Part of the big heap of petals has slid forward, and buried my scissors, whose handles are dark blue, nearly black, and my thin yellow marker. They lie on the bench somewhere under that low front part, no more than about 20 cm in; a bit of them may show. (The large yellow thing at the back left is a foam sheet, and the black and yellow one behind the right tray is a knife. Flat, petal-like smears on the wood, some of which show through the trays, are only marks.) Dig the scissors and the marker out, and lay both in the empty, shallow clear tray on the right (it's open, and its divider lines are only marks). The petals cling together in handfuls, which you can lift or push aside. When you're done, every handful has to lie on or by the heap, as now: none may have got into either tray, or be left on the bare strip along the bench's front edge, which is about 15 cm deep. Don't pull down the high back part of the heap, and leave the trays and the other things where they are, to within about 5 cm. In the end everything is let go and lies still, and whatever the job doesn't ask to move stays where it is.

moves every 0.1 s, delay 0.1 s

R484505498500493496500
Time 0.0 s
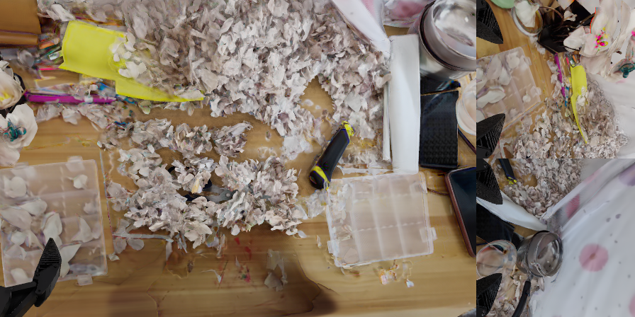C570 R655656317464558573589499545093e627650213 L463691277517558580598500479093e482623150

R468510496500486492500
R448517493499479488500e511494471
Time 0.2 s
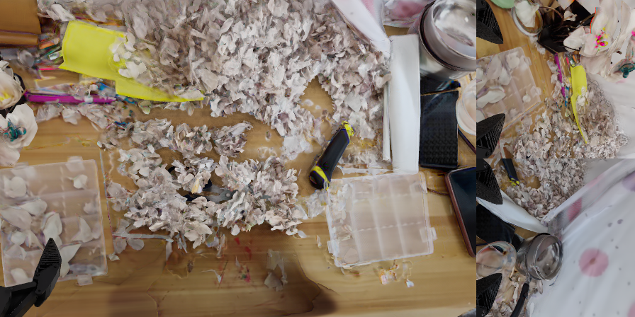C570 R649657316461560570585494553093e627649210 L463691277517558580598500479093e482623150

R439520492499475486500e521490468
R434523489498471484500
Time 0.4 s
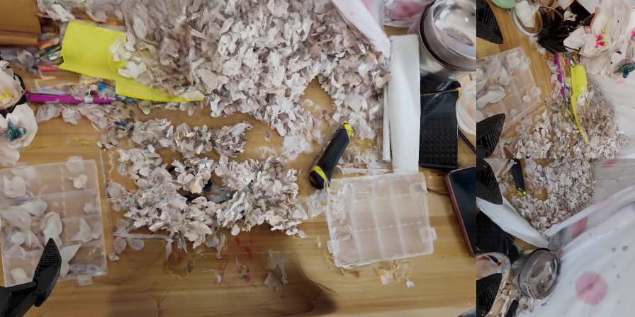C570 R641660316457563565577488562093e629648207 L463691277517558580598500479093e482623150

R434523489498471484500
R434522490499472484495
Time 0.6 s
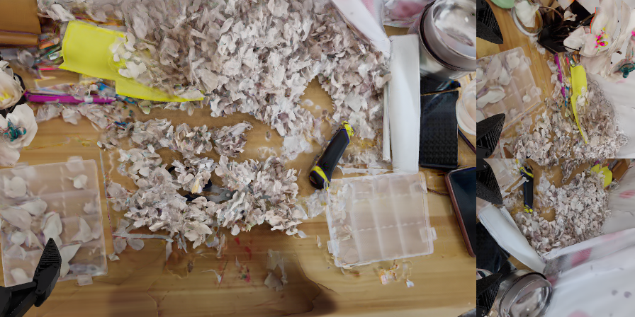C570 R625665313453571552557479580093e633646202 L463691277517558580598500479093e482623150

R433521490499472484495e534486505
R433521490499472485494e536486517
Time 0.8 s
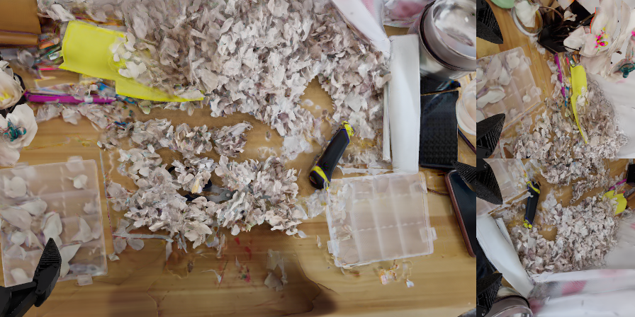C570 R612669312452576543538474589090e639644203 L463691277517558580598500479093e482623150

R434522488498471484500
R433521490499472484500
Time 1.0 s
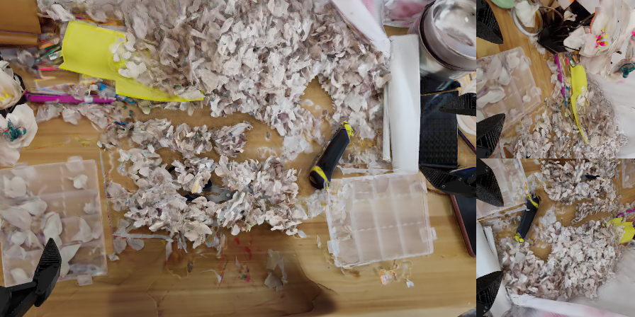C570 R603673311453581535523472593088e644642207 L463691277517558580598500479093e482623150

R433519492500471484500
R433519491499471485500
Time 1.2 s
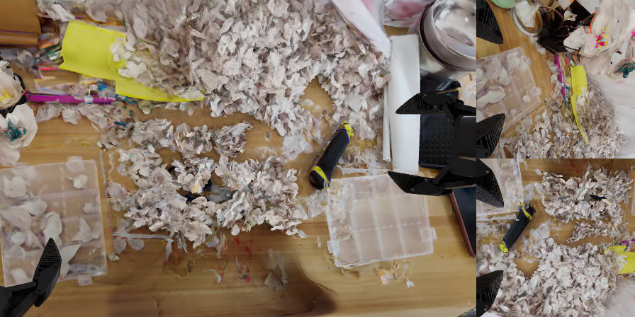C570 R590677309457586526501472596087e646642215 L463691277517558580598500479093e482623150

R435518493500472485500e489498562
R434518493500472485500e480497564
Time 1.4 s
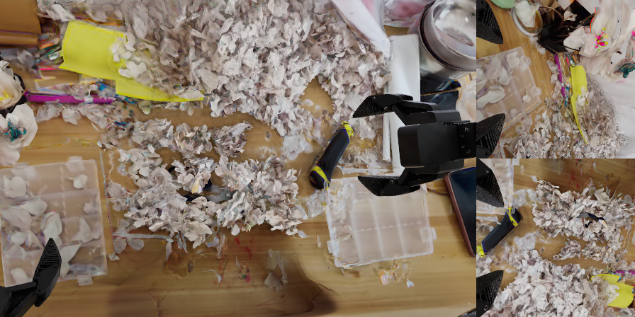C570 R574682307463592515474474593087e644642229 L463691277517558580598500479093e482623150

R436519493500471484500
R435518494500471484494
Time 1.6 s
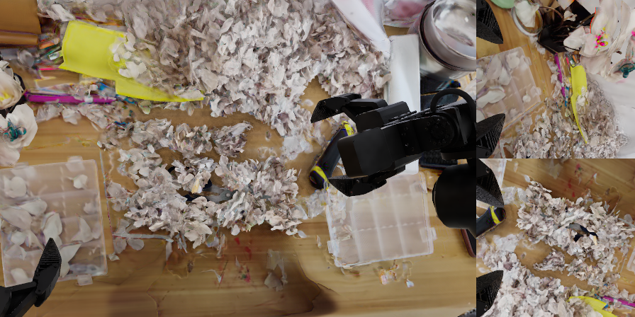C570 R562686305472596508453479586087e638641240 L463691277517558580598500479093e482623150

R436518494500472484494
R437520494500474485495e445486552
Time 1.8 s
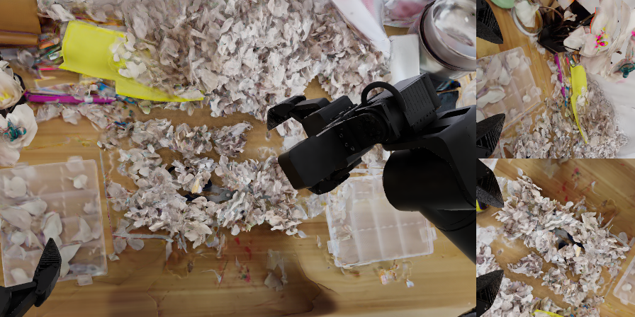C570 R552689304479598504439484578084e630641248 L463691277517558580598500479093e482623150

R438523495500475485500e442480548
R449522497501479487500
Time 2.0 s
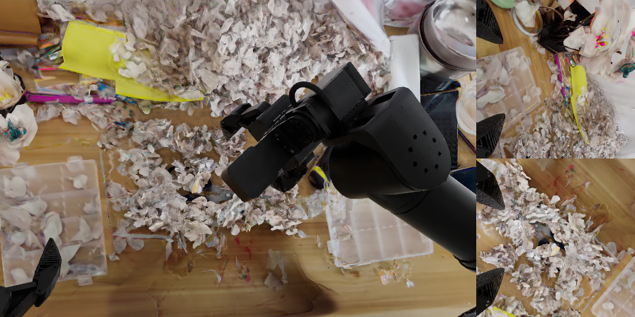C570 R537695302491600500422493562081e616638260 L463691277517558580598500479093e482623150

R455520497501483490500
R477512499500491494500
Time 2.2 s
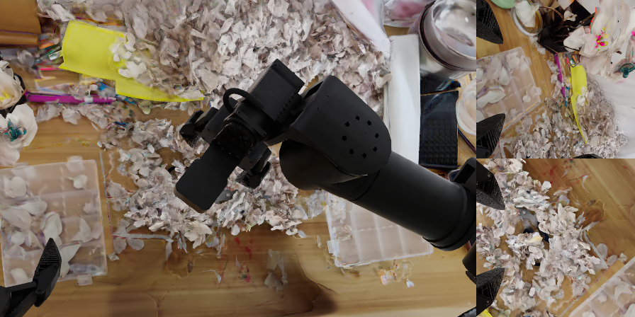C570 R527699302498600500415499552081e606635264 L463691277517558580598500479093e482623150

R493503500500497498500e492491509
R502500502e503494507
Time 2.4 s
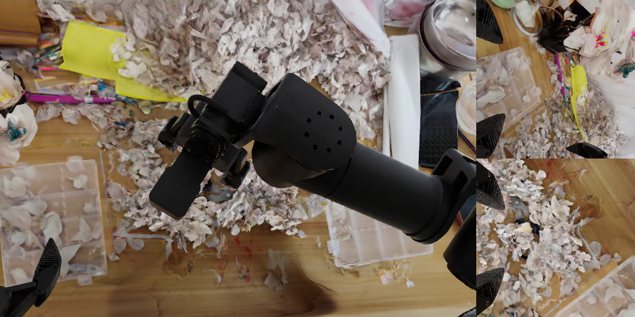C570 R525700301500600499413500550081e603634266 L463691277517558580598500479093e482623150

R501500502
hold
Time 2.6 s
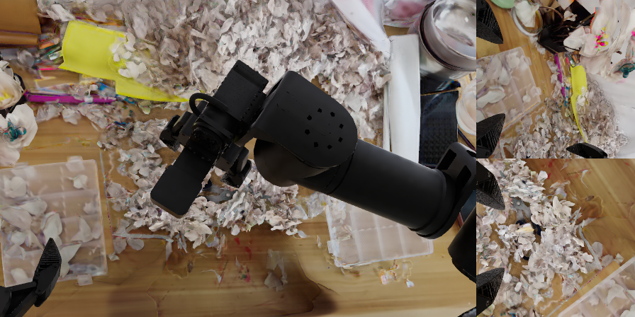C570 R525700302500600500413500550081e603633267 L463691277517558580598500479093e482623150

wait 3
R500511498
R499521496
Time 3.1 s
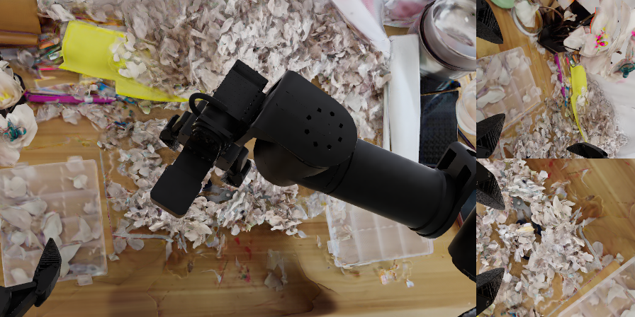C570 R525700302500600500413500550081e603633267 L463691277517558580598500479093e482623150

R501524494
R500521495500501499500e501496504
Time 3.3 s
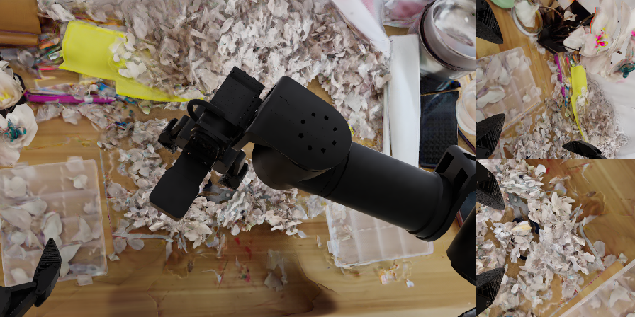C570 R525705301500600500413500550081e603633267 L463691277517558580598500479093e482623150

R500518497e501494507
R503515501
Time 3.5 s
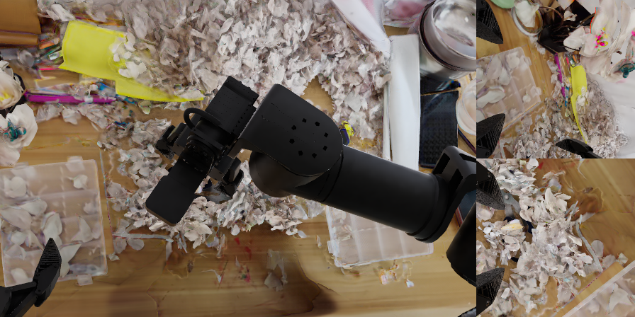C570 R524709300500600500414500551081e603633267 L463691277517558580598500479093e482623150

R503509501500500500460
R501503500500500500460
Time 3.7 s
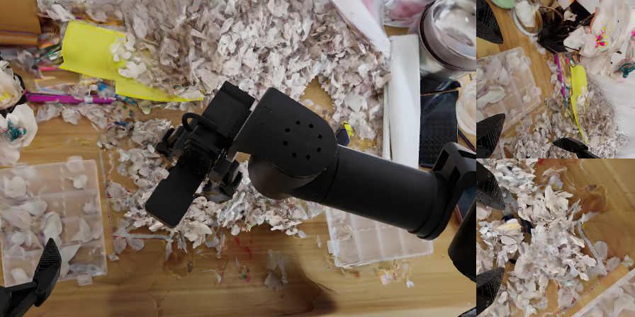C570 R525711301500600500414500551075e603632268 L463691277517558580598500479093e482623150

R500501499500500500463
R501501499500500500481
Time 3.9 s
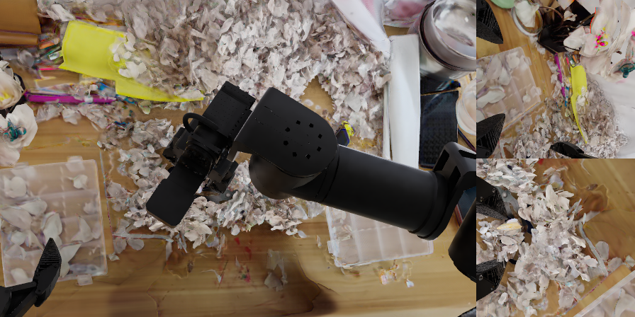C570 R525711301500600501414500551047e603632268 L463691277517558580598500479093e482623150

R501501499500500500490
R501501499500500500491
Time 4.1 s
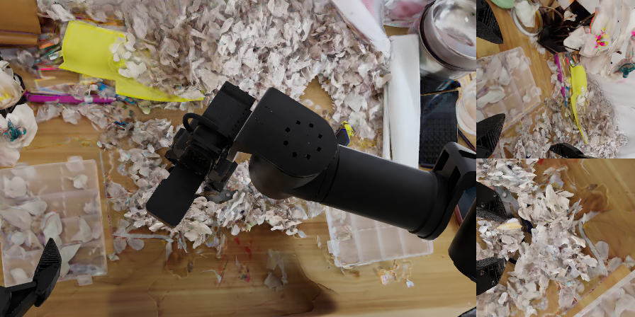C570 R525711301500600501414499551047e603633267 L463691277517558580598500479093e482623150

R501501499500500500491
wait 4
R501487499
R501473500
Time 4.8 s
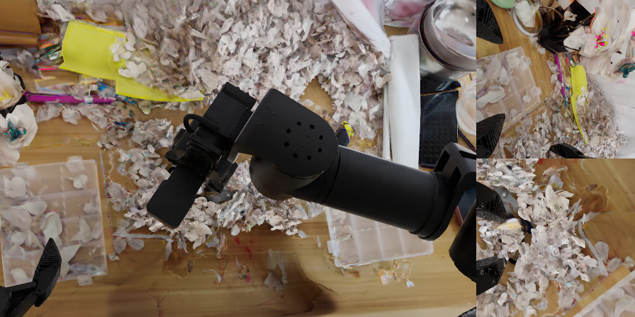C570 R526710300501600500414501551047e604632268 L463691277517558580598500479093e482623150

R514469512
R529472523e531482518
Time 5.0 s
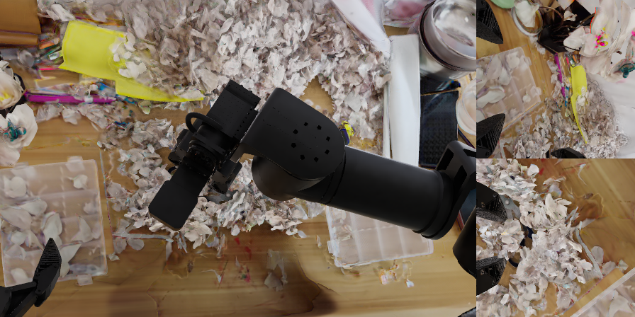C570 R527704300500600500413500550047e607631269 L463691277517558580598500479093e482623150

R545485531e540480517
R548491533
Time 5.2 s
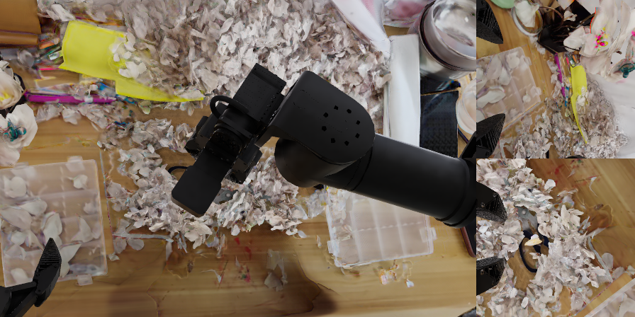C570 R536701305500600500414500550047e614628272 L463691277517558580598500479093e482623150

R551496532
R550495533
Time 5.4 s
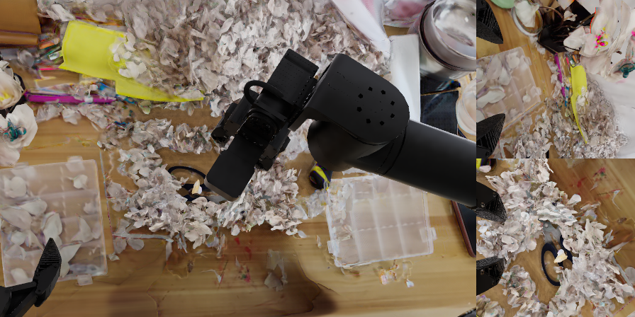C570 R547702311501600500413501550047e622625273 L463691277517558580598500479093e482623150

R536508526
R524522519
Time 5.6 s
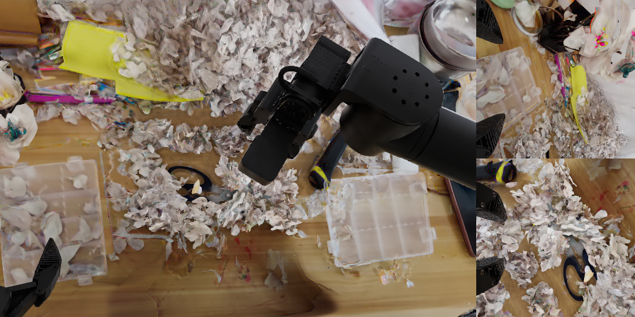C570 R555703316500600501414500551047e627624273 L463691277517558580598500479093e482623150

R510528507
R504527502
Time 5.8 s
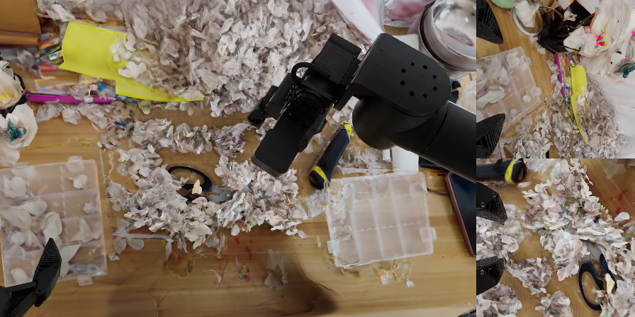C570 R558708318500600501414500551047e628624272 L463691277517558580598500479093e482623150

R499514500500500500516
R498503500500499500516
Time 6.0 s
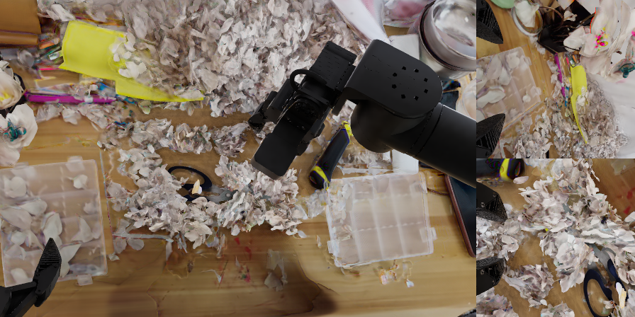C570 R558712318500600500414500551048e627625272 L463691277517558580598500479093e482623150

R498498502500499500513
R498498502500500500506
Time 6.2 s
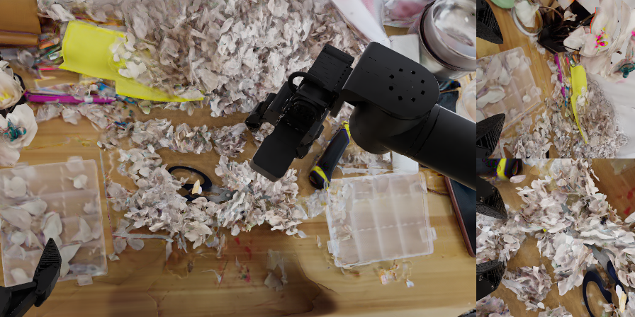C570 R558713317500600500414500550060e627625272 L463691277517558580598500479093e482623150

R498497502
R498497502
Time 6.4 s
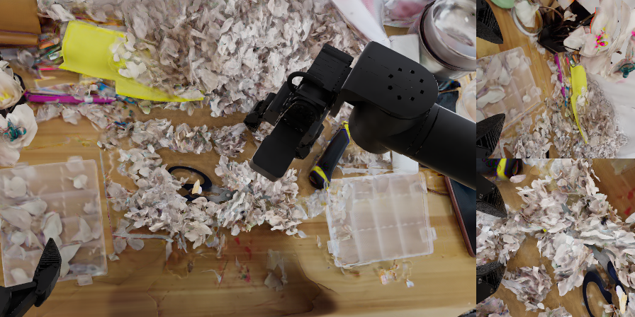C570 R558713318501600500414501551062e627625272 L463691277517558580598500479093e482623150

R498498502
R498499501
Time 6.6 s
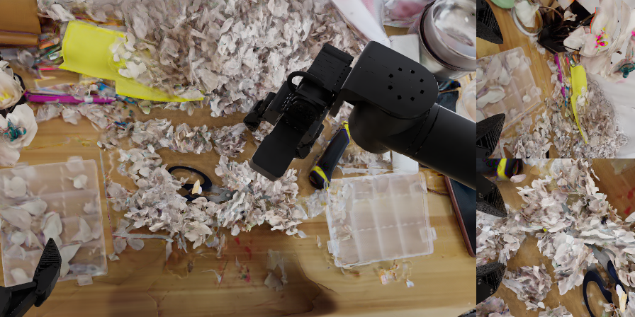C570 R558712318501600500414500550062e627625272 L463691277517558580598500479093e482623150

R499499501
hold
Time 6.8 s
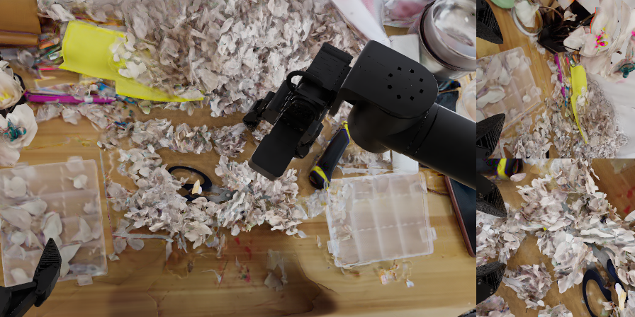C570 R558712318500600500414500551062e627625272 L463691277517558580598500479093e482623150

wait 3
R500484499
R500468499
R492463495500508502500
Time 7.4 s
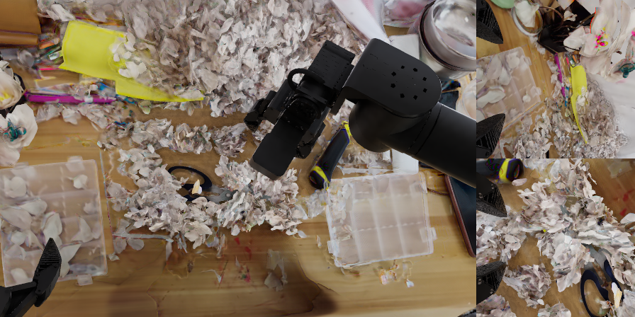C570 R558706317501600499414501550062e628624272 L463691277517558580598500479093e482623150

R486467488500516503500
R480482477498523505492
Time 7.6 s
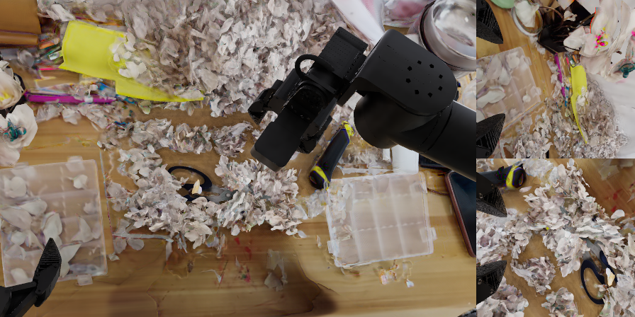C570 R556701317500600500418500558062e629624272 L463691277517558580598500479093e482623150

R477494473497528506492
R476502469496530506488
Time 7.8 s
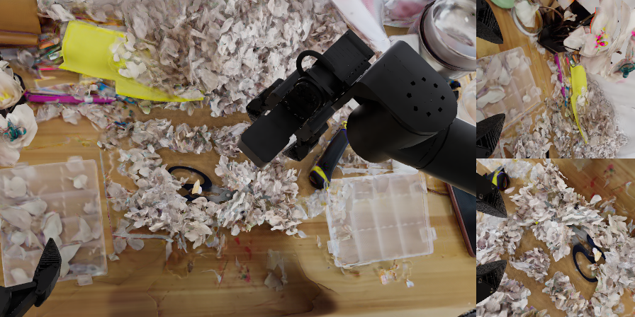C570 R552697312495600499435498576057e627628269 L463691277517558580598500479093e482623150

R474503468497530505492e481516489
R474503468497530505489e478513492
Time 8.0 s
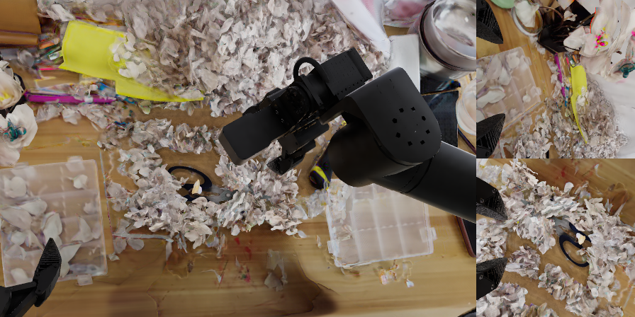C570 R548697308492600498450497586052e624631267 L463691277517558580598500479093e482623150

R474503468497529505492
R475504469497529505490
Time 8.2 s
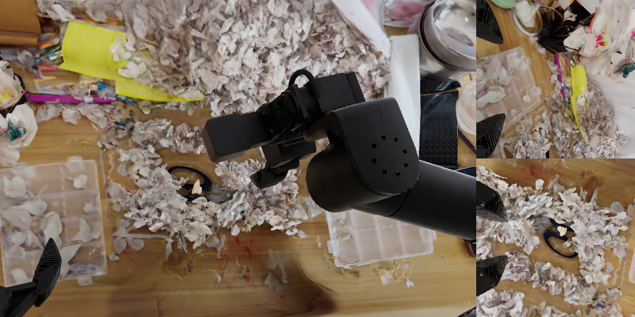C570 R542697302487599500476497597045e618634265 L463691277517558580598500479093e482623150

R475504468496529505493
R484503479498516503500
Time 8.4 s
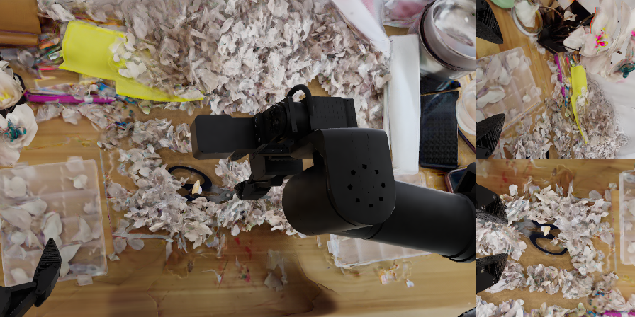C570 R538698297484599500493498600041e614636263 L463691277517558580598500479093e482623150

R494503491499504501500
R501502499
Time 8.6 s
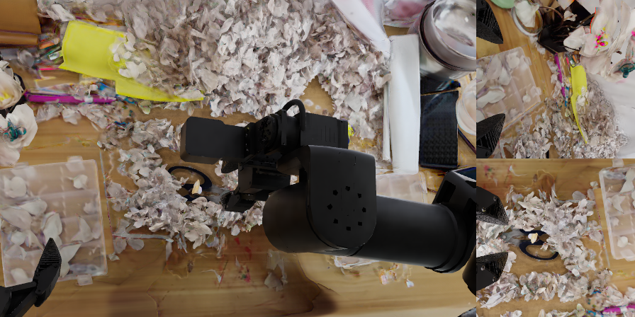C570 R535698294482598500501500600039e610638261 L463691277517558580598500479093e482623150

hold
hold
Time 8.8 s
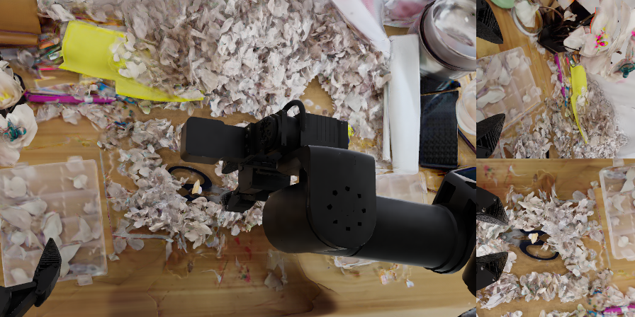C570 R535698294482598500501500600038e610638261 L463691277517558580598500479093e482623150

hold
R501513499
R500525499500499500500
R501529496
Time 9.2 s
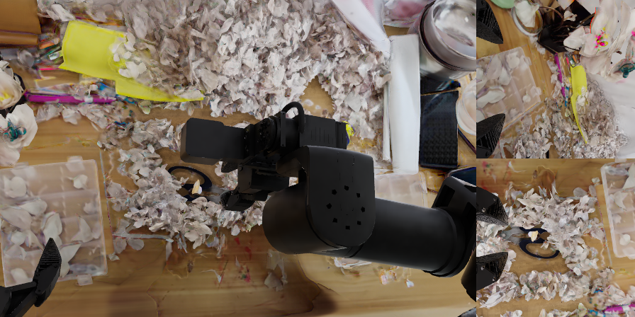C570 R535703294483598501500499600038e610640258 L463691277517558580598500479093e482623150

R501524496
R502519498
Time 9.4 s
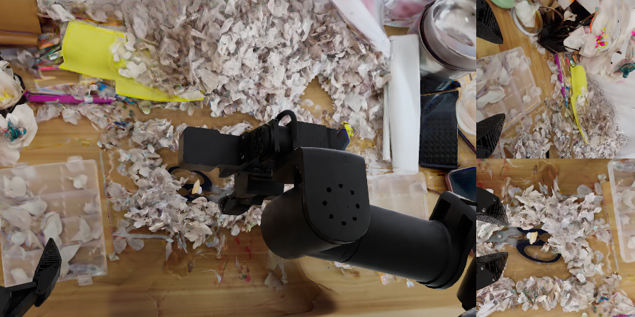C570 R535707294483598501500499600038e610642255 L463691277517558580598500479093e482623150

R503517498
R506512499
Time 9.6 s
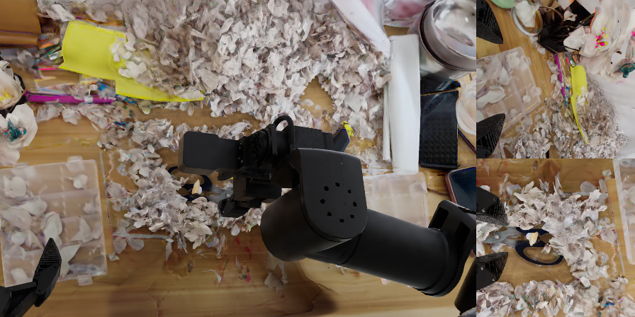C570 R536711294482598501500499600038e610643253 L463691277517558580598500479093e482623150

R509509498
R506505499500500499462
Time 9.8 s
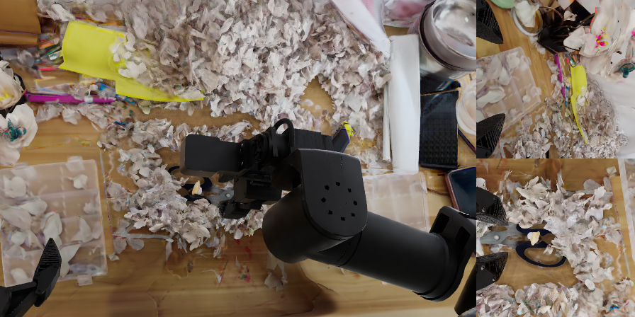C570 R538713293483598500501500600038e611644251 L463691277517558580598500479093e482623150

R502501499500500500462
R501501500500500500471
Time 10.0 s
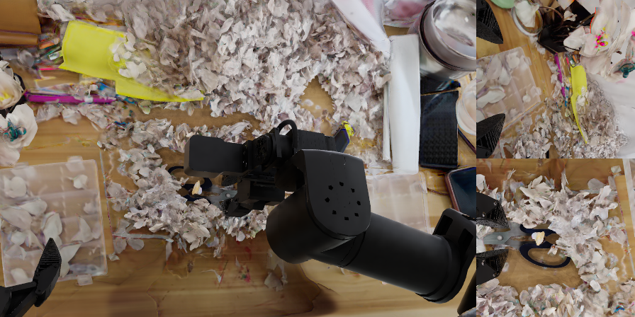C570 R538713293483598500501500600026e611644251 L463691277517558580598500479093e482623150

R501501500500500500479
R501501500500500499479
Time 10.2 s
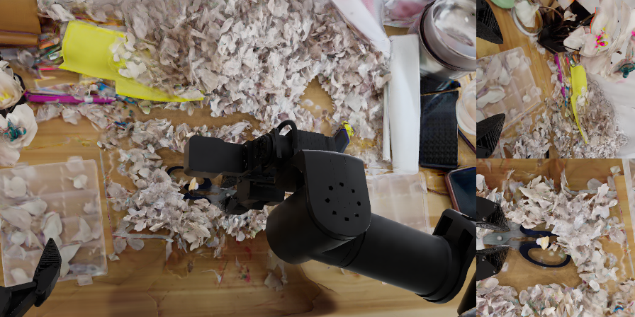C570 R538713293482598500501500600022e611644251 L463691277517558580598500479093e482623150

R501501500500500499479
R501498502500503500490
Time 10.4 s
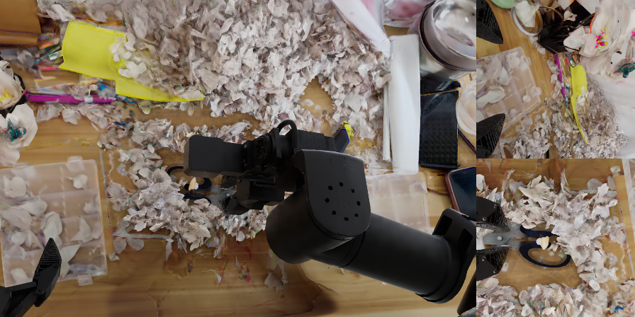C570 R538713293483598500501500600022e611644251 L463691277517558580598500479093e482623150

R501494505500506500490
R499488507500508500490
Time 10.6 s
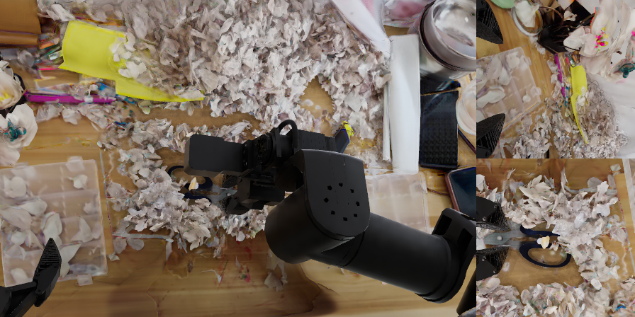C570 R539713294483599501505500600022e611644252 L463691277517558580598500479093e482623150

R496483507500508500490e490498504
R496479506501505501490e493497507
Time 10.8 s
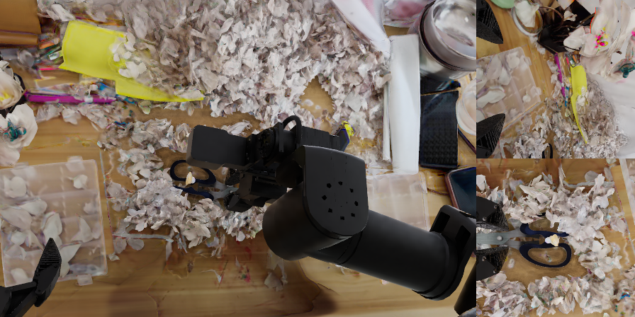C570 R539711295484599501510500600022e610643252 L463691277517558580598500479093e482623150

R497478503501504501490
R498474503
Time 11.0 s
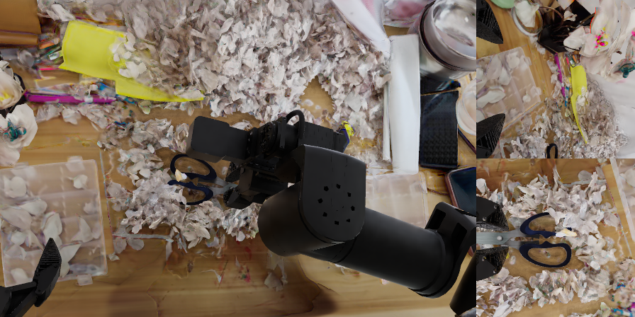C570 R539706295483599502515501599022e608642254 L463691277517558580598500479093e482623150

R497471503
R498481503
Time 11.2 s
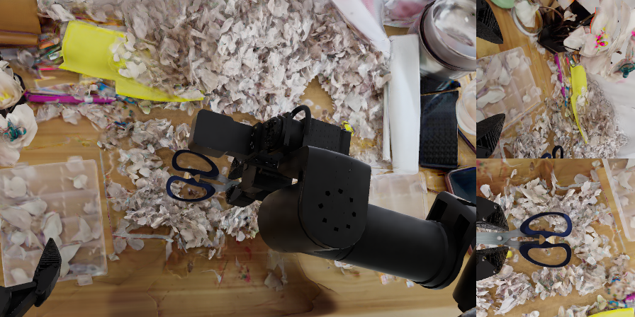C570 R538702295483599502515500599022e609641256 L463691277517558580598500479093e482623150

R498494502
R498499500
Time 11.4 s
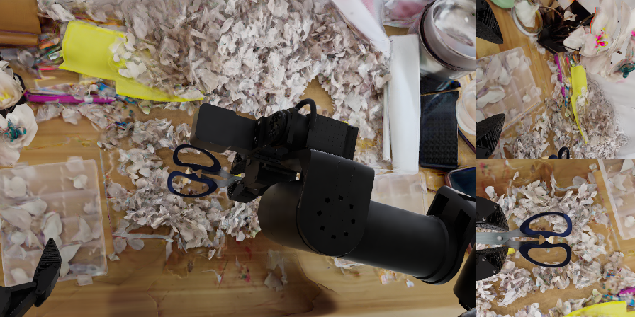C570 R538699296483599503515500599022e608641257 L463691277517558580598500479093e482623150

R498499500
R498498500
R498498499
R498499499
R498499500
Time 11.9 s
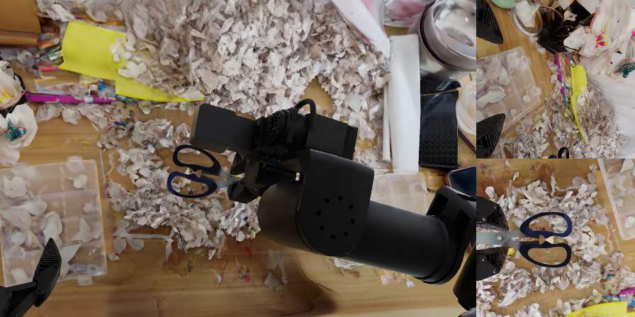C570 R538699296483599503515500599022e608641257 L463691277517558580598500479093e482623150

hold
hold
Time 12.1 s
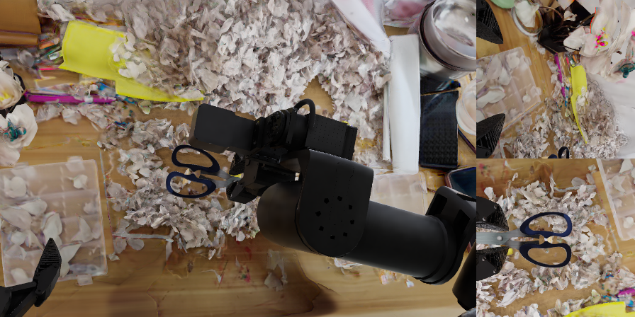C570 R538699296483599503514500599022e608641257 L463691277517558580598500479093e482623150

hold
R514494500500495500490
R528488499500490500490
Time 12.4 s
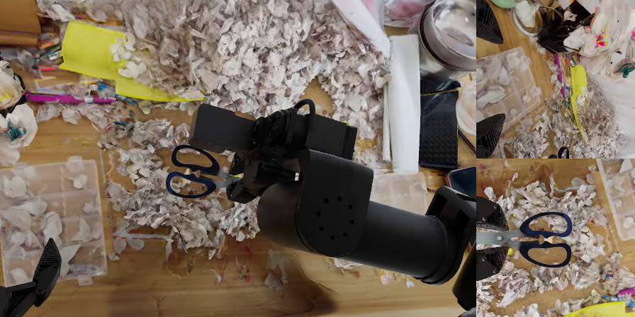C570 R539698295483598502511500599022e611640257 L463691277517558580598500479093e482623150

R547489499500485500490
R556490498500481500490
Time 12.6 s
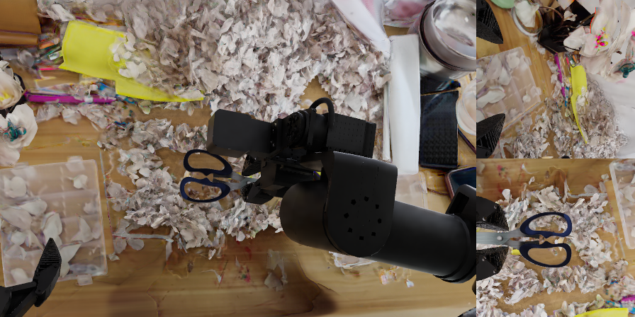C570 R547696295483599500500500600022e621639256 L463691277517558580598500479093e482623150

R563496497500481500490
R563499497500480500490e571476483
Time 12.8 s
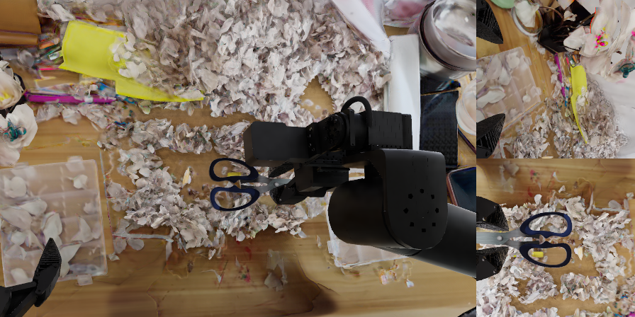C570 R560695294483599498485500599022e635637253 L463691277517558580598500479093e482623150

R564502497500480500490e569468482
R565500498500480500490
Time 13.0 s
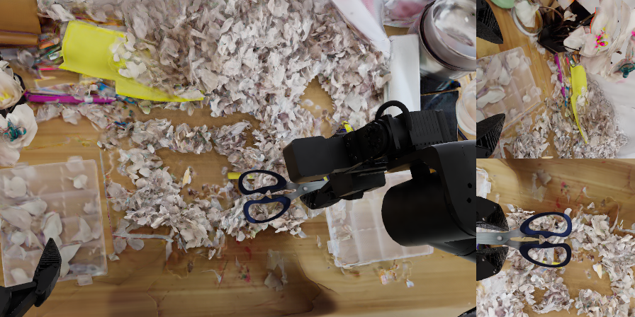C570 R572695293484599495469500595022e648631249 L463691277517558580598500479093e482623150

R565501498500480500490
R565501498500481499490
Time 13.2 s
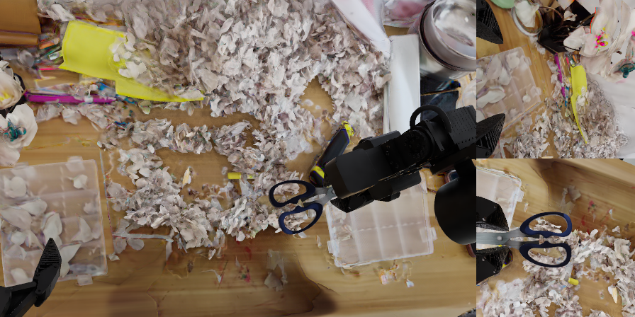C570 R581695292484598493458500591022e657625246 L463691277517558580598500479093e482623150

R563506498500481499490
R561510499500481499490
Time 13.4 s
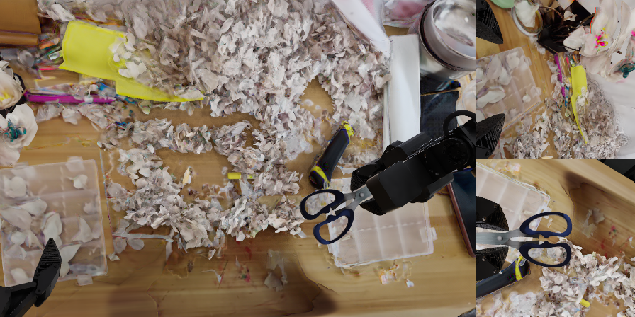C570 R596696291485598490441499581022e668615241 L463691277517558580598500479093e482623150

R548521499500490498490
R534528500
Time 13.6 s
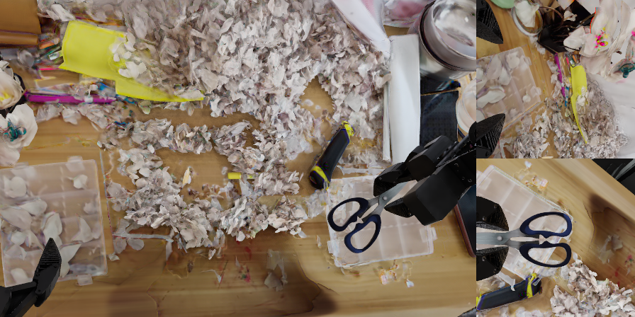C570 R606700292487599490434499575022e671610239 L463691277517558580598500479093e482623150

R515520496
R508508496
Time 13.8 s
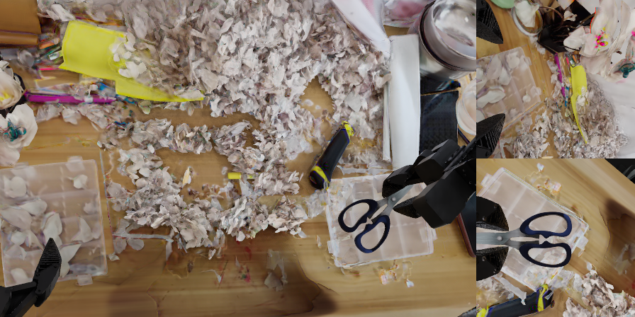C570 R609703291487599490434499575022e672610239 L463691277517558580598500479093e482623150

hold
hold
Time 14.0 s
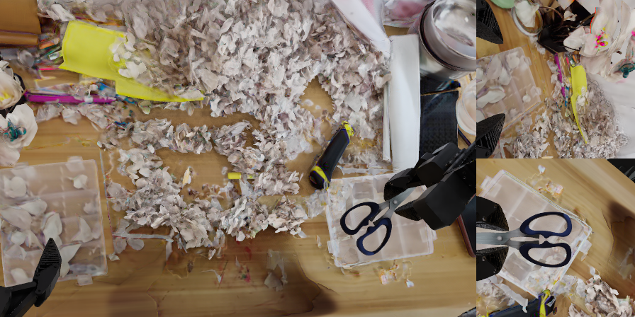C570 R610704291488599489434500576022e672610238 L463691277517558580598500479093e482623150

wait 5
R501508502
R502516504
R501521502
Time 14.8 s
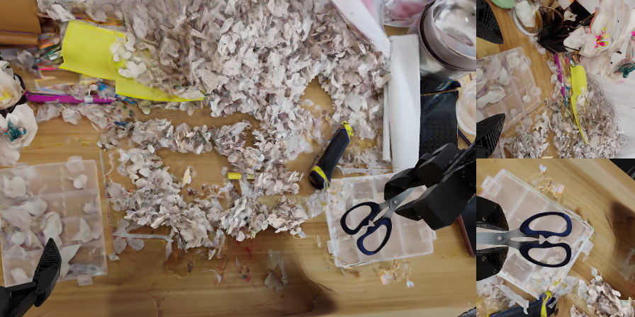C570 R611707291487599489434500575022e672611238 L463691277517558580598500479093e482623150

R500520500
R499512499499500500514
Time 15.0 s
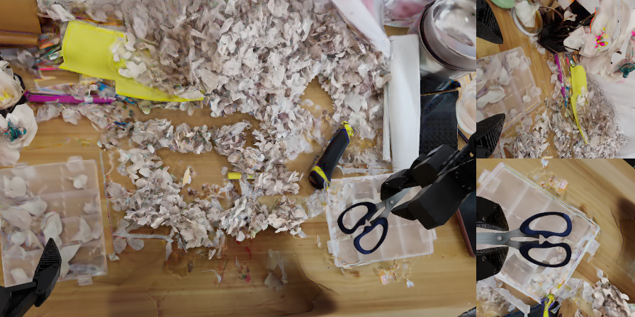C570 R611710292487599489434500576022e671612239 L463691277517558580598500479093e482623150

R500504498499500500513
R499500499500500500511
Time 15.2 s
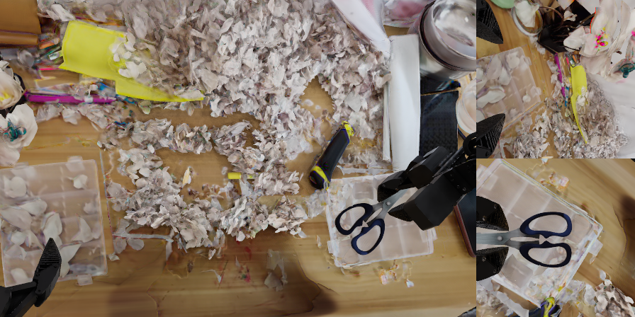C570 R611712292487599489435500576029e670613239 L463691277517558580598500479093e482623150

R499500499500500500505
hold
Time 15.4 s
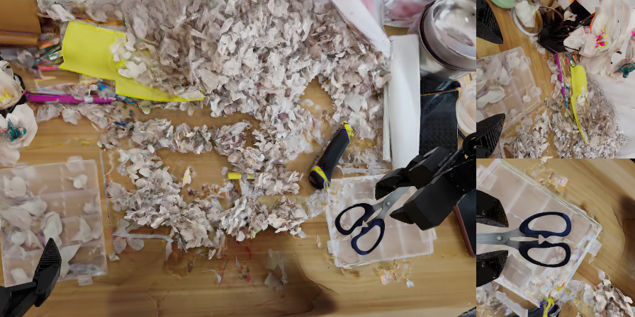C570 R610712291487599489434500576033e670613239 L463691277517558580598500479093e482623150

hold
hold
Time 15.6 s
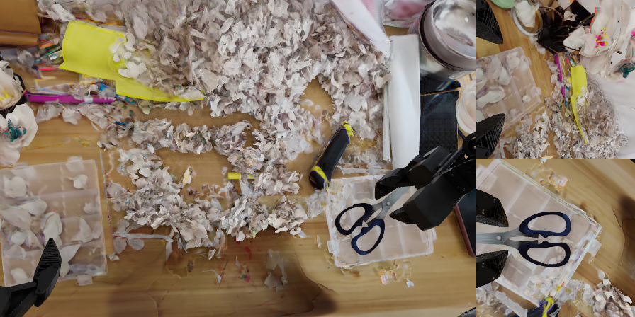C570 R610712291487599489434500576034e670613239 L463691277517558580598500479093e482623150

R501486500
R501471501
R493455505501501500500
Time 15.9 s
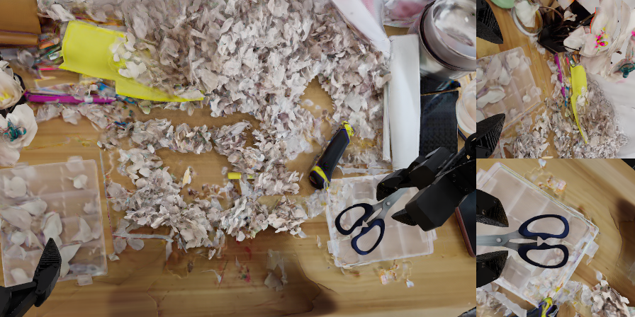C570 R611709290488598488435501576034e671612239 L463691277517558580598500479093e482623150

R485447507501503500500
R463461508502508500500
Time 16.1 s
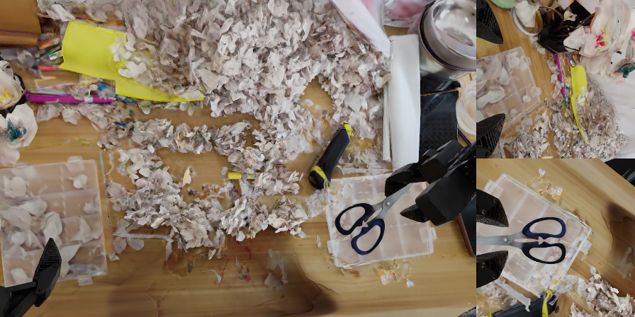C570 R608697291488598488437502577034e672609239 L463691277517558580598500479093e482623150

R447480510503514499500
R433492505501515500500
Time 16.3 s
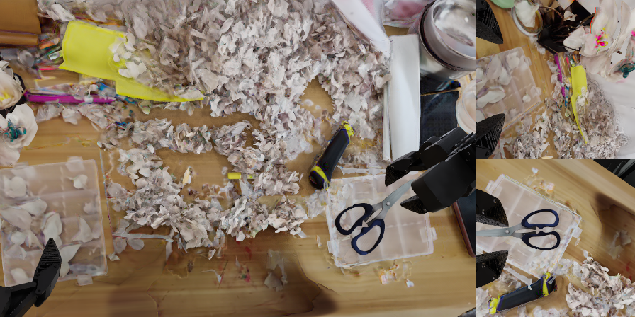C570 R600693294489599491446501584034e668614242 L463691277517558580598500479093e482623150

R433495504501515500500e451545525
R433496505501514500496
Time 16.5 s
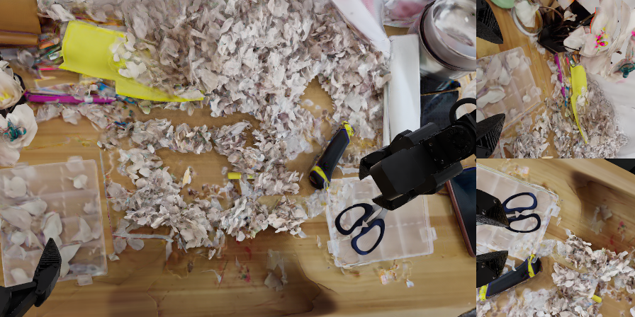C570 R590693295489599493454502589034e661621246 L463691277517558580598500479093e482623150

R433496504501514500500
R435498506501515499495
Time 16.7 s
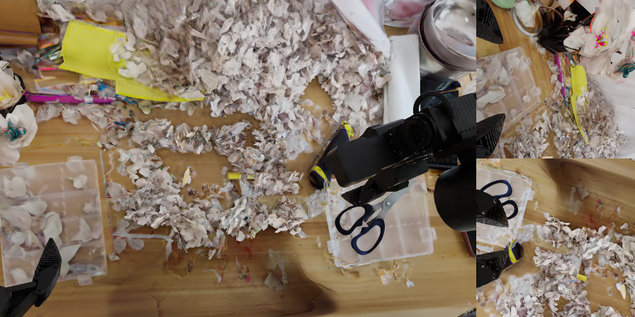C570 R574692296489599495467501594032e647630253 L463691277517558580598500479093e482623150

R436499506501514498500e437507539
R438506506501513498500e436500536
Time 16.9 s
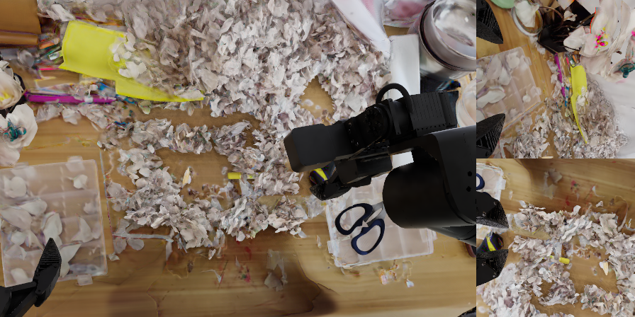C570 R565692297489599496476501597030e638632258 L463691277517558580598500479093e482623150

R440511509502512498500
R450516506501510498500
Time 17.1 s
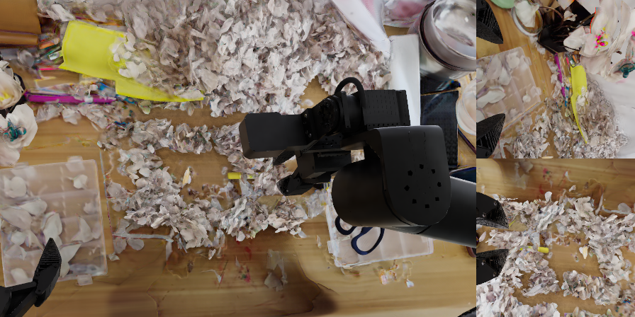C570 R553694299490599498486501599029e625633264 L463691277517558580598500479093e482623150

R458516505500508498500
R479510504500505499500
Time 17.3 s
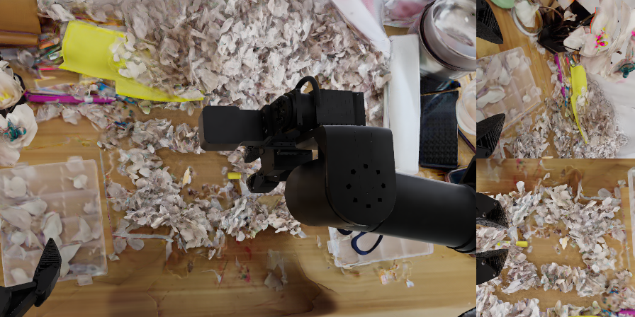C570 R541698300491600499494501600029e612634266 L463691277517558580598500479093e482623150

R493503502e493497504
R501500501e502496504
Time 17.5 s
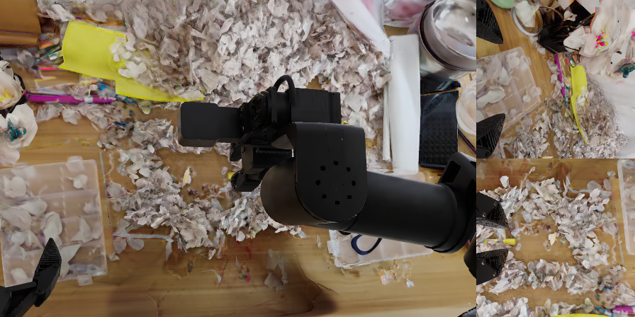C570 R539699300491600499495501600029e609634266 L463691277517558580598500479093e482623150

R500498501
hold
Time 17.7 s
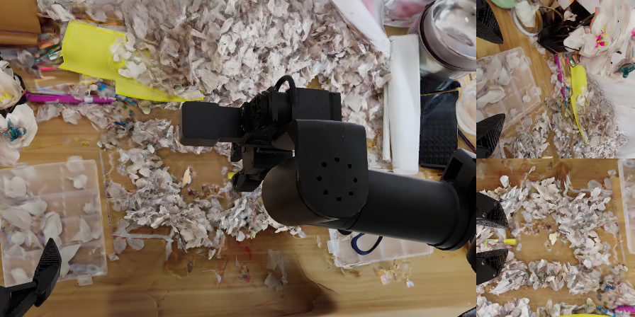C570 R539699300491600499495501600029e609633267 L463691277517558580598500479093e482623150

hold
hold
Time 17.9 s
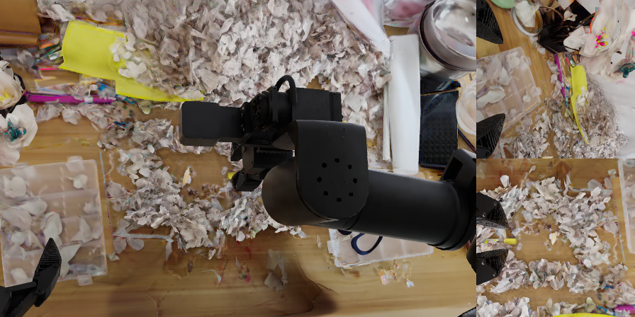C570 R539699300491600499495500600029e609633267 L463691277517558580598500479093e482623150

hold
R500514502500499500500
R501529503501498500500
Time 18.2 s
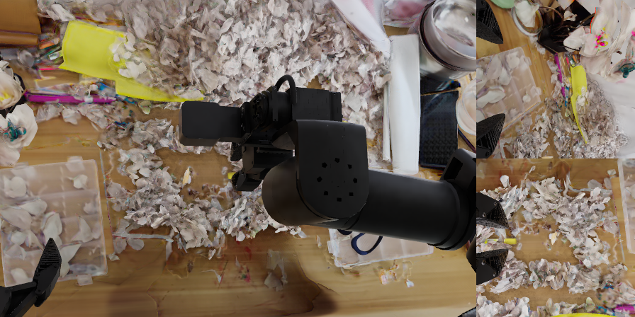C570 R539699301491600500495500600029e609634266 L463691277517558580598500479093e482623150

R503533499
R502529497
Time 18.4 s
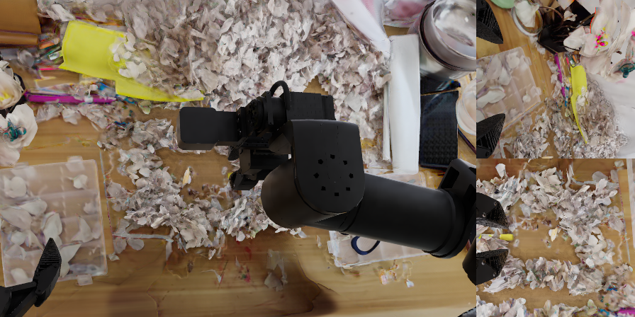C570 R539705302492600501493499600029e609636263 L463691277517558580598500479093e482623150

R504520499
R508515500
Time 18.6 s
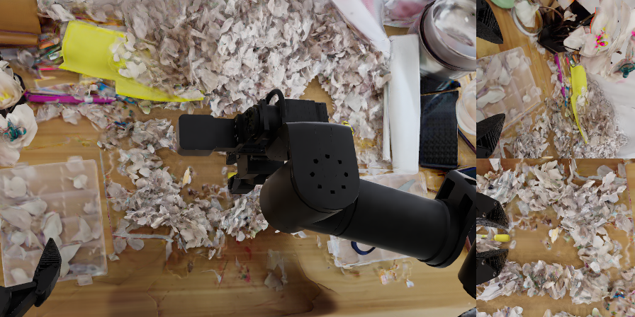C570 R540710302491600500493499600029e609638261 L463691277517558580598500479093e482623150

R507508501499500500471
R504504500499500500471
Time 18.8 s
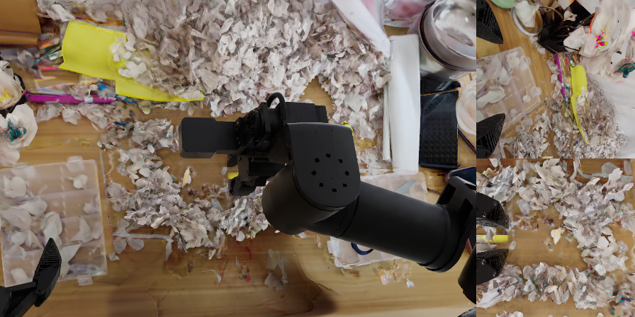C570 R541712302491600500493499600025e609639260 L463691277517558580598500479093e482623150

R501501500500500500480
R501501500500500500491
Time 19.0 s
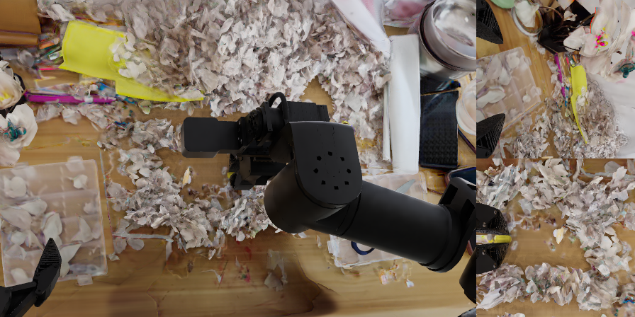C570 R541713302491600500493500600010e610639259 L463691277517558580598500479093e482623150

R501501500500500500491
R501501500500500500491
R489499499
R478496498
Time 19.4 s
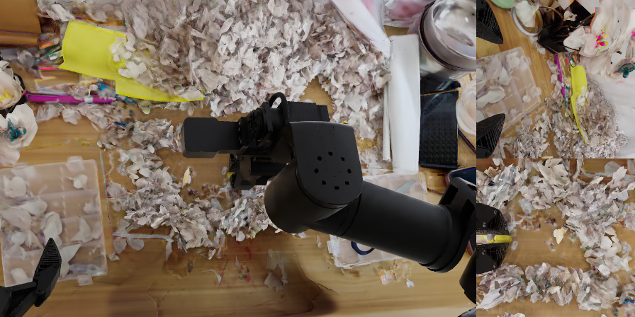C570 R541713302491600500493500600010e608639260 L463691277517558580598500479093e482623150

R473487497
R477479499
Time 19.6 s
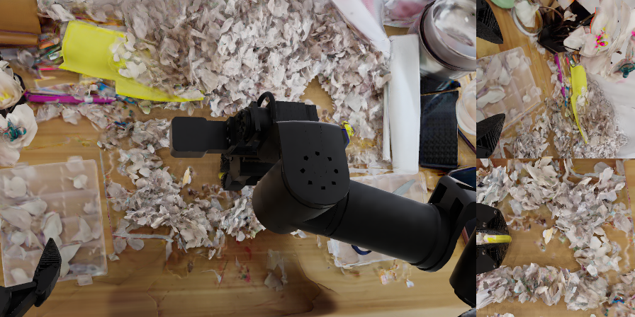C570 R535711300491600499493501600010e604638261 L463691277517558580598500479093e482623150

R485469502
R491463501
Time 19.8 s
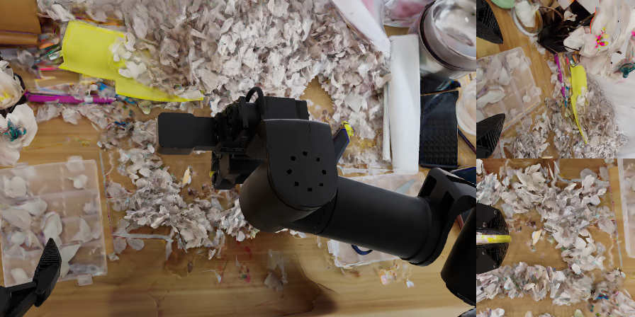C570 R533707300491600499493501600010e602637263 L463691277517558580598500479093e482623150

R495475503
R498491503e500491510
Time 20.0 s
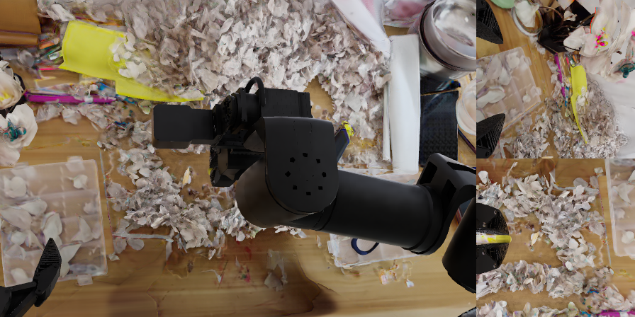C570 R531700301491600499493500600010e602634266 L463691277517558580598500479093e482623150

Re501495505
R500498502
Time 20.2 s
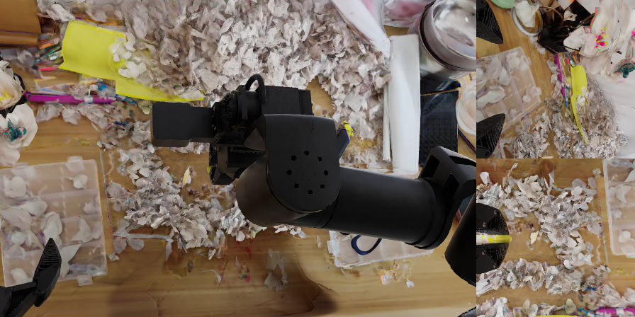C570 R531700300491600499493500600010e602633267 L463691277517558580598500479093e482623150

R500499501
hold
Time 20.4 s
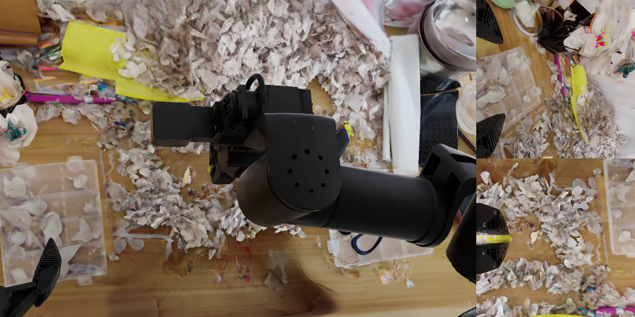C570 R531700301491600499493500600010e602632267 L463691277517558580598500479093e482623150

hold
hold
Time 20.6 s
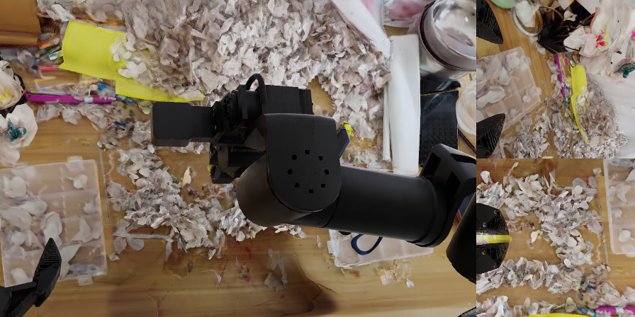C570 R531700301491600500493500600010e603632268 L463691277517558580598500479093e482623150

R513493497500495500491
R527486493500490500491
R545486490500483500491
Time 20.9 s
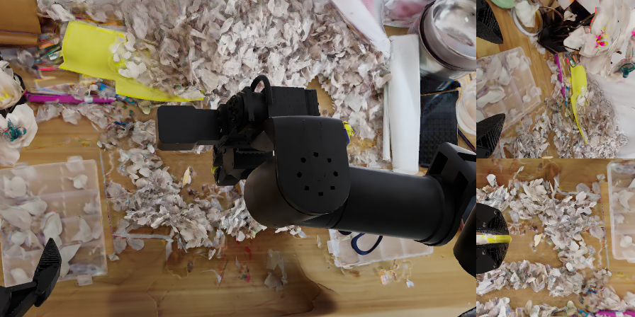C570 R534698299491600499488500599010e607632268 L463691277517558580598500479093e482623150

R554488487501478500491
R561495484500477500491e576483493
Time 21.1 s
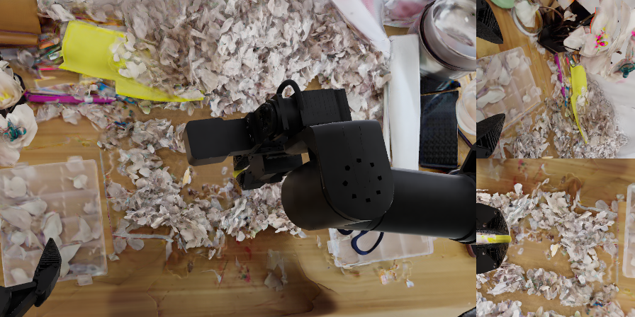C570 R544695297492600498474500597010e619630269 L463691277517558580598500479093e482623150

R560499483500476500491e575478487
R562500485500476500491
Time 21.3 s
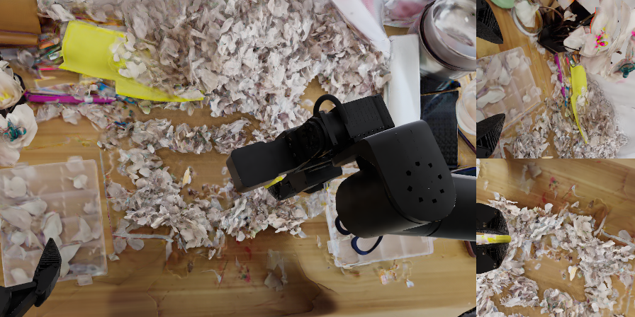C570 R559695293493600496453500588010e637626265 L463691277517558580598500479093e482623150

R562501484500477500491
R563501484500478500491
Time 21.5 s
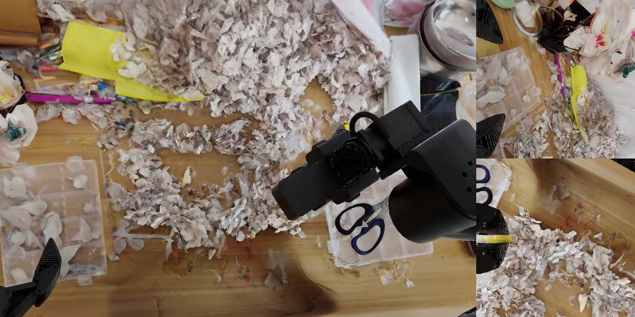C570 R571695289493600495438500579010e651620261 L463691277517558580598500479093e482623150

R562501484500477500491
R563501485500477499491
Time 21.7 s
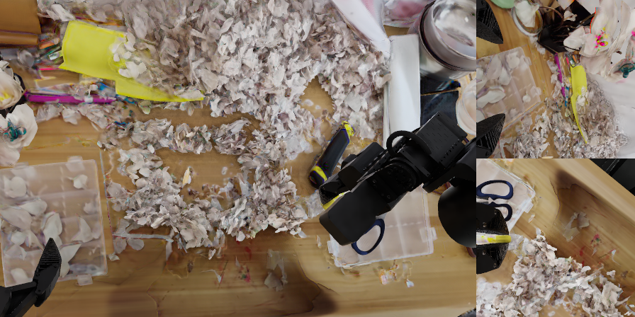C570 R583695285494600494425499566010e662612254 L463691277517558580598500479093e482623150

R563501485500478499491
R563501486500478499491
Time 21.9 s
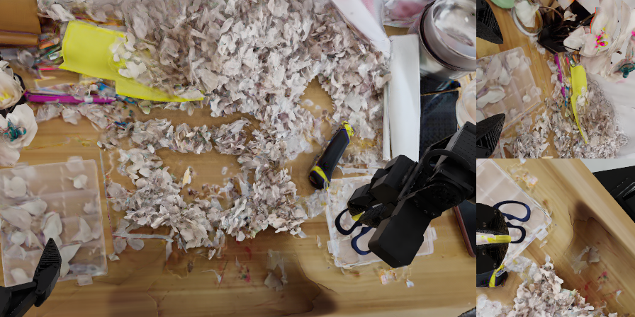C570 R595695282495600493415499552010e670604248 L463691277517558580598500479093e482623150

R564502486500478499491
R552514490501483499491
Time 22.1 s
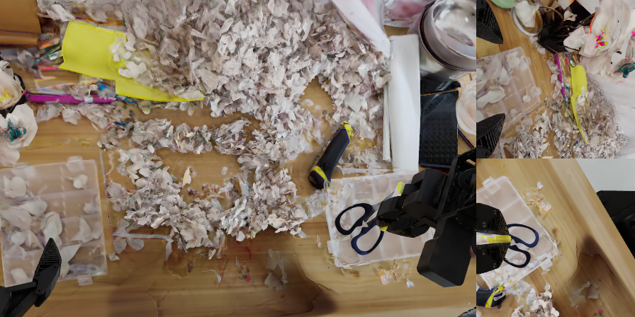C570 R604696279496600492409499541010e675599244 L463691277517558580598500479093e482623150

R540525494501490499491
R521530493499495500491
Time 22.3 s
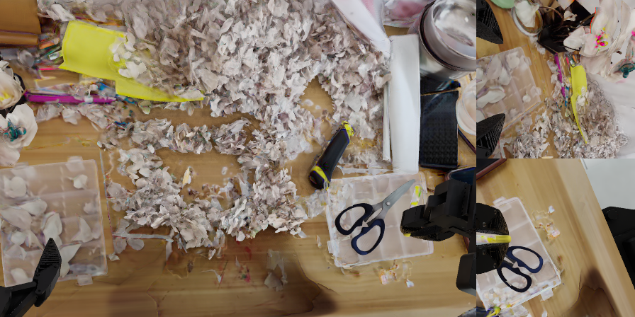C570 R614699278497600493405499530010e677594240 L463691277517558580598500479093e482623150

R511530495
R502526497
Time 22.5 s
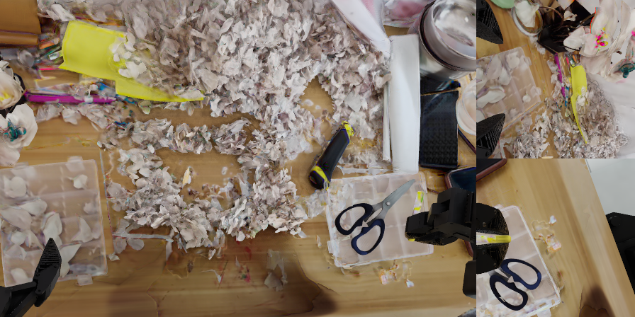C570 R618705277497600493404499528010e677595240 L463691277517558580598500479093e482623150

R501523497
R500513498500500499514e497511499
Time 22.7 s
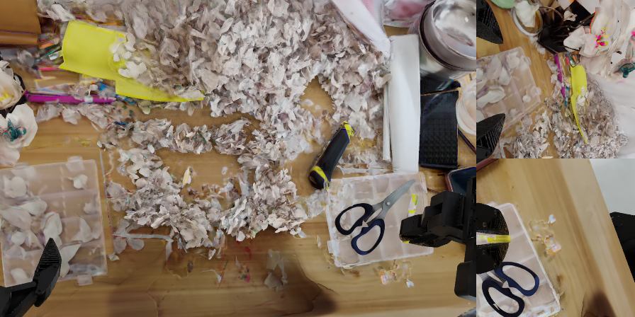C570 R618709277497600492404499528010e676597241 L463691277517558580598500479093e482623150

R500505498499500499513e499507497
R498501500500500501511
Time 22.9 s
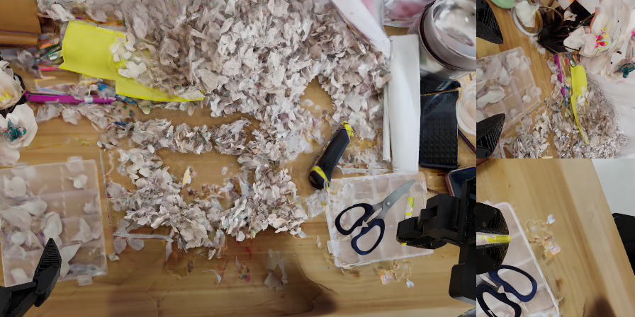C570 R618712276498600492404501528018e676599241 L463691277517558580598500479093e482623150

hold
hold
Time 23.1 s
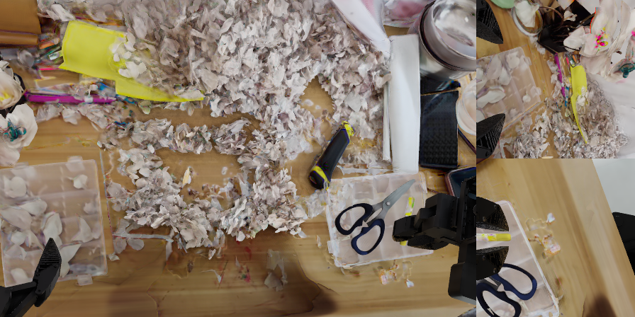C570 R618712276498600492404500528021e676600240 L463691277517558580598500479093e482623150

hold
hold
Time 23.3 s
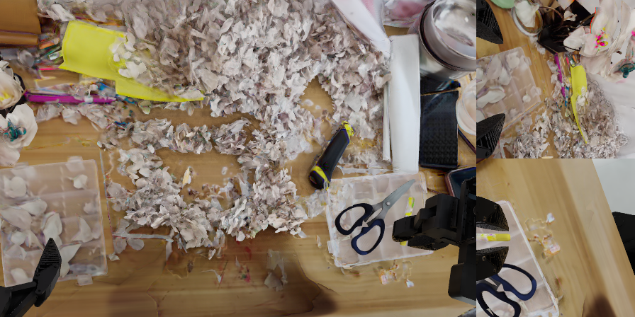C570 R618712276497600492404500528022e676599240 L463691277517558580598500479093e482623150

R500488500
R500477500
R500463503500500500536
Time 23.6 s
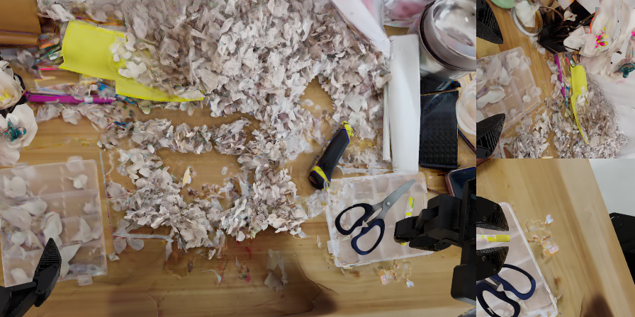C570 R618708276498600491404500528022e677597239 L463691277517558580598500479093e482623150

R500455504501500500536
R499457505501500500540
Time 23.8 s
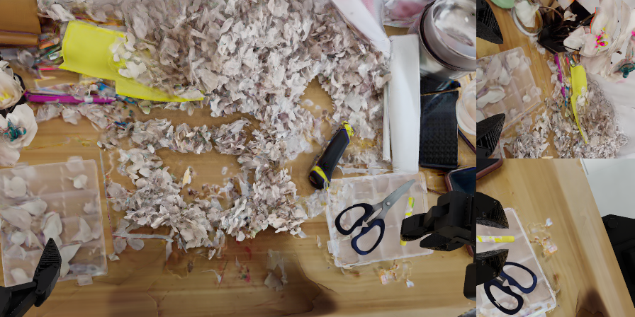C570 R618699276498600491404500528047e678593238 L463691277517558580598500479093e482623150

R499463504501500500540
R499479503501500501535
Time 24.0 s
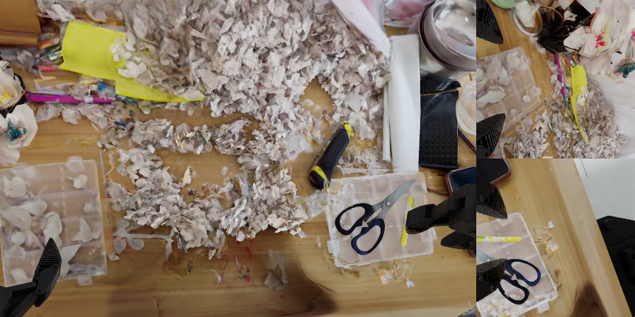C570 R618693276498600491404501528063e679591237 L463691277517558580598500479093e482623150

R500492503501500500523
R499499501500500500511
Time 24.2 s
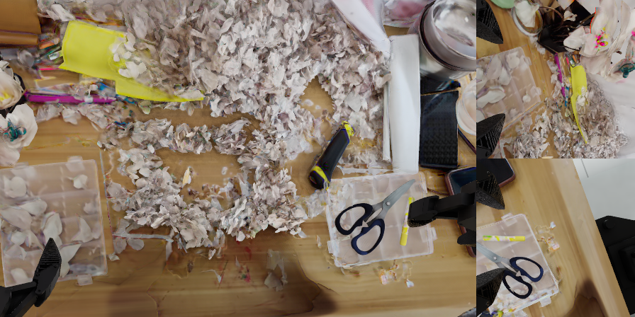C570 R618690276498600492404500528090e680589236 L463691277517558580598500479093e482623150

hold
hold
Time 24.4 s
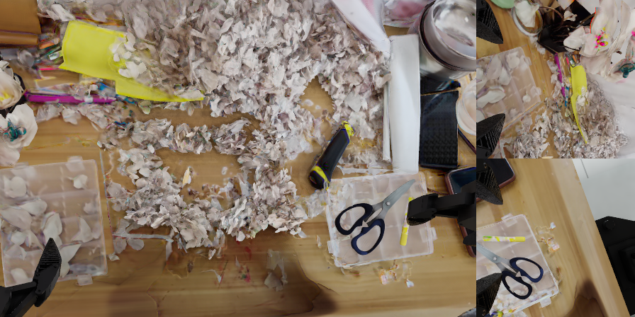C570 R618690276498600492404501528092e680589236 L463691277517558580598500479093e482623150

hold
hold
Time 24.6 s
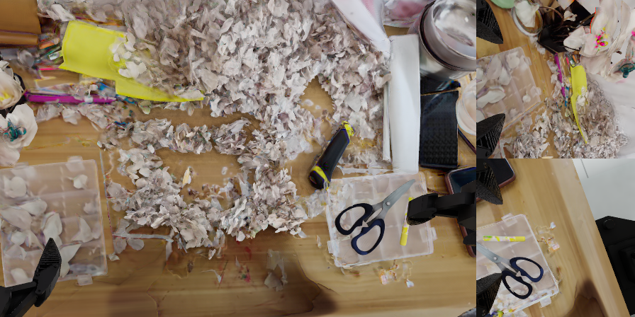C570 R618690277498600492404500528093e680589236 L463691277517558580598500479093e482623150

hold
hold
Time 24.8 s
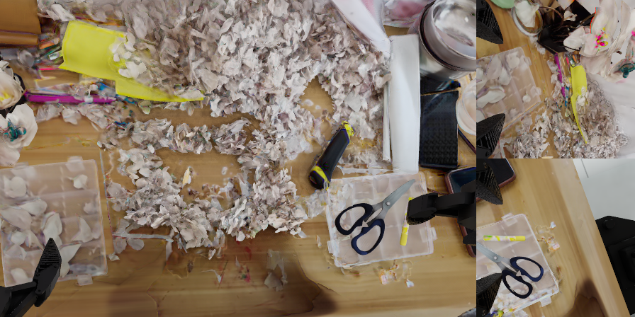C570 R618690277498600492404500528093e680589236 L463691277517558580598500479093e482623150

hold
hold
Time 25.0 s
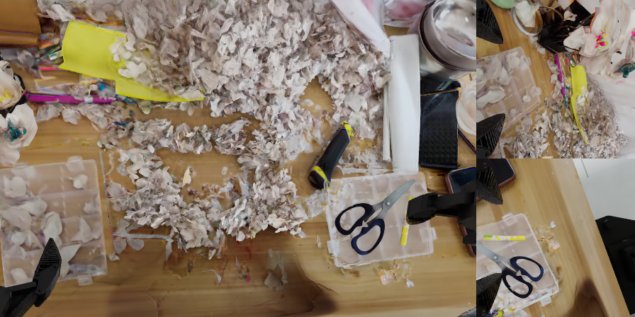C570 R618690277498600492404500528093e680589236 L463691277517558580598500479093e482623150

hold
hold
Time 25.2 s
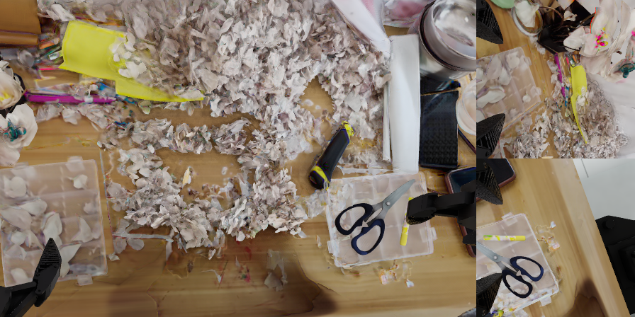C570 R618690277498600492404500528093e680589236 L463691277517558580598500479093e482623150

hold
hold
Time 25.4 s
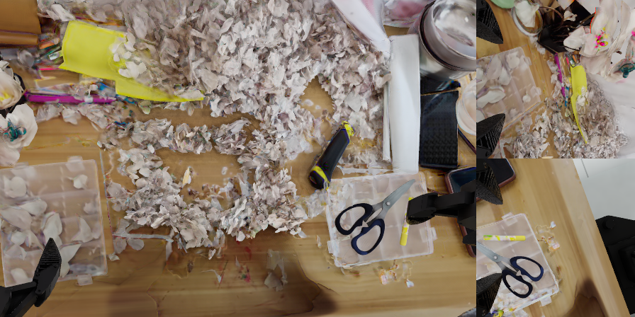C570 R618690277498600492404500528093e680589236 L463691277517558580598500479093e482623150

hold
hold
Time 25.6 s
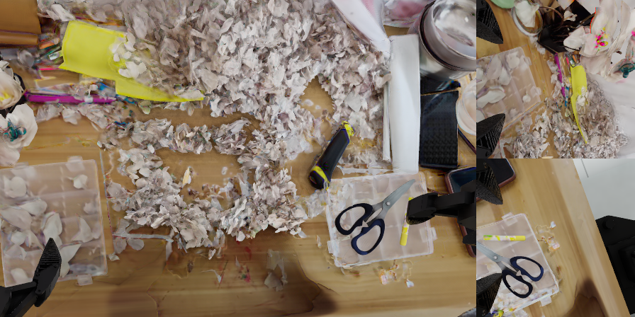C570 R618690277498600492404500528093e680589236 L463691277517558580598500479093e482623150

done
